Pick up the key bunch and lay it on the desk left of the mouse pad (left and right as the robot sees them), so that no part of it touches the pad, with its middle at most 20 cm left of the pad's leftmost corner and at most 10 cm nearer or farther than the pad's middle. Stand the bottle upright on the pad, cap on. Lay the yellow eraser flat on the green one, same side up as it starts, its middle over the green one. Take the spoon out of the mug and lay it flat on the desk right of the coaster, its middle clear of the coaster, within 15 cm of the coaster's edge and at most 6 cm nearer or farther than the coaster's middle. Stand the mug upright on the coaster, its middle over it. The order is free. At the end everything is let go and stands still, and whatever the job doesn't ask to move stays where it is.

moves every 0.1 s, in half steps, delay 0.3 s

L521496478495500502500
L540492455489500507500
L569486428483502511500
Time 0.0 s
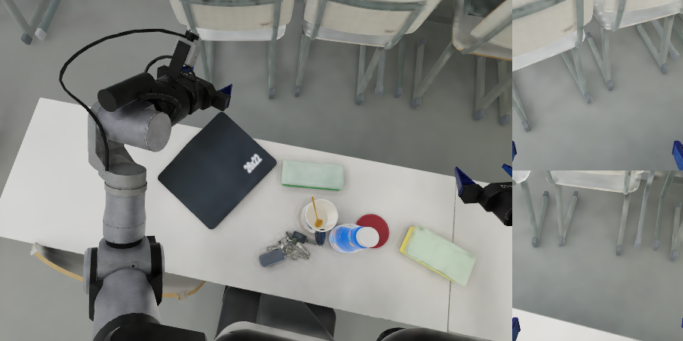C577 R628667292495561579600499507104e632636174 L478668346538560570589497454103e445649239

L584482412479500511500
L597476404479502511495
L598478402478502513495
L598476402478504513495e532476557
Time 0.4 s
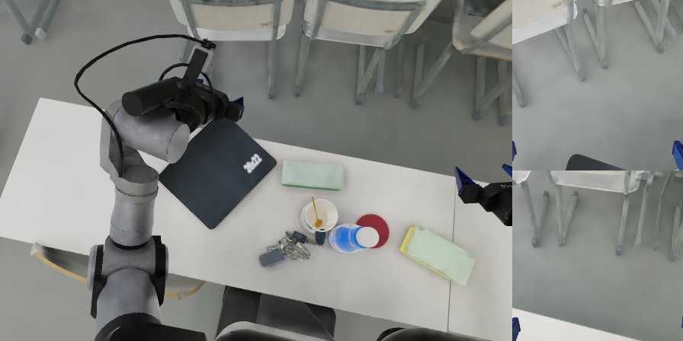C577 R628667292495561579600499507104e632636174 L489666333533571562590497456103e448649241

L598476402478504513500e472418588
L592478402477502515500
L587484398476502519500
L588482400479504518495
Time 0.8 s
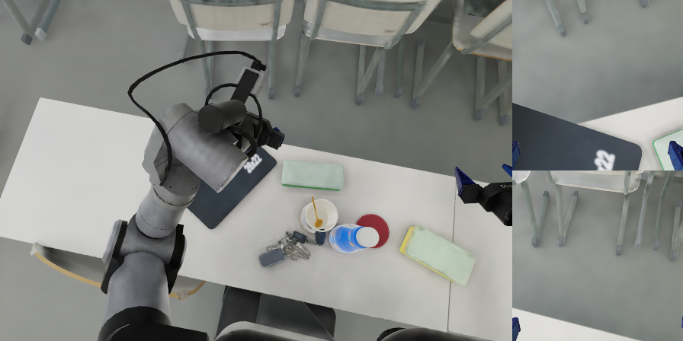C577 R628667292495561579600499507104e632636174 L509662312527583548590495457097e453641253

L586480406479504516495
L586480406479504516495e599398560
L590480406479502516500e615412541
L590480406477502515500
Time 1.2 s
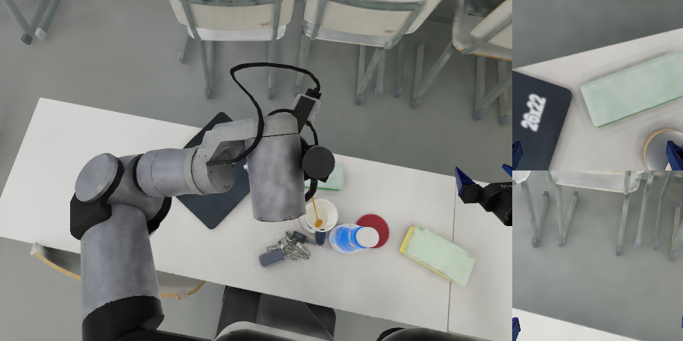C577 R628667292495561579600499507104e632636174 L527659291518593532591496458092e459619271

L590480406477502515500
L588482407477500515495e621452489
L587482409478500513495
L569486428481500510500
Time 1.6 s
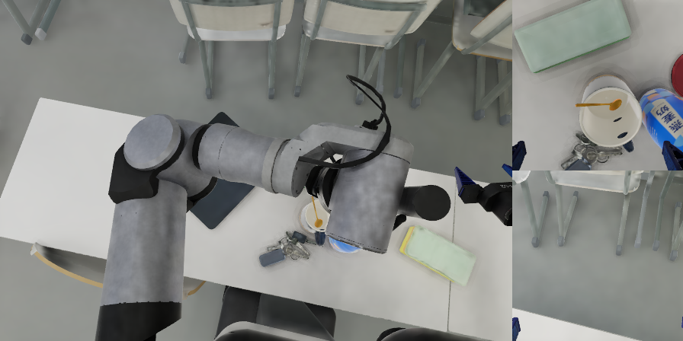C577 R628667292495561579600499507104e632636174 L546655270508599515590499457090e482605276

L554488441486498508500
L528494472492498504500e532468488
L510496491e507472498
L499500508
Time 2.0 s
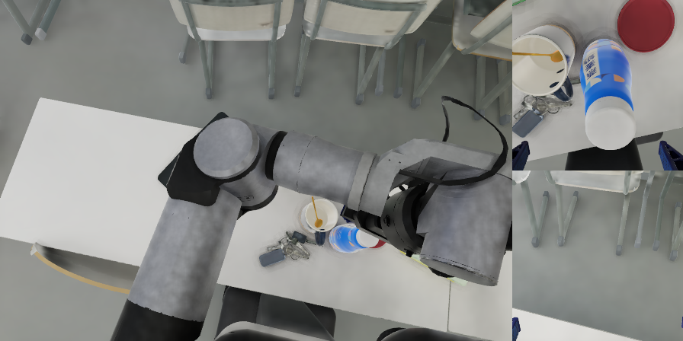C577 R628667292495561579600499507104e632636174 L561652254501600501591500458086e500598273

hold
hold
hold
hold
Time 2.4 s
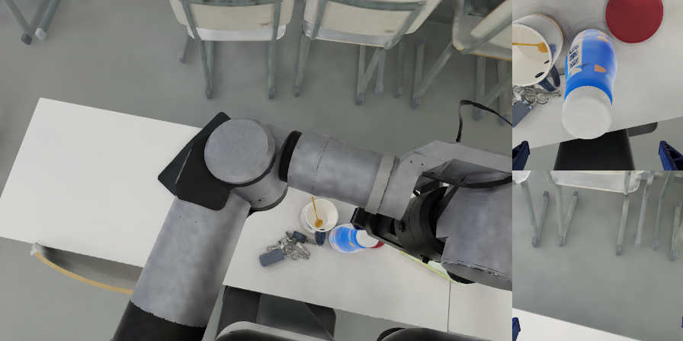C577 R628667292495561579600499507104e632636174 L562652253501600500591499458086e503596272

L494522498
L488542498
L487570500e483514506
L492588499e485512505
L491586501
L496576500
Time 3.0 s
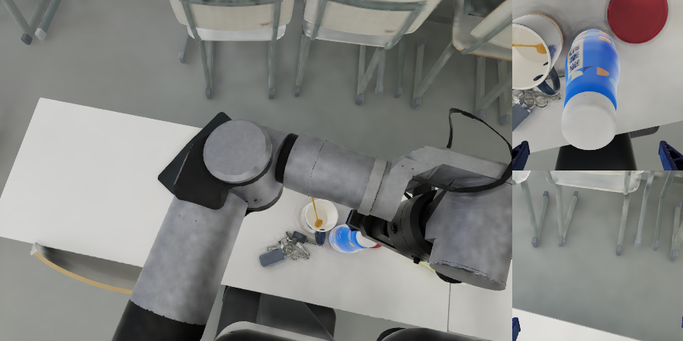C577 R628667292495561579600499507104e632636174 L561660252502600499591498458086e501599273

L498552499499500502485
L498534499499500502485e502494501
L499516502500500500460e501480503
L496506505502500501460
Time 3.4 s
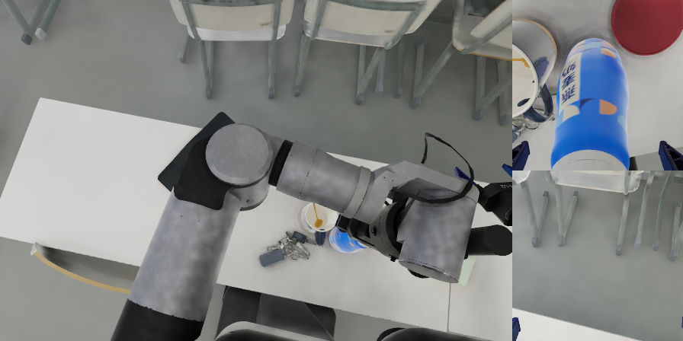C577 R628667292495561579600499507104e632636174 L560675252500600500590500457080e499602273

L499502504502498501469
L500500500500498500480
L499500502500500500480
L499500502500500500480
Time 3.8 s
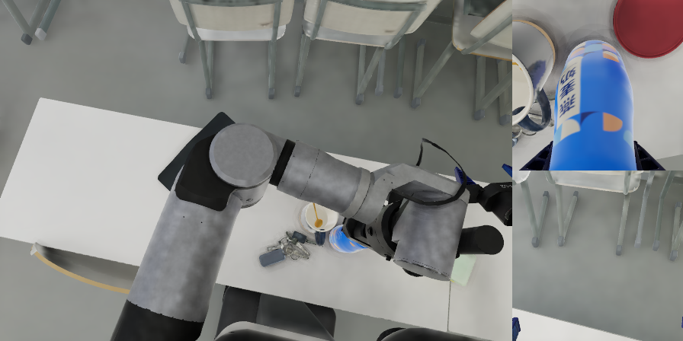C577 R628667292495561579600499507104e632636174 L560677252500600500591500458049e500601273

L500474500
L503446499
L510410497
L510392495
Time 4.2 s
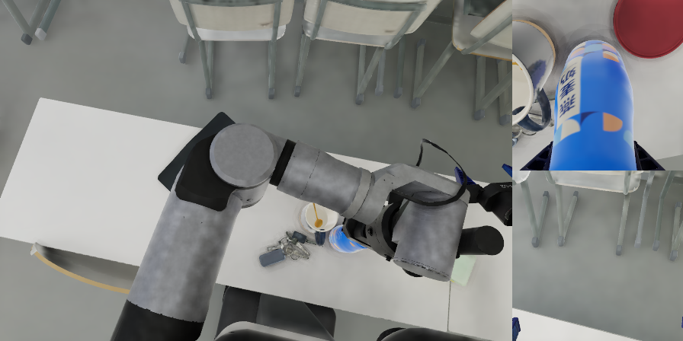C577 R628667292495561579600499507104e632636174 L560676252499600500591500458049e500599273

L511384498e507412494
L510384497e506404489
L466408505
L423434508
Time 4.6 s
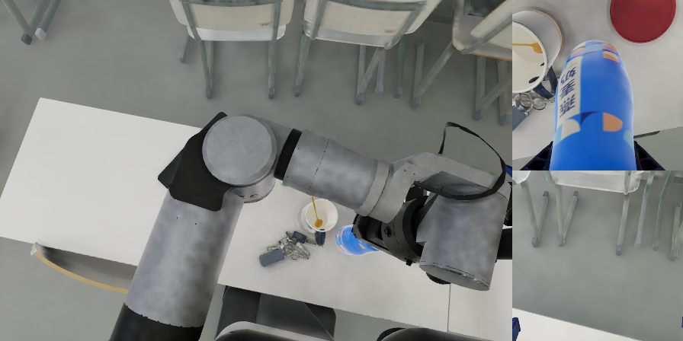C577 R628667292495561579600499507104e632636174 L561656251499600498591500458049e499589273

L391466513
L386488515e383470516
L384510530e377480510
L390520544
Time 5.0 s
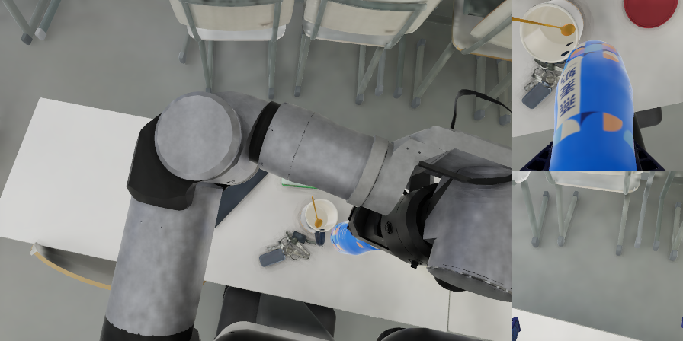C577 R628667292495561579600499507104e632636174 L548642253500600500591500458049e488578275

L396534555
L404540563
L407544566
L409546567e408514472
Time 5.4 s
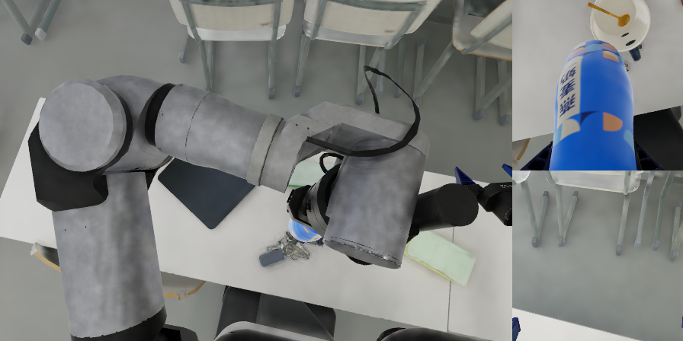C577 R628667292495561579600499507104e632636174 L526645262500600500590500457049e464577276

L411546567e417512469
L410546569
L412548570
L410548569
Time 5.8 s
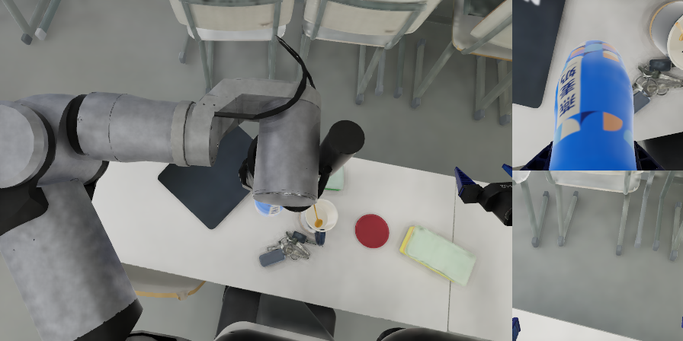C577 R628667292495561579600499507104e632636174 L507654276500600500590500457049e445581271

L410546569
L410546571
L425538559
L437532549
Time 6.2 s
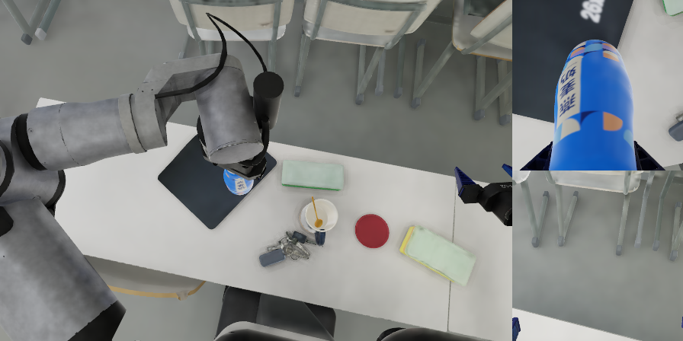C577 R628667292495561579600499507104e632636174 L489664290500600500590500456049e433584266

L469516527
L488506510
hold
hold
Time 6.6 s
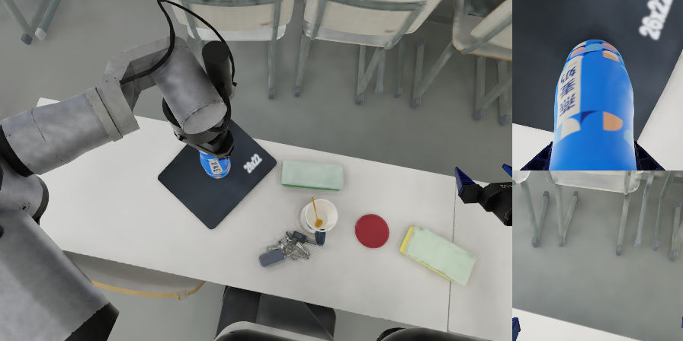C577 R628667292495561579600499507104e632636174 L477670300500600500591500458049e429586263

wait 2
L502514501
L502528501
L499530497
L498526499
L498514499
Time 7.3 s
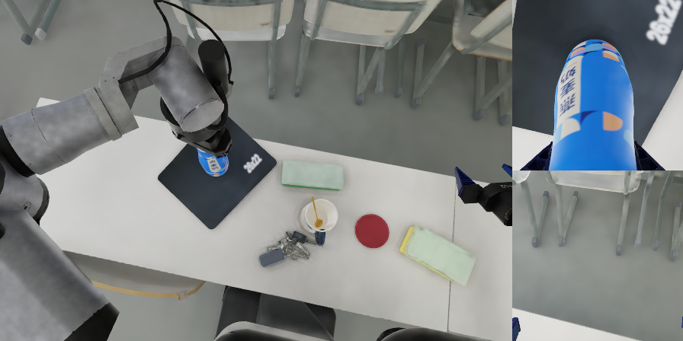C577 R628667292495561579600499507104e632636174 L477672300500600500591500457049e429587263

L498506499
L498502499500500500528
L498504499500500500528
L498502499500500500522
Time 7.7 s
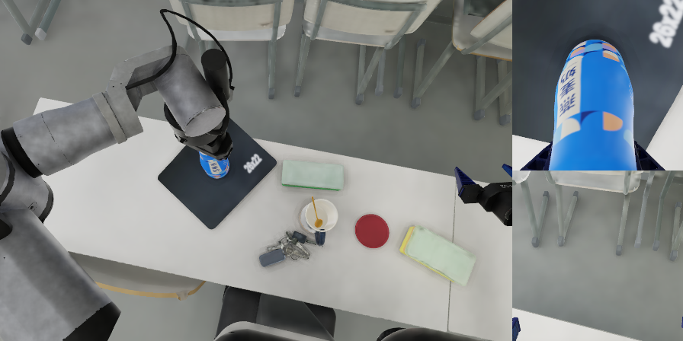C577 R628667292495561579600499507104e632636174 L477676300500600500591500458049e429589263

L498502499499500502505
hold
hold
hold
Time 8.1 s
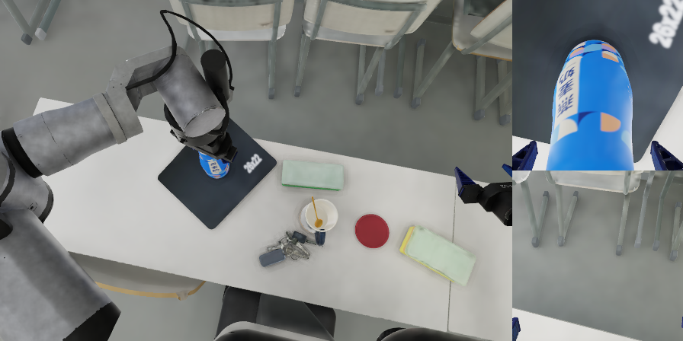C577 R628667292495561579600499507104e632636174 L477676300500600500591499458076e429589263

hold
L500472500
L500446500
L503410503
L504390501
L522400487508478496500
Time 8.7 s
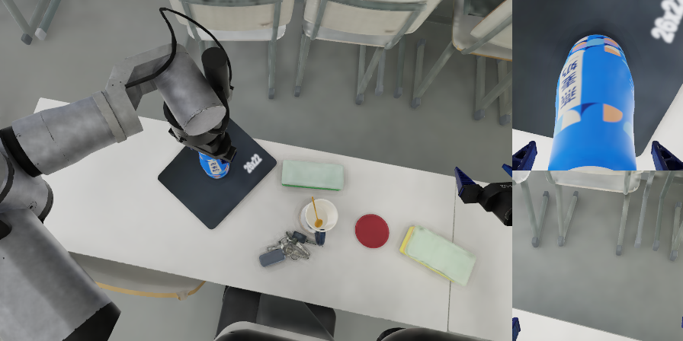C577 R628667292495561579600499507104e632636174 L476671300499600499591500458076e429586263

L540424466510454495500
L559470439511434498490
L569504430515418499490
L576528417516410502487
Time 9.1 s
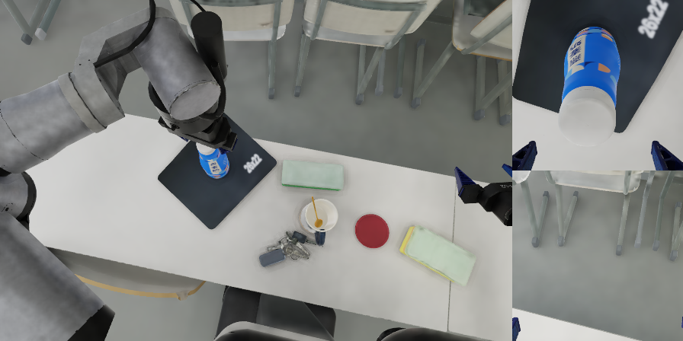C577 R628667292495561579600499507104e632636174 L480652296501600502597500475076e429580261

L581536408516402502492
L588548400517394506491e590532568
L593560394518384509494e630542582
L600574386519376513500e672550587
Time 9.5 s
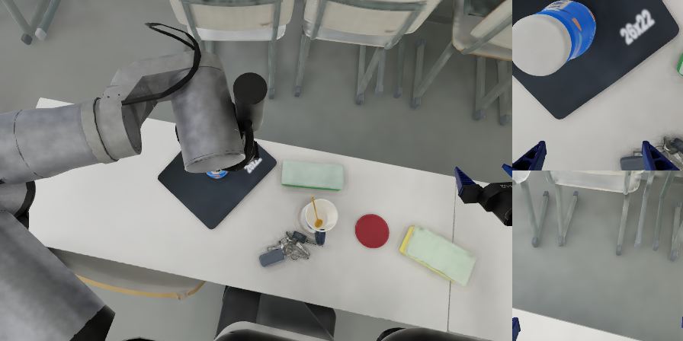C577 R628667292495561579600499507104e632636174 L491654285496599511596501527060e433579264

L605588379520364516500e707558579
L609604372518356520500e731570562
L612618365516348525500e743582541
L610626364513350528500e735592517
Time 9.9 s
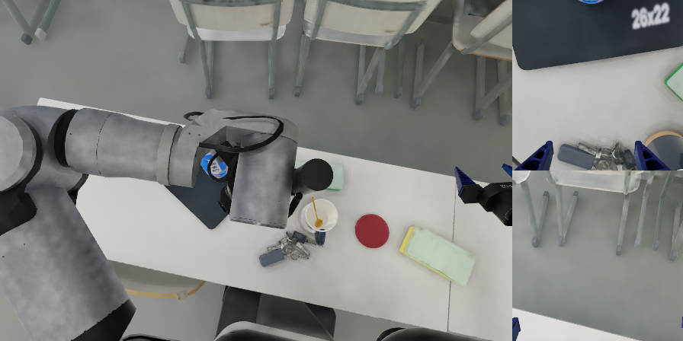C577 R628667292495561579600499507104e632636174 L503663272485598511570502572055e449584273

L607630367512352530500e714598492
L590612384507376526500e670586480
L571592407504402523500e623572473
L536550449501450513500e562540482
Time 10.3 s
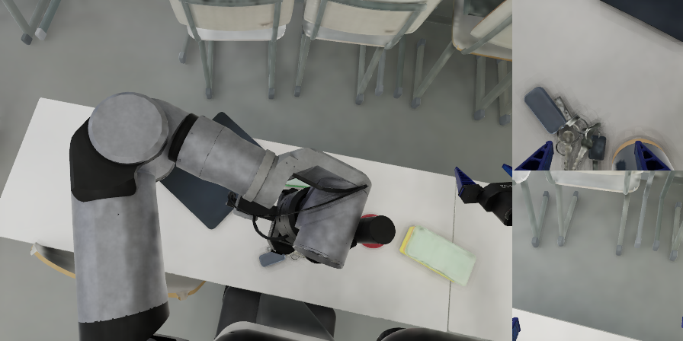C577 R628667292495561579600499507104e632636174 L518677257471596500510503599055e475594278

L509514488499488504500
hold
hold
hold
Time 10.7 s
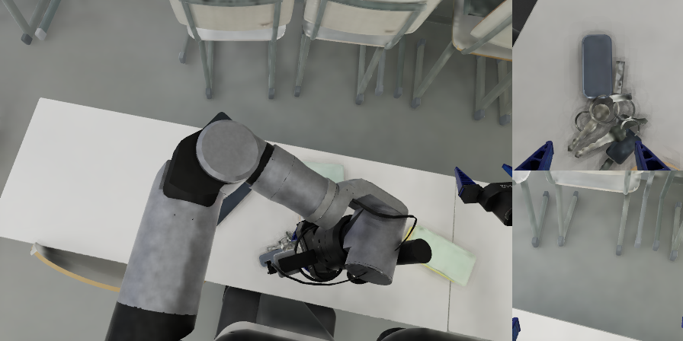C577 R628667292495561579600499507104e632636174 L527689245465593488468500595055e492603275

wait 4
L483520494500498500500
L466538489500496500500
L444558484500496500500
L437568481500496500500
L443562481
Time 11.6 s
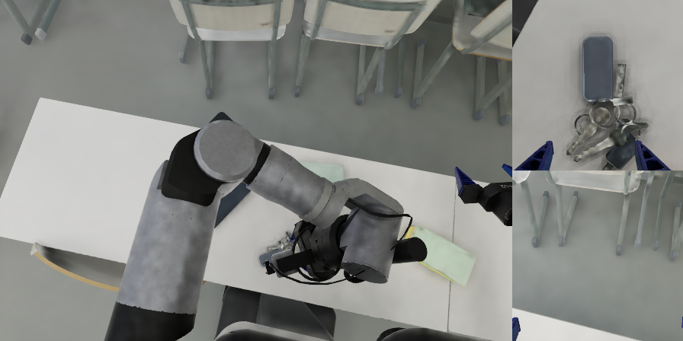C577 R628667292495561579600499507104e632636174 L524693244465593487466500594055e489605276

L457550484499498502500
L470542489
L474540488e478538490
L487524495e484528492
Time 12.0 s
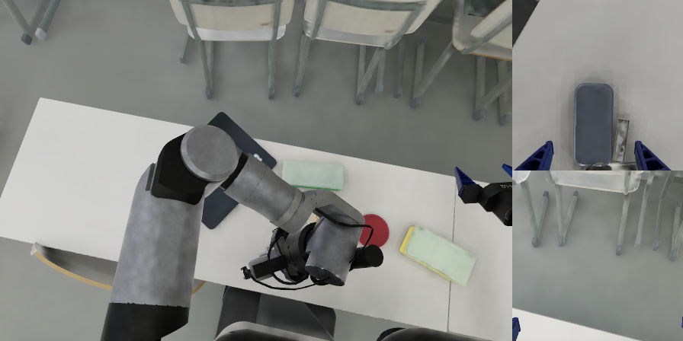C577 R628667292495561579600499507104e632636174 L514705241465593487464500593055e482612276

L495508496
hold
hold
L502502501
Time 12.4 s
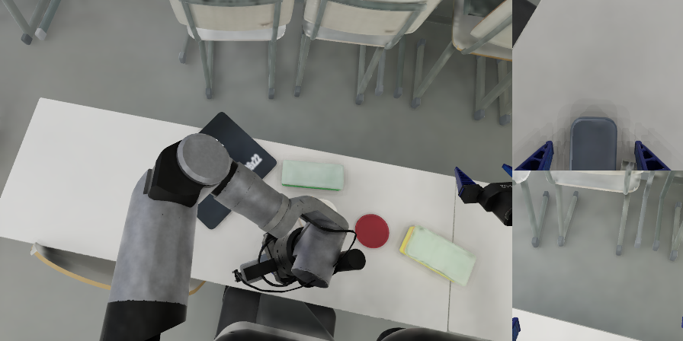C577 R628667292495561579600499507104e632636174 L510710240465593486464500593055e479616274

L502504501
L502506501
L500506500
L498508499
L499508497
L501506498e494516493
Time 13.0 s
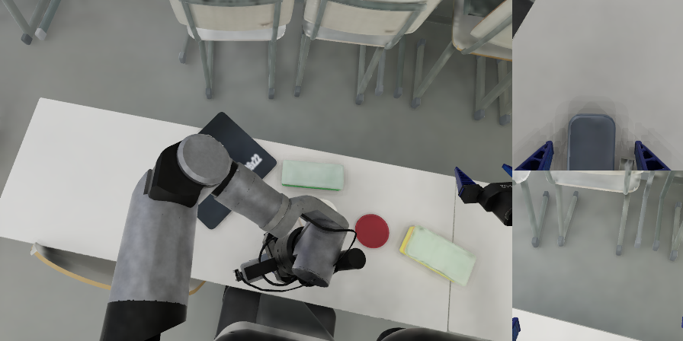C577 R628667292495561579600499507104e632636174 L511710240465593487464500593055e479617274

L501506498e494518493
L501504498
hold
hold
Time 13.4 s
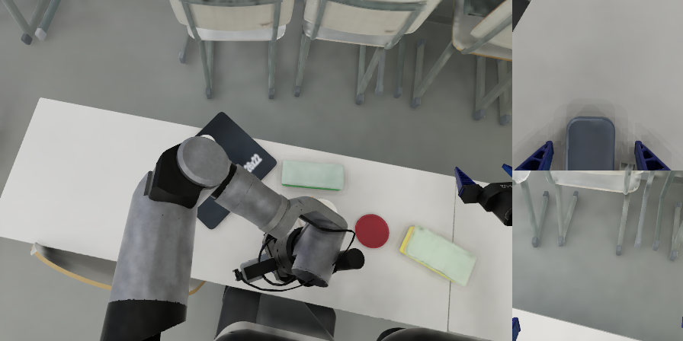C577 R628667292495561579600499507104e632636174 L511712240465593487464500593054e479618274

hold
L502500501500500500460
L502500501500500500460
L500500500500500500460
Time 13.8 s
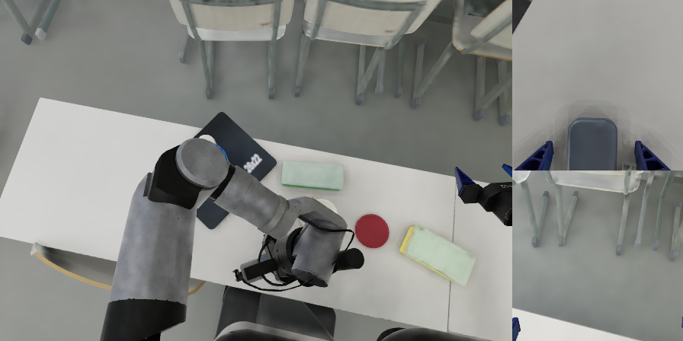C577 R628667292495561579600499507104e632636174 L510712240465593487464500593054e478619273

L500500500500500500471
L500500500500500500471
L500500500500500500471
hold
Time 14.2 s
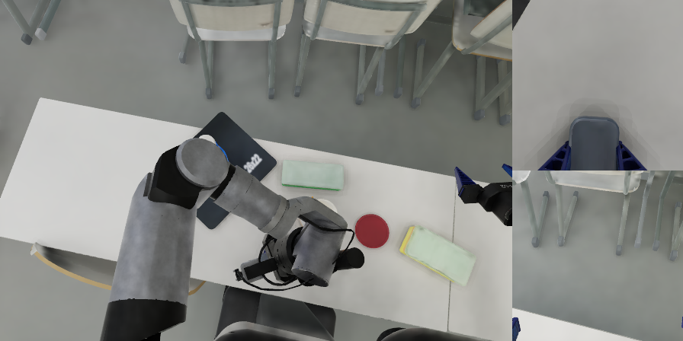C577 R628667292495561579600499507104e632636174 L511712240465593487464500593030e479619273

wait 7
L506472502
L511444504
L520414510
L520398510
L526390512e508442514
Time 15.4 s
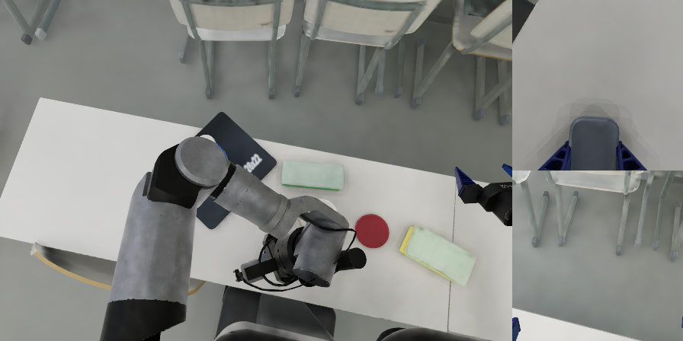C577 R628667292495561579600499507104e632636174 L511707240465593486464500593030e479616274

L526390512
L522408510
L518424509
L509460505e509452503
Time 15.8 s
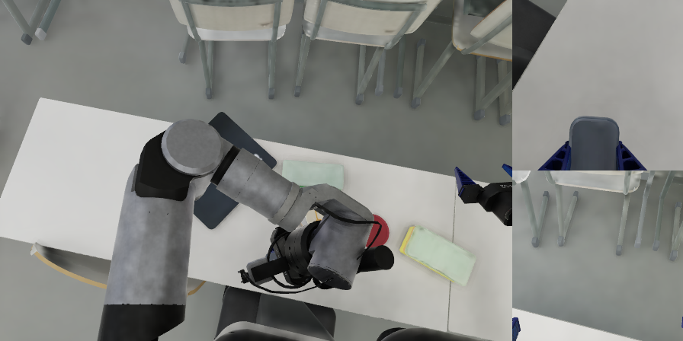C577 R628667292495561579600499507104e632636174 L515685242464592486464500593030e480606277

L505486504e506466502
L497500503
hold
hold
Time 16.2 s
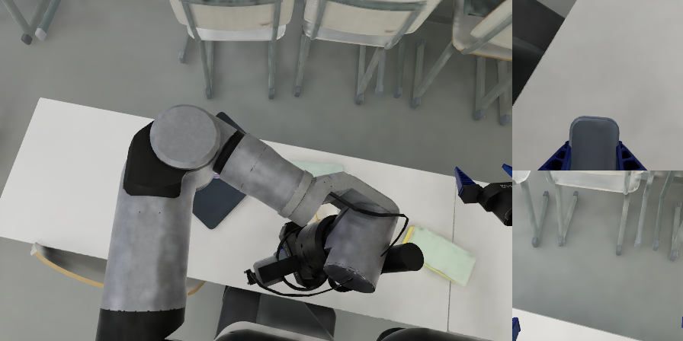C577 R628667292495561579600499507104e632636174 L518676243465593487464500593030e482598278

L473500516500512500490
L447500529500522500490
L421502541500530500490
L409502543500536500490e421462501
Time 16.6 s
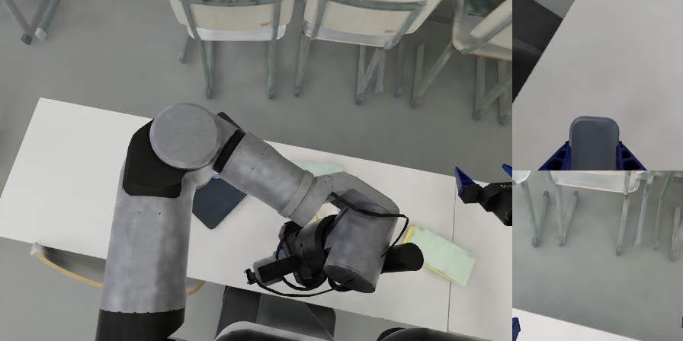C577 R628667292495561579600499507104e632636174 L516676244465593488467500594030e479596278

L404502546499536502490e417456495
L407500549501536503490
L406500546502536501490
L405502544500536500490
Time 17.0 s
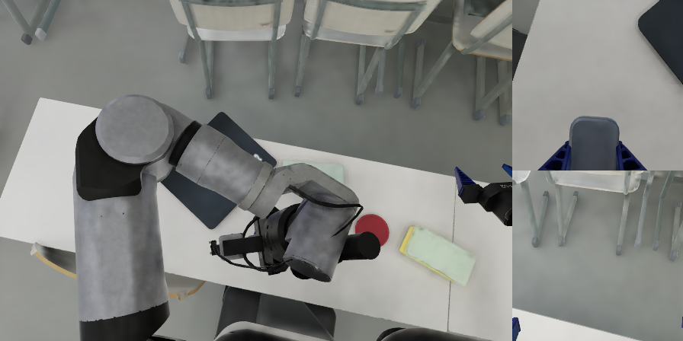C577 R628667292495561579600499507104e632636174 L499676253463593496492501600030e464591278

L407502544499536502490
L407502544499536502490
L407502544500536500490
L406502542500534500490
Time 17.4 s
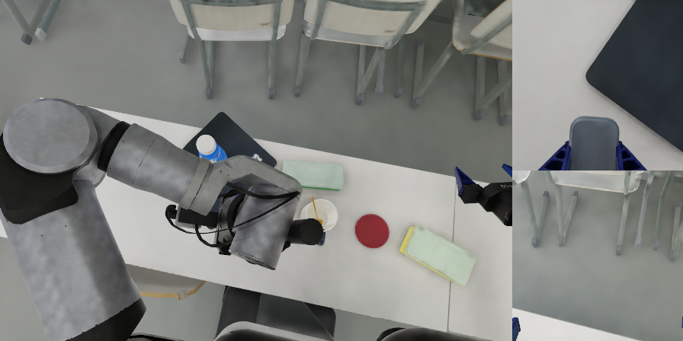C577 R628667292495561579600499507104e632636174 L480676264463593507519500598030e444585271

L407502542500534500490
L407502544500534500490
L404502546499534502490
L404502546499532502490
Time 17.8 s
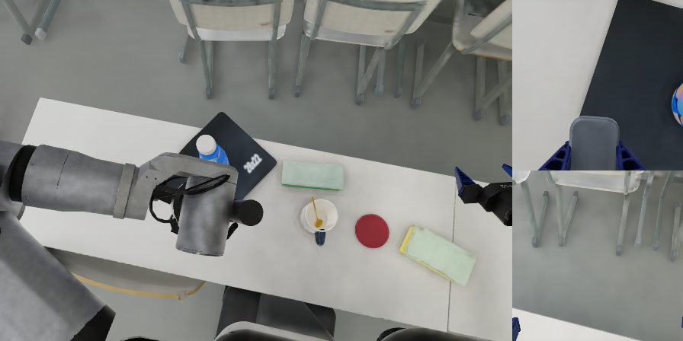C577 R628667292495561579600499507104e632636174 L461676274467593517546499589030e426579257

L406502546500532500490
L403502547502532501490
L401502549502532501490
L402502547500534500490
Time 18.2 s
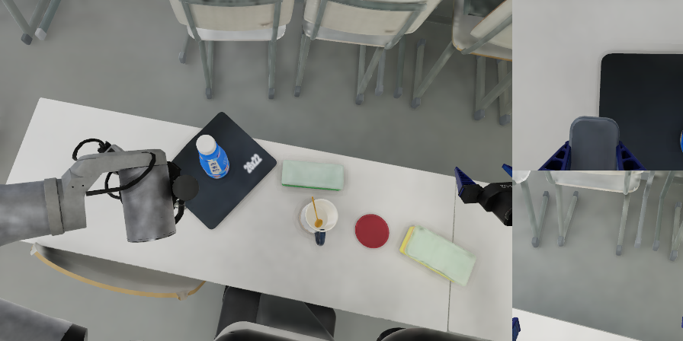C577 R628667292495561579600499507104e632636174 L443677284473593525569500573030e414574240

L402502547500532500490
L401502549502532501490
L410514552502526501490
L418528555501520503490
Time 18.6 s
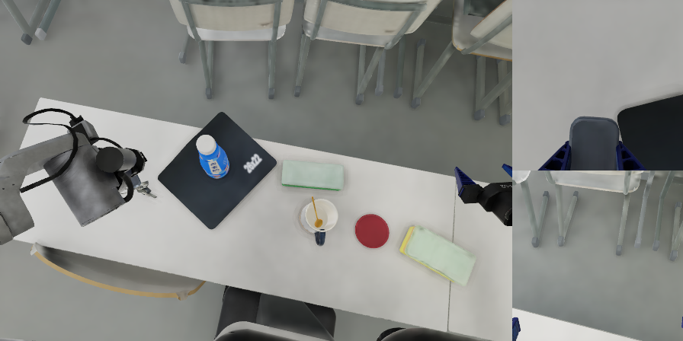C577 R628667292495561579600499507104e632636174 L425677294482593532586500551030e410572229

L442546553499510502490
L458558550499502502490
L471566549
L472568547
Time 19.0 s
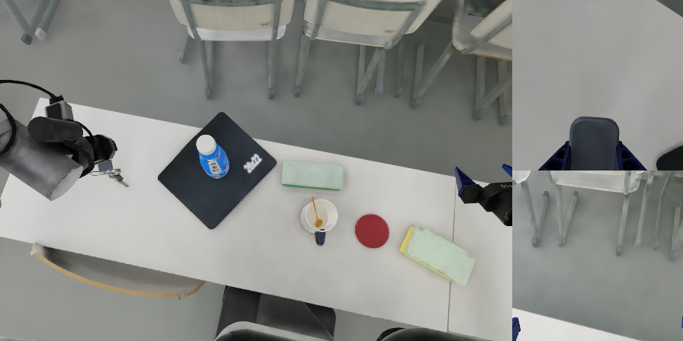C577 R628667292495561579600499507104e632636174 L410682305487593535593500536030e411574233

L474562546e515560546
L473558545e513566539
L477552545
L477548545
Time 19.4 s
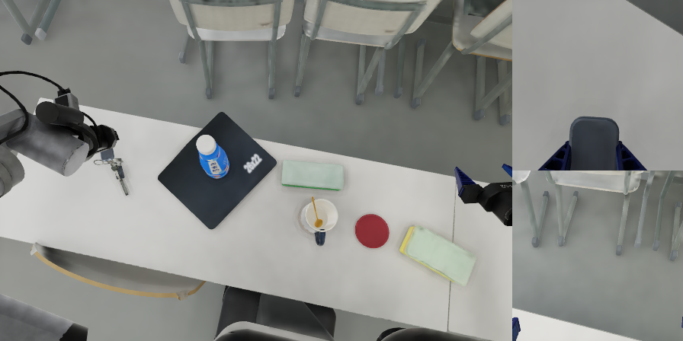C577 R628667292495561579600499507104e632636174 L406696314487593534594501535030e414583245

L478544543
L478542543
L483532528
L487522517
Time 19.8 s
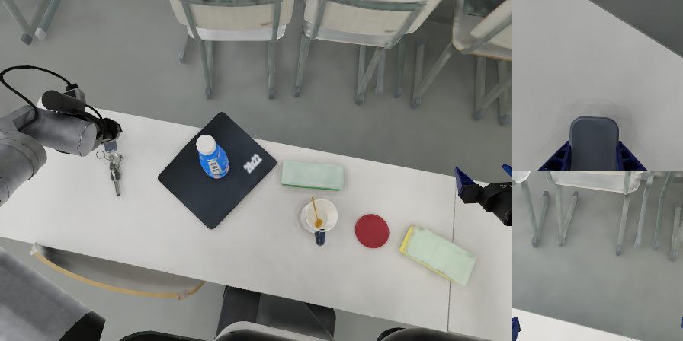C577 R628667292495561579600499507104e632636174 L402706323487593534594500535030e418595252

L491510507
L497504503
L500502500501498498521
L503504499501500498521
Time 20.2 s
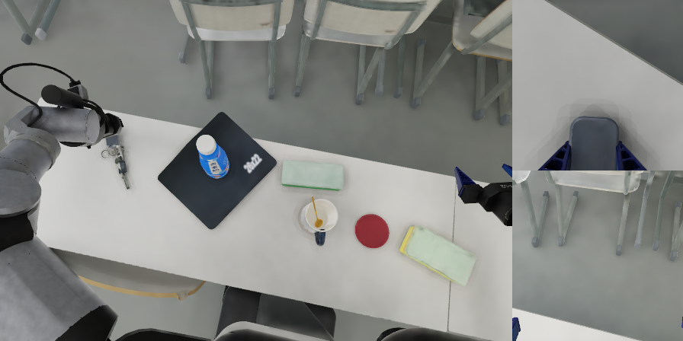C577 R628667292495561579600499507104e632636174 L400711327486593535593500536030e422603255

L500502500500500500518
hold
hold
hold
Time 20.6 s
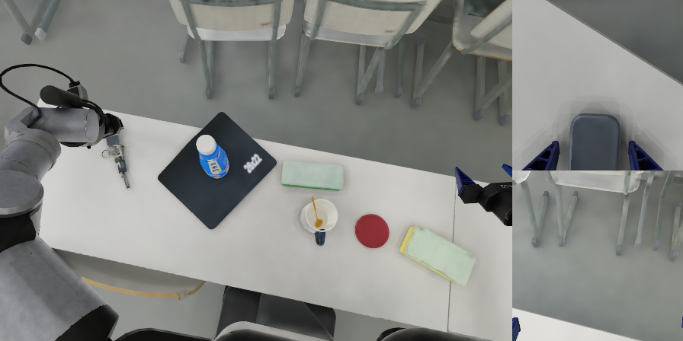C577 R628667292495561579600499507104e632636174 L400711327487593535593500536049e422603255

hold
L503480492
L506460485
L503432482
L501414479
L477398494
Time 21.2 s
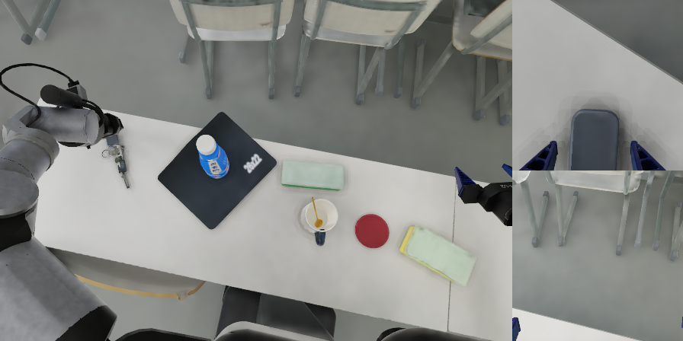C577 R628667292495561579600499507104e632636174 L400707326486593535593500537049e420599253

L459396508
L442388523
L435388527
L434392529
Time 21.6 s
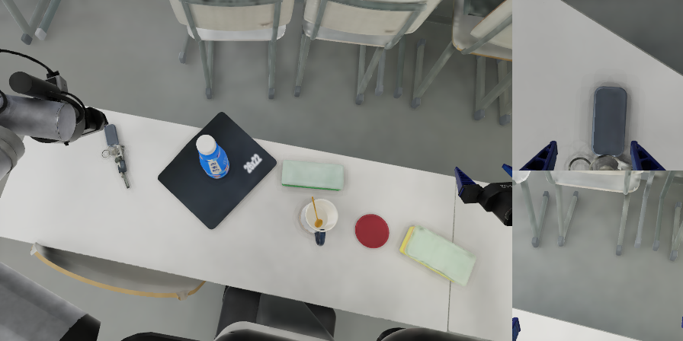C577 R628667292495561579600499507104e632636174 L396688324487593534593500535049e416588249

L435396527
L450418524
L463438518
L483470511
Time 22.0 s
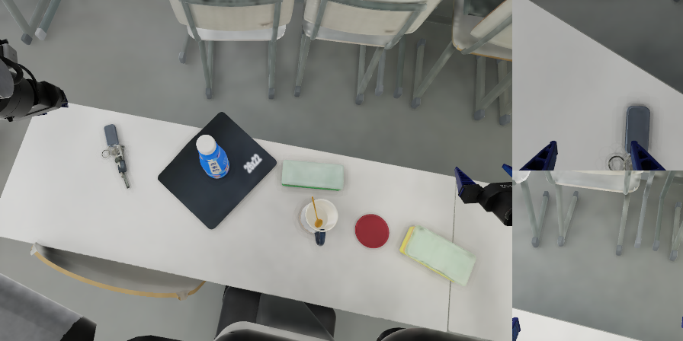C577 R628667292495561579600499507104e632636174 L383667328487593534594501535049e417584249

L493488506
hold
hold
hold
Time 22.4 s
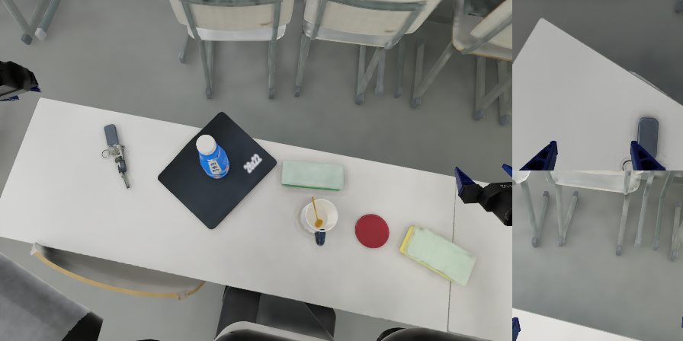C577 R628667292495561579600499507104e633636174 L378660330486593534593500536049e419585253

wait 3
R496502482492490499500
R492506463484478498500
R496508437473466492500
R494512419465456491500
R492512407459450485500
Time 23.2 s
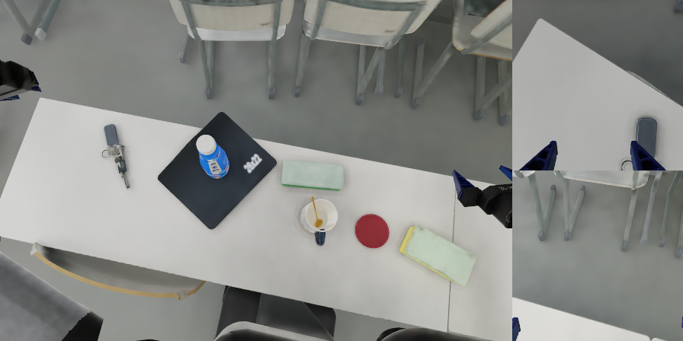C577 R626668288489565575599499515104e636631174 L378659331486593535593500536049e419585253

R492514401458446480500
R486512399460442475500
R487514397461444473500
R485512403468446471500
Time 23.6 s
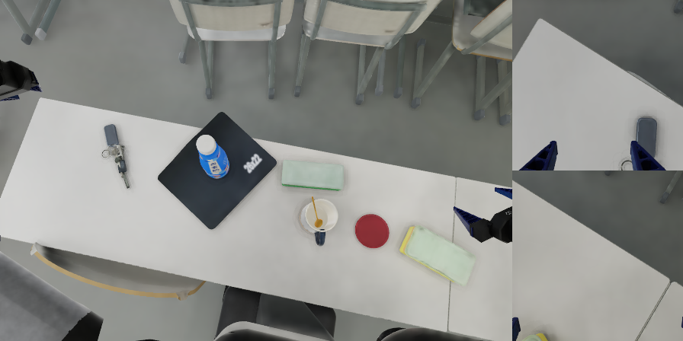C577 R623671269474585546586499551104e644617175 L378659331487593535593500536049e419585253

R487512410473450471500
R488510429479460475500
R489506449485470482500
R495502475493484491500
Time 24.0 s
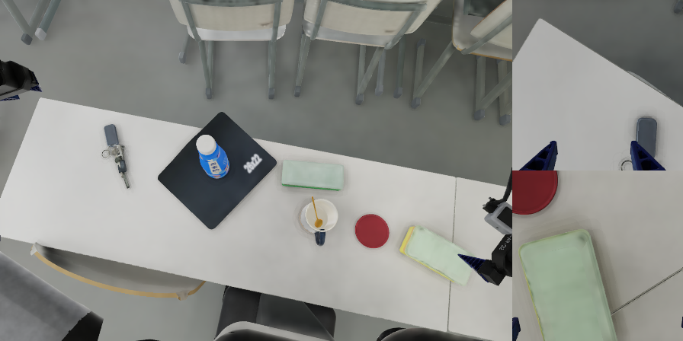C577 R620673249481597515561499579104e648606178 L378659331487593535593500536049e419585253

R499500491497494497500
hold
hold
hold
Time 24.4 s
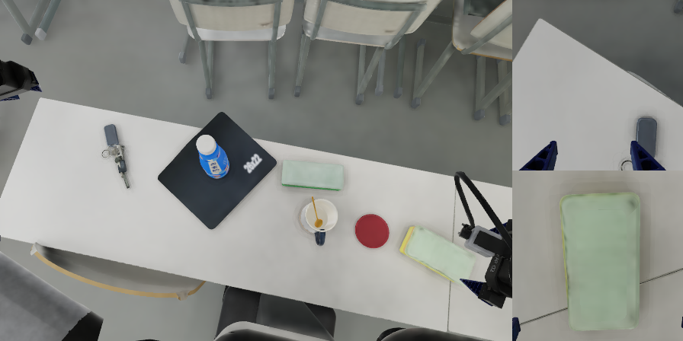C577 R619674243488599507550500587104e649602180 L378659331487593535593500536049e419585253

R510524495
R518546492
R525576484
R532592482
R528596481
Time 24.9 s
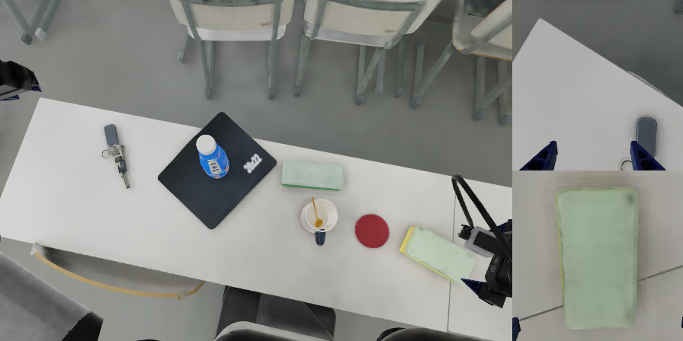C577 R621678242488599507549500587104e648604178 L378659331487593535593500536049e419585253

R523590483
R508578490
R495570496
R490550503
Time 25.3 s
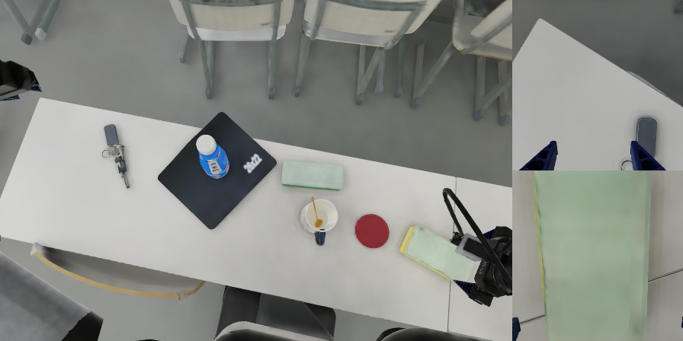C577 R627696240488599507549500587104e646611175 L378659331487593535593500536049e419585253

R493534502
R497518503502498501460
R497508501502498501460
R498502499500500500471
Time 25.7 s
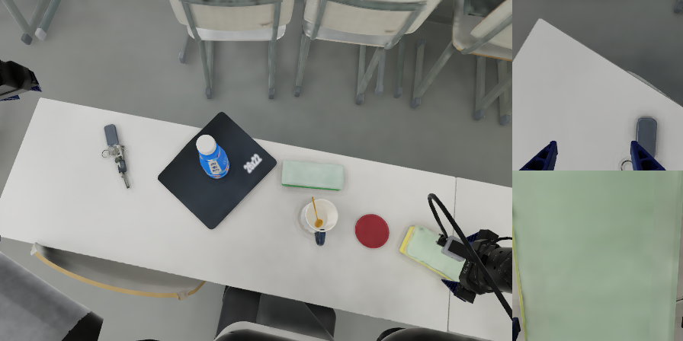C577 R627707240488599506550500587104e644618175 L378659331487593535593500536049e419585253

R498502499500502500480
R498502499500502500481
R498502499500500500482
R498478499
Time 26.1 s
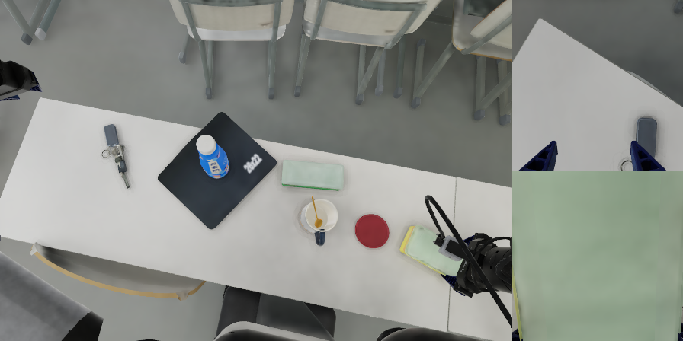C577 R627708240488599507549500587081e644618175 L378659331487593535593500536049e419585253

R498454499
R489428517500496500490
R476416531500494500490
R450438565503486499490
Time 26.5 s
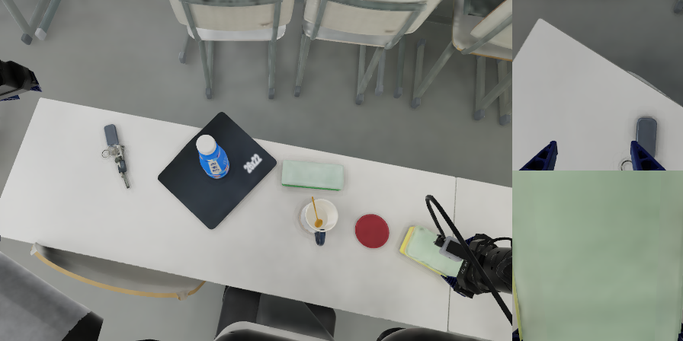C577 R626704240488599507549500587081e644617176 L378659331487593535593500536049e419585253

R430466585503480499490
R415486592502478501490
R418490593502478501490
R417494593502478501490
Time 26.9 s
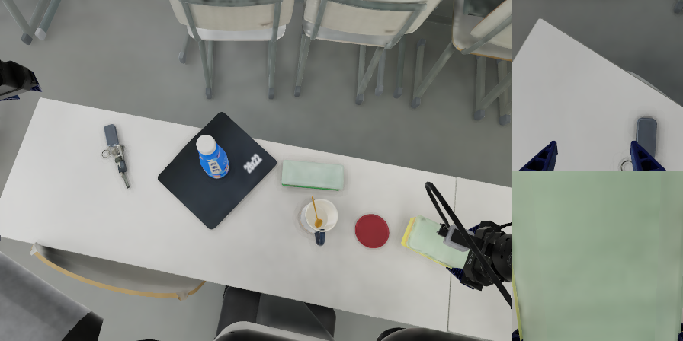C577 R617692250487599505541501591081e645617187 L378659331487593535593500536049e419585253

R417494593502478501490e461508618
R416494588500478500490e456494614
R420494590501478498490
R414496583500478500490
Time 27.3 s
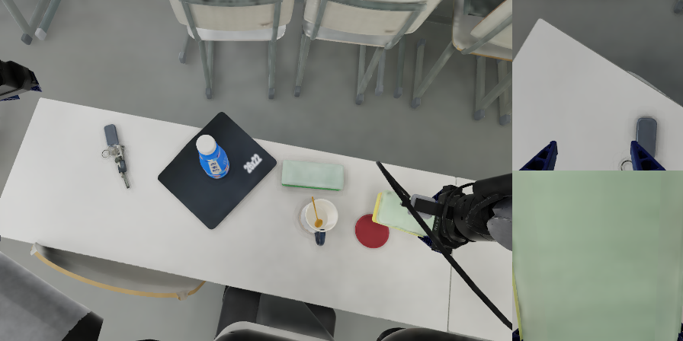C577 R600691268486599504526500596081e637624210 L378659331487593535593500536049e419585253

R409496579500480500490
R402494568500480500490e427478588
R397494560500480500490e423470580
R395494546501480498490
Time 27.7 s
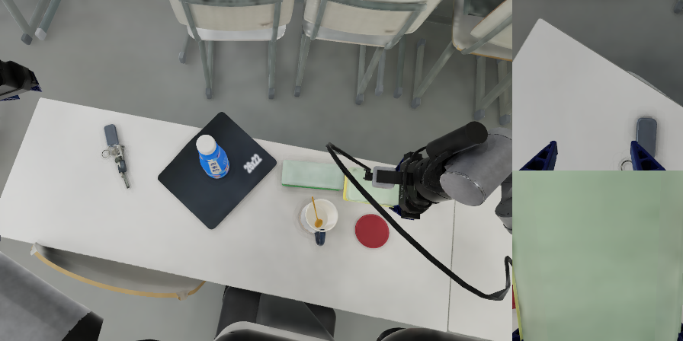C577 R582690285486599502511500599081e624624230 L378659331487593535593500536049e419585253

R389496536501480498490
R410496524500484500490
R432498515500488500490
R469500508e477480517
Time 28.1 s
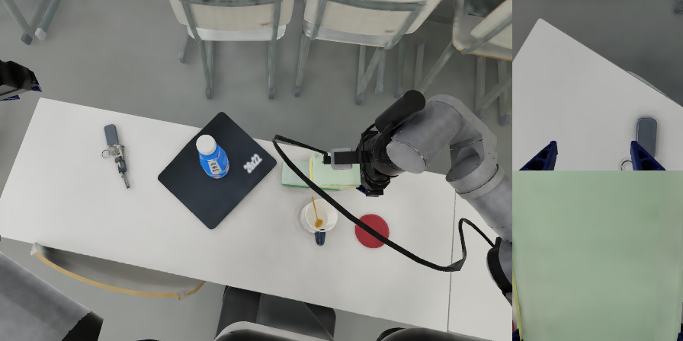C577 R560689295486599500496500600081e610621244 L378659331487593535593500536049e419585253

R489498502e495484509
R507498505
hold
hold
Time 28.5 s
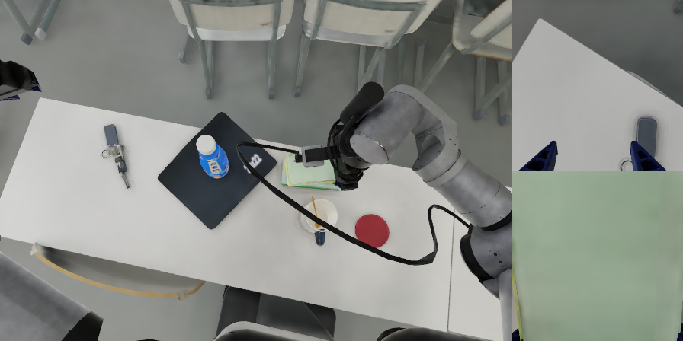C577 R551689297486599499490500600081e601619249 L378659331487593535593500536049e419585253

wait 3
R498518499
R498538499
R500544496
R501534496
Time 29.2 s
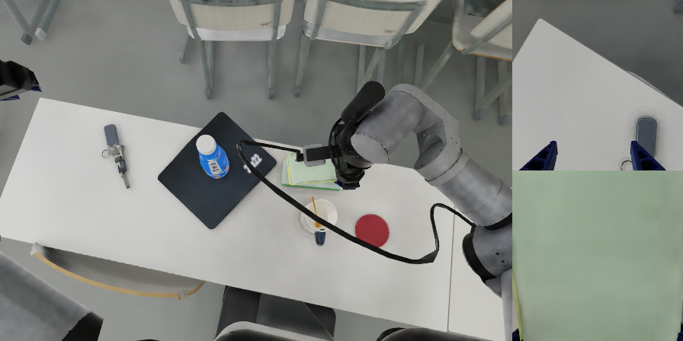C577 R552690297486599499491499600081e601619249 L378659331487593535593500536049e419585253

R501526496
R501526496
R501518498
R501508498e500492504
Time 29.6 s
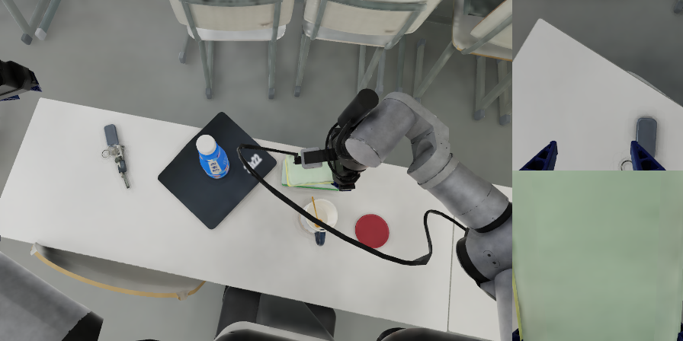C577 R552697297486599499491500600081e600621248 L378659331487593535593500536049e419585253

R501504498500500500516e502488505
R504502500501502498516
R503502499500500500512
hold
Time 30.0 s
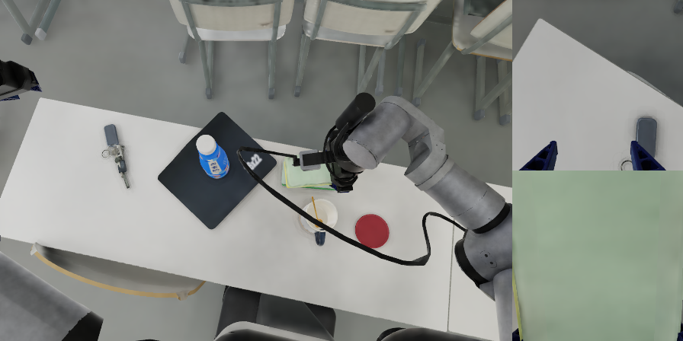C577 R551699297486599499491500600083e600621248 L378659331487593535593500536049e419585253

hold
hold
hold
hold
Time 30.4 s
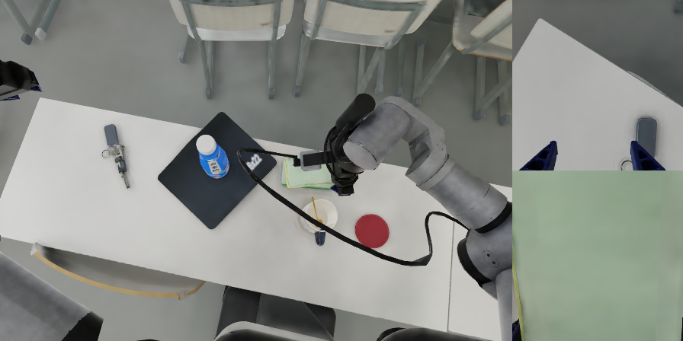C577 R552699297486599499491500600095e600620248 L378659331487593535593500536049e419585253

hold
R500476500
R500452500
R496416500500504500500
R495396496499508502500
R485390471504534508464
R478396445504562512464
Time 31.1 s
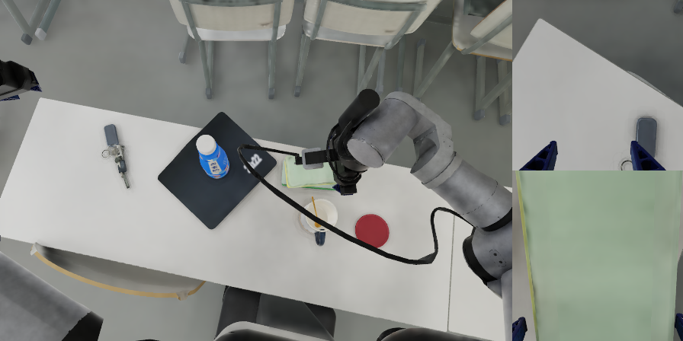C577 R552691296486599498493501600095e603617248 L378659331487593535593500536049e419585253

R467424422505572517460e559482479
R467448417509580516467e553486477
R471480412510580514478
R468498409512582515492
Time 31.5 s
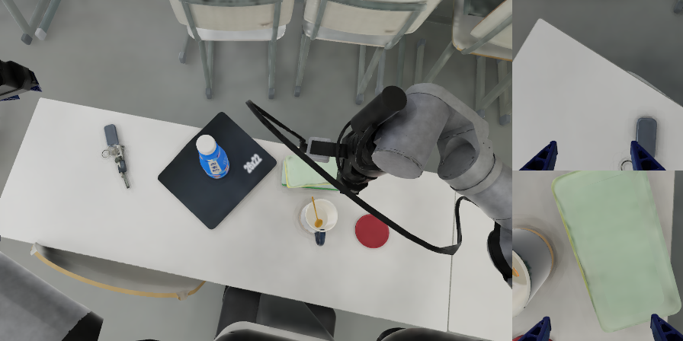C577 R548670287479598507533501594053e610613247 L378659331487593535593500536049e419585253

R473508422510568512500
R476512438507550509500e499496502
R485508465503520503500e501480509
R502502494
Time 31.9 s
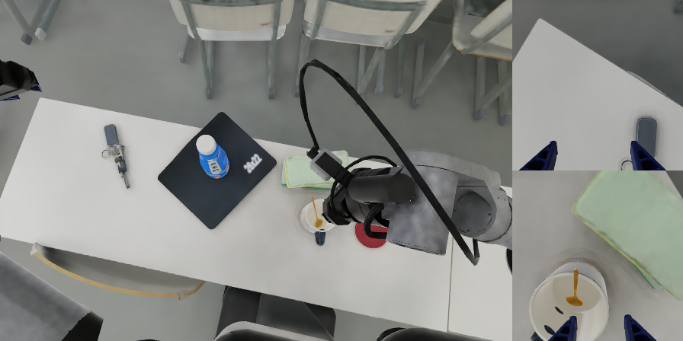C577 R544669272480595525578500563032e615614244 L378659331487593535593500536049e419585253

hold
hold
hold
R496514511500502500500
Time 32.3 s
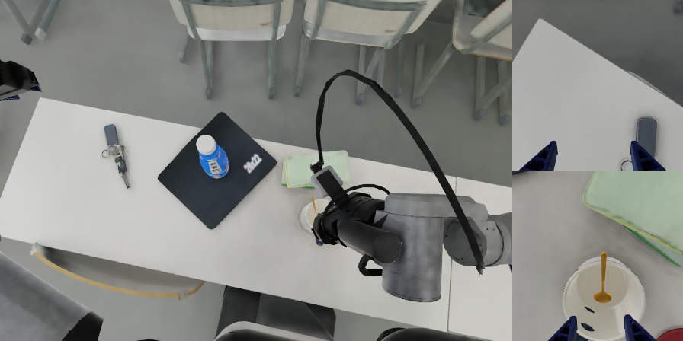C577 R542670268481594528583500556032e615614244 L378659331487593535593500536049e419585253

R492530521500506500500
R487544523500508500500
R487548525500508500500e485506505
R489546519498506499500e489502507
R494542517
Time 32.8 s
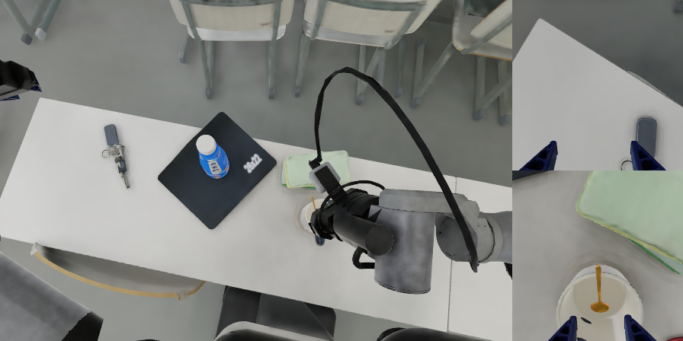C577 R541675272482594530585500553032e614615245 L378659331487593535593500536049e419585253

R492534510500500500493
R493528506500500500493
R495514502499500502471
R496506499497500501474
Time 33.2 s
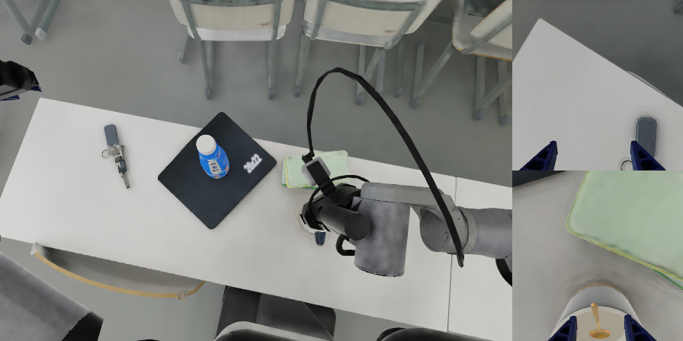C577 R539683275483594530586500550029e612617245 L378659331487593535593500536049e419585253

R500502500498500499487
hold
hold
hold
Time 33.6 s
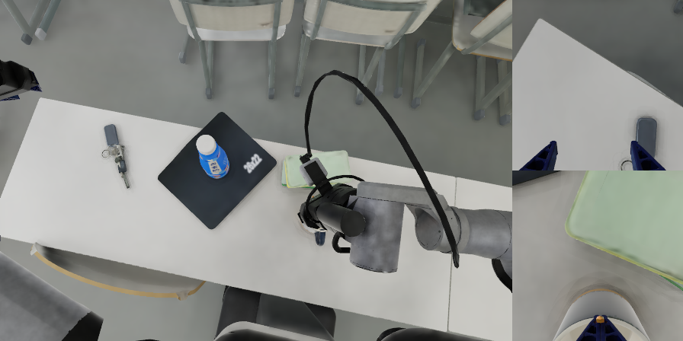C577 R539685275483594529587500550002e611618245 L378659331487593535593500536049e419585253

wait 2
R496480505495500496498
R492462510488500493498
R487436523483500489498
R488422527478502485498
R486414531477502487498
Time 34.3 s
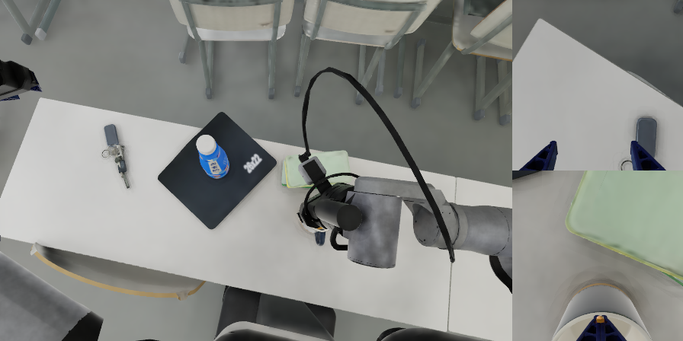C577 R538682275485596524586500551002e607615248 L378659331487593535593500536049e419585253

R486414531477502487498e432408534
R490430526481502489498e442412525
R495446526487502489498
R500474511492502493498
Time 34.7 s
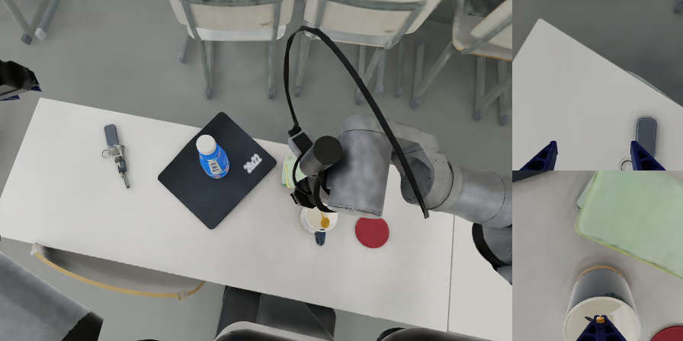C577 R535666279495600506586502551002e596604254 L378659331487593535593500536049e419585253

R499492504
hold
hold
hold
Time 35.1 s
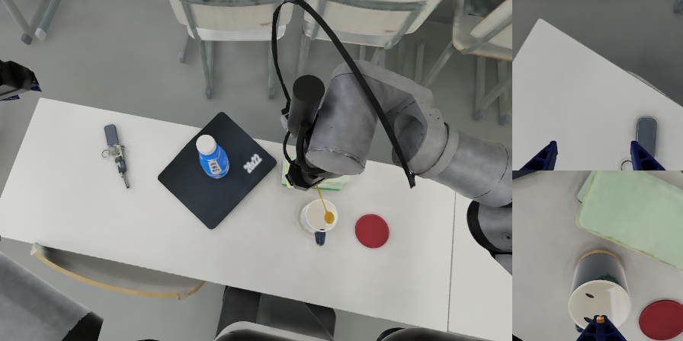C577 R534659282500600500586500551002e589594257 L378659331487593535593500536049e419585253

R521498495495500496498
R543496488491500495498
R577502482486500493498
R599510475481498489498e557480491
R613528472478498485498e560482488
R621542472480498484498
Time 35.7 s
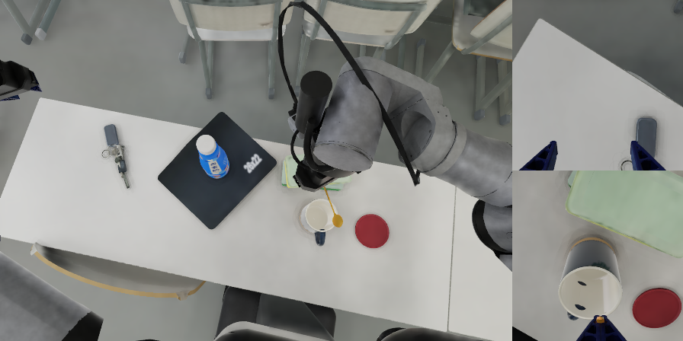C577 R542659280503600494586500551002e593594256 L378659331487593535593500536049e419585253

R619558467478498485498
R617568467476498485498
R614572468478500485498e535516485
R617574467478500485498e531512486
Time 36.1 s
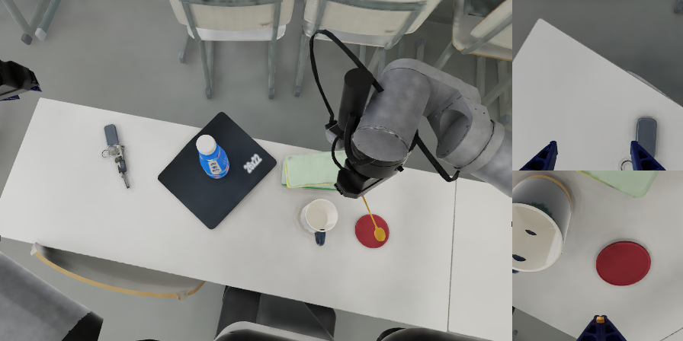C577 R565666274513597479585500553002e603594254 L378659331487593535593500536049e419585253

R618574469478498483498
R614576468478500483498
R593574473483500487498
R574570478486500491498
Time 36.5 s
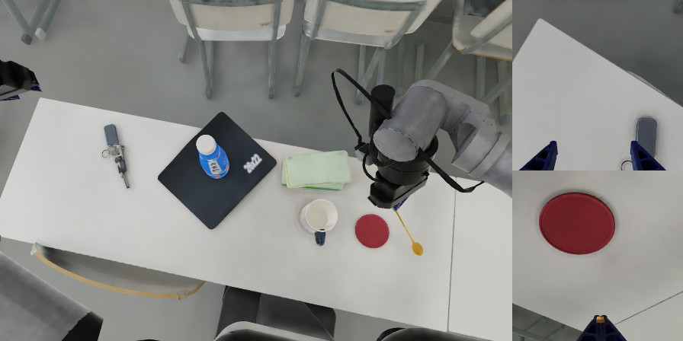C577 R588681268523590464583500555002e609599251 L378659331487593535593500536049e419585253

R544572484489500494498e480528503
R529576490493502495498e470530506
R518568498
R510562497
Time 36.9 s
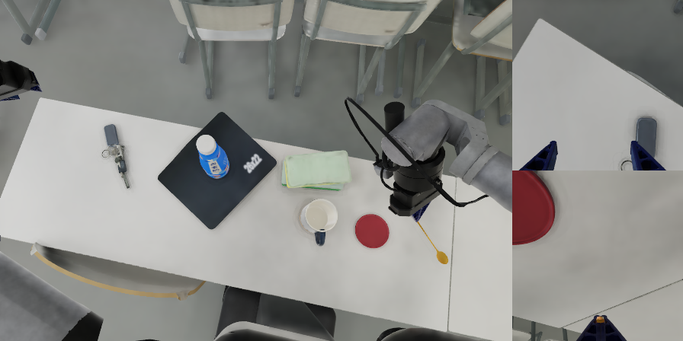C577 R603696263529585455583501555002e609607250 L378659331487593535593500536049e419585253

R503546497
R503532497
R504516500
R503508499
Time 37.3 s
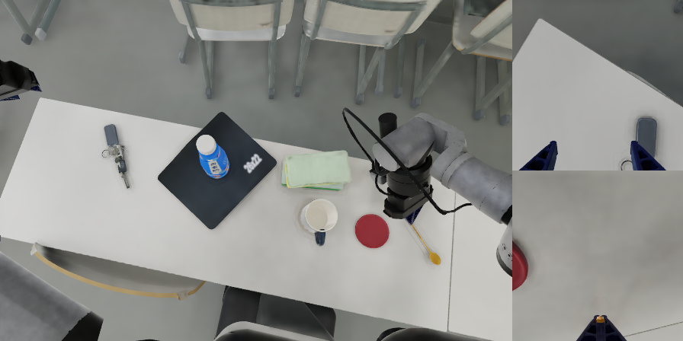C577 R604708263530584454583501556002e603613250 L378659331487593535593500536049e419585253

R503504499500500500520
R503504499500500500520
R503502499500500500515
hold
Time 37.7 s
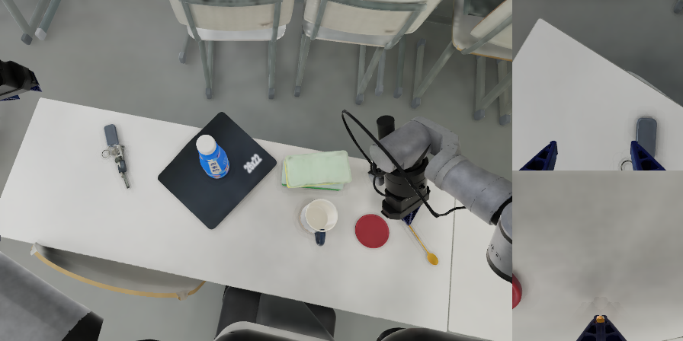C577 R605710263530584454583500555006e601616250 L378659331487593535593500536049e419585253

hold
hold
R500476500
R500452500
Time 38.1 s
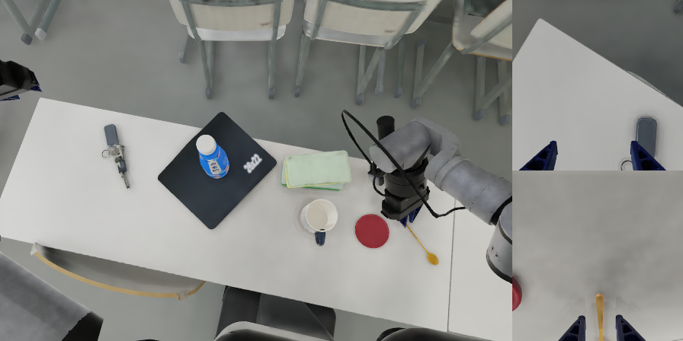C577 R605710263530584454583500555021e603614250 L378659331487593535593500536049e419585253

R483422505506500502500
R464404506509498505500
R427402507517496513540
R399410507522498517540
R379422509525496518540e505428504
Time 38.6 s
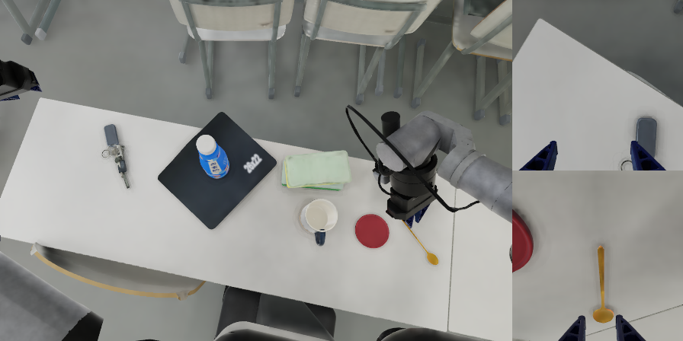C577 R602697263529585456584500555021e608606250 L378659331487593535593500536049e419585253

R374430511529498519539e493436506
R369444507529498519537
R365458508530498522521
R366474506528496521507
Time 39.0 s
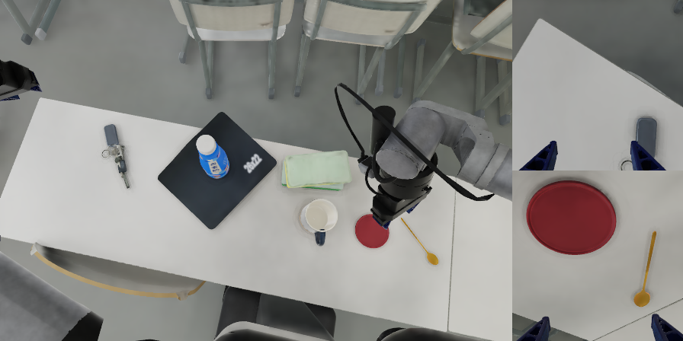C577 R580681264519594472584499555081e611593251 L378659331487593535593500536049e419585253

R372482506527496519500
R399490503522496515500
R425494502517496513500e475510510
R463496501509500505500e488514504
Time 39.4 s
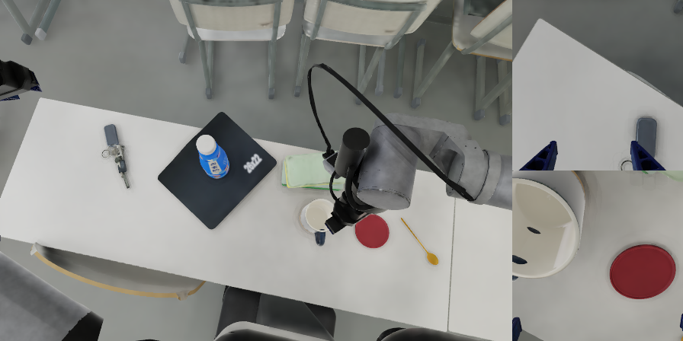C577 R553675266505600493584500554102e606588253 L378659331487593535593500536049e419585253

R486498497
hold
hold
hold
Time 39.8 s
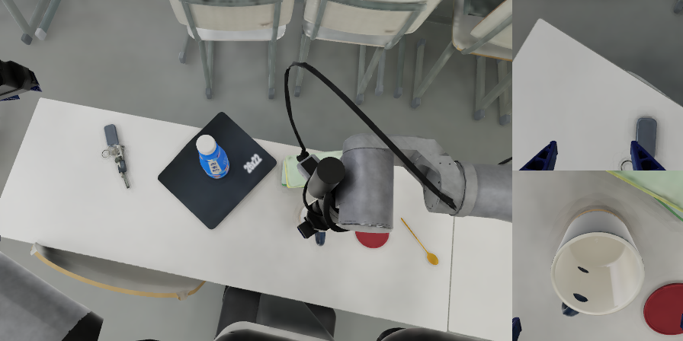C577 R544674266500600500583500555102e602589254 L378659331487593535593500536049e419585253

R498516499
R498534499
R499556497
R501566498
R501562496
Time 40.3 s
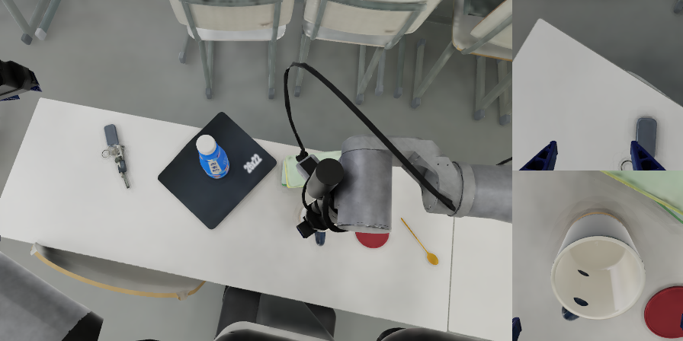C577 R544677266500600501583500555102e601591254 L378659331487593535593500536049e419585253

R503552499
R501538498
R503528499
R501514498498500499460
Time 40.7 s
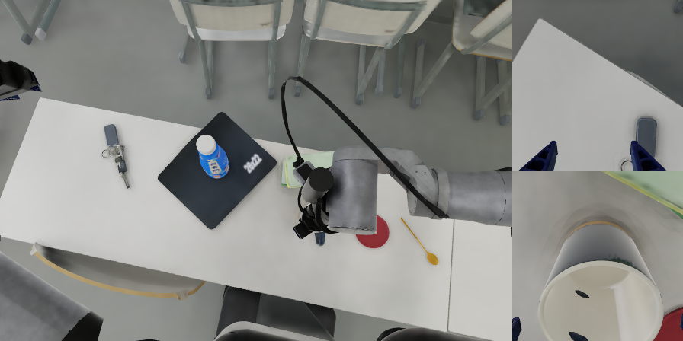C577 R543689266500600501583500555102e600597254 L378659331487593535593500536049e419585253

R501506498498500499460e501514498
R500502500500498500465e503512499
R500502500500500500479
R500502500500500500478
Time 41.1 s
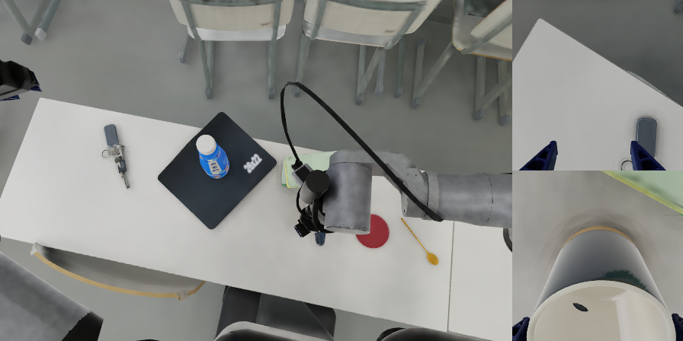C577 R544693266500600500583500555077e600600254 L378659331487593535593500536049e419585253

R500502500500500500478
R500480500
R500458500
R503428503
R508414503
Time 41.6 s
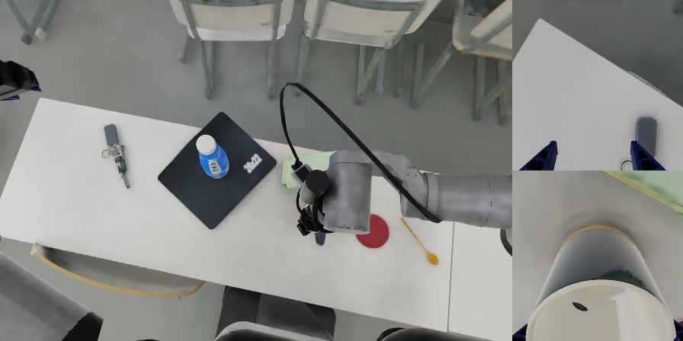C577 R544692266501600499583500556077e600599254 L378659331487593535593500536049e419585253

R544438495
R580468487
R605496477e599502451
R604508472e598510443
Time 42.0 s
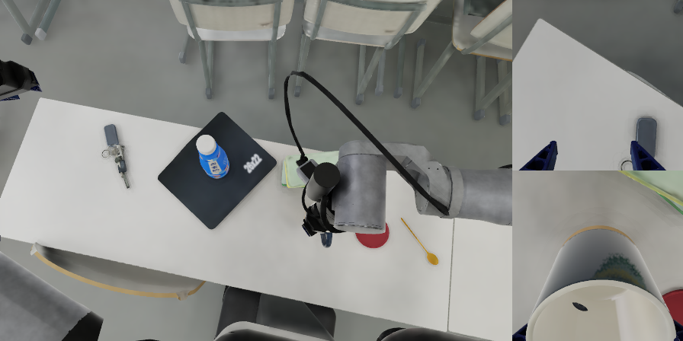C577 R547678265500600500583500556077e607594252 L378659331487593535593500536049e419585253

R605514471
R603514474
R584512480
R566508482
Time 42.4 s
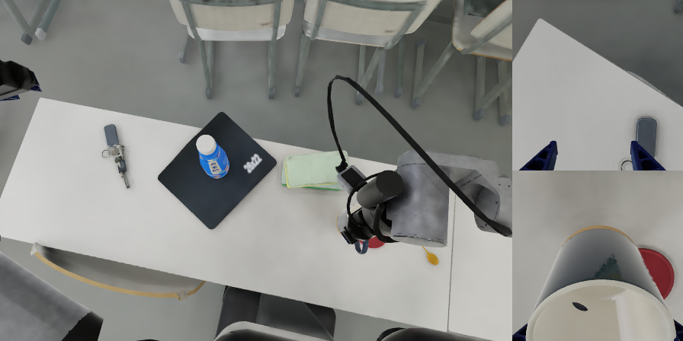C577 R569679261500600500583500556077e623592242 L378659331487593535593500536049e419585253

R531504490
R512502496
hold
hold
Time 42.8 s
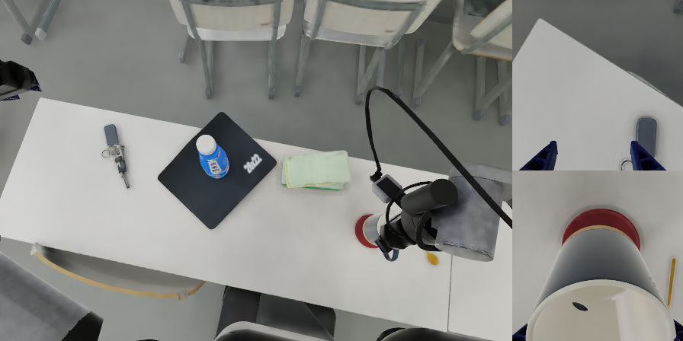C577 R583681257501600500583500555077e634591233 L378659331487593535593500536049e419585253

hold
R497520501
R497542503
R498546499
R500536500
R498528499
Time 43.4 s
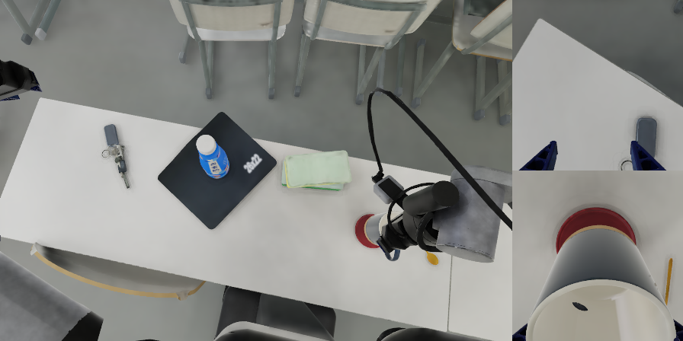C577 R582685258500600500583499556077e634593233 L378659331487593535593500536049e419585253

R498524499
R500514500
R500506500
R498504499500500500526
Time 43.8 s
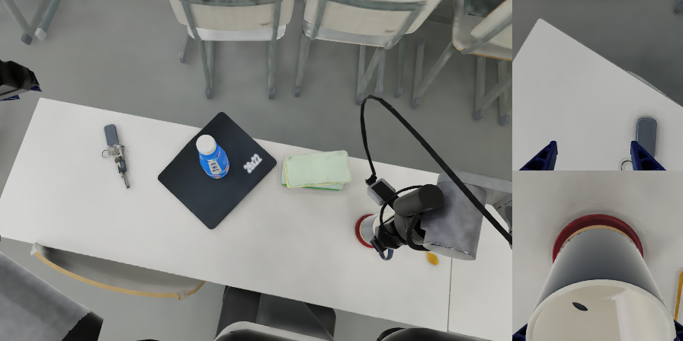C577 R582691258500600500583500556077e633596234 L378659331487593535593500536049e419585253

R498504499499500502526
R500502500499500502521
hold
hold
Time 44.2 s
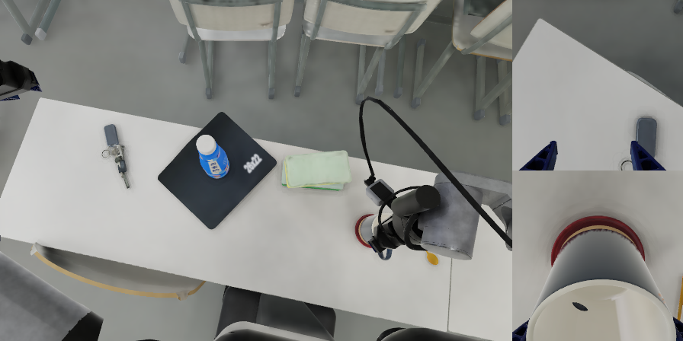C577 R582692258500600500583500556098e633597234 L378659331487593535593500536049e419585253

hold
R500480500
R500458500
R502428505
R504410506
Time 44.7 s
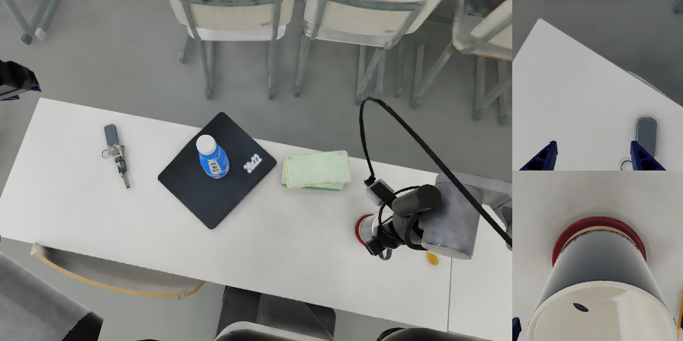C577 R582691257500600499583501555102e633595233 L378659331487593535593500536049e419585253

R533412525
R565426539
R591440553
R599448556
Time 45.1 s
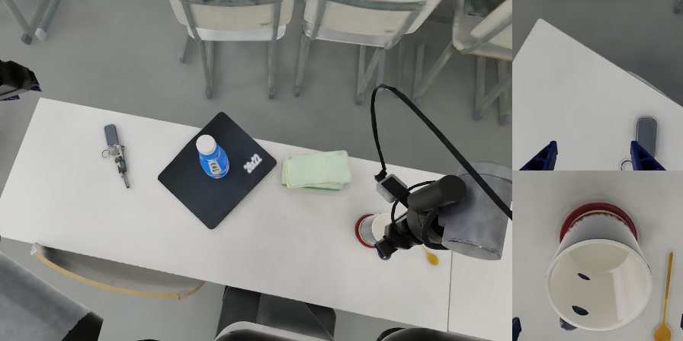C577 R585675259499600499582501557102e636588230 L378659331487593535593500536049e419585253

R599454556e517492470
R594458552e511498481
R571470539
R555478529
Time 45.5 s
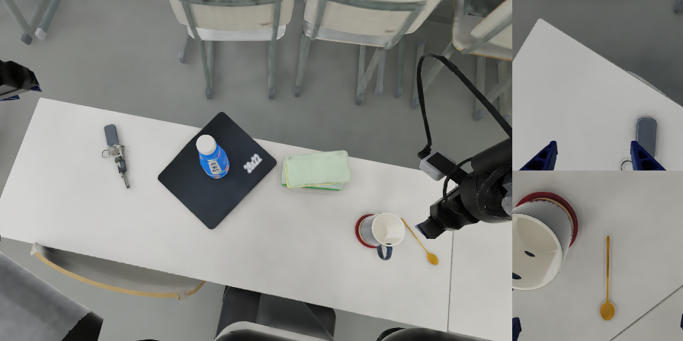C577 R604664269500600500582500557102e640582223 L378659331487593535593500536049e419585253

R526488516
R510494508
hold
hold
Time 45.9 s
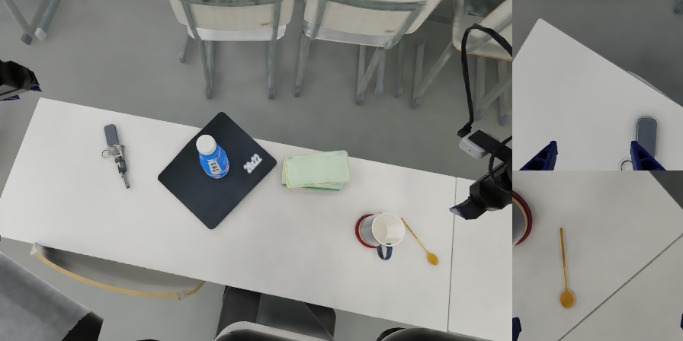C577 R615660275500600500583500555102e641582221 L378659331487593535593500536049e419585253

hold
hold
hold
hold
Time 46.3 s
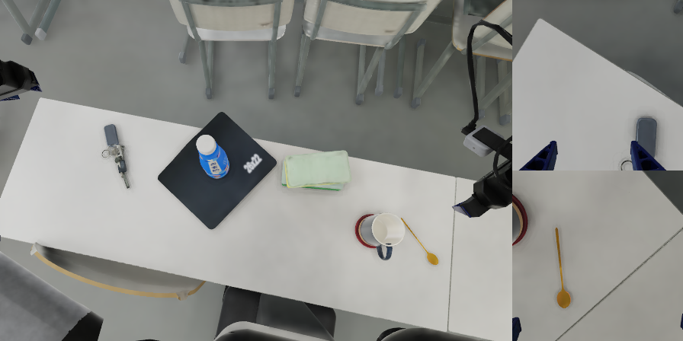C577 R616660275500600500583500555102e641581221 L378659331487593535593500536049e419585253

hold
hold
hold
hold
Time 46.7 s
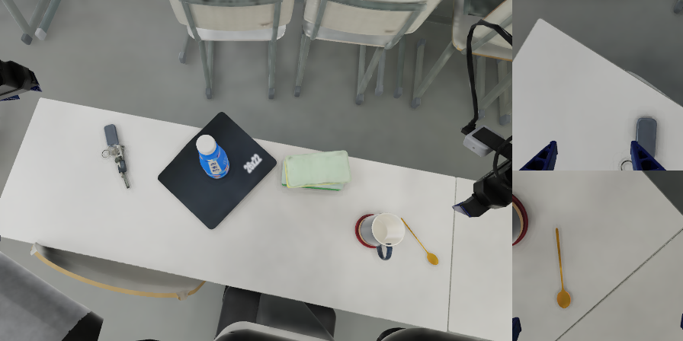C577 R615660275500600500583500556102e641581221 L378659331487593535593500536049e419585253

hold
hold
hold
hold
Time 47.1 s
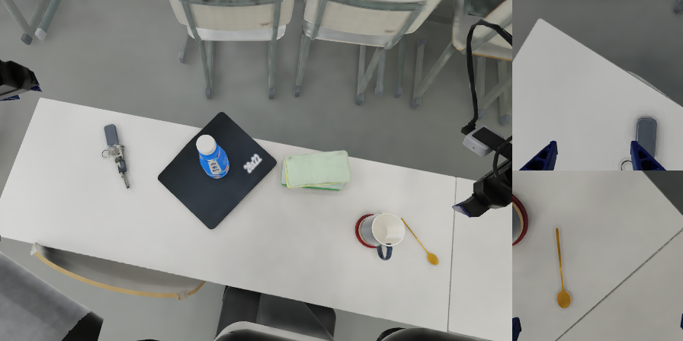C577 R615660275500600500583500556102e641581221 L378659331487593535593500536049e419585253

done
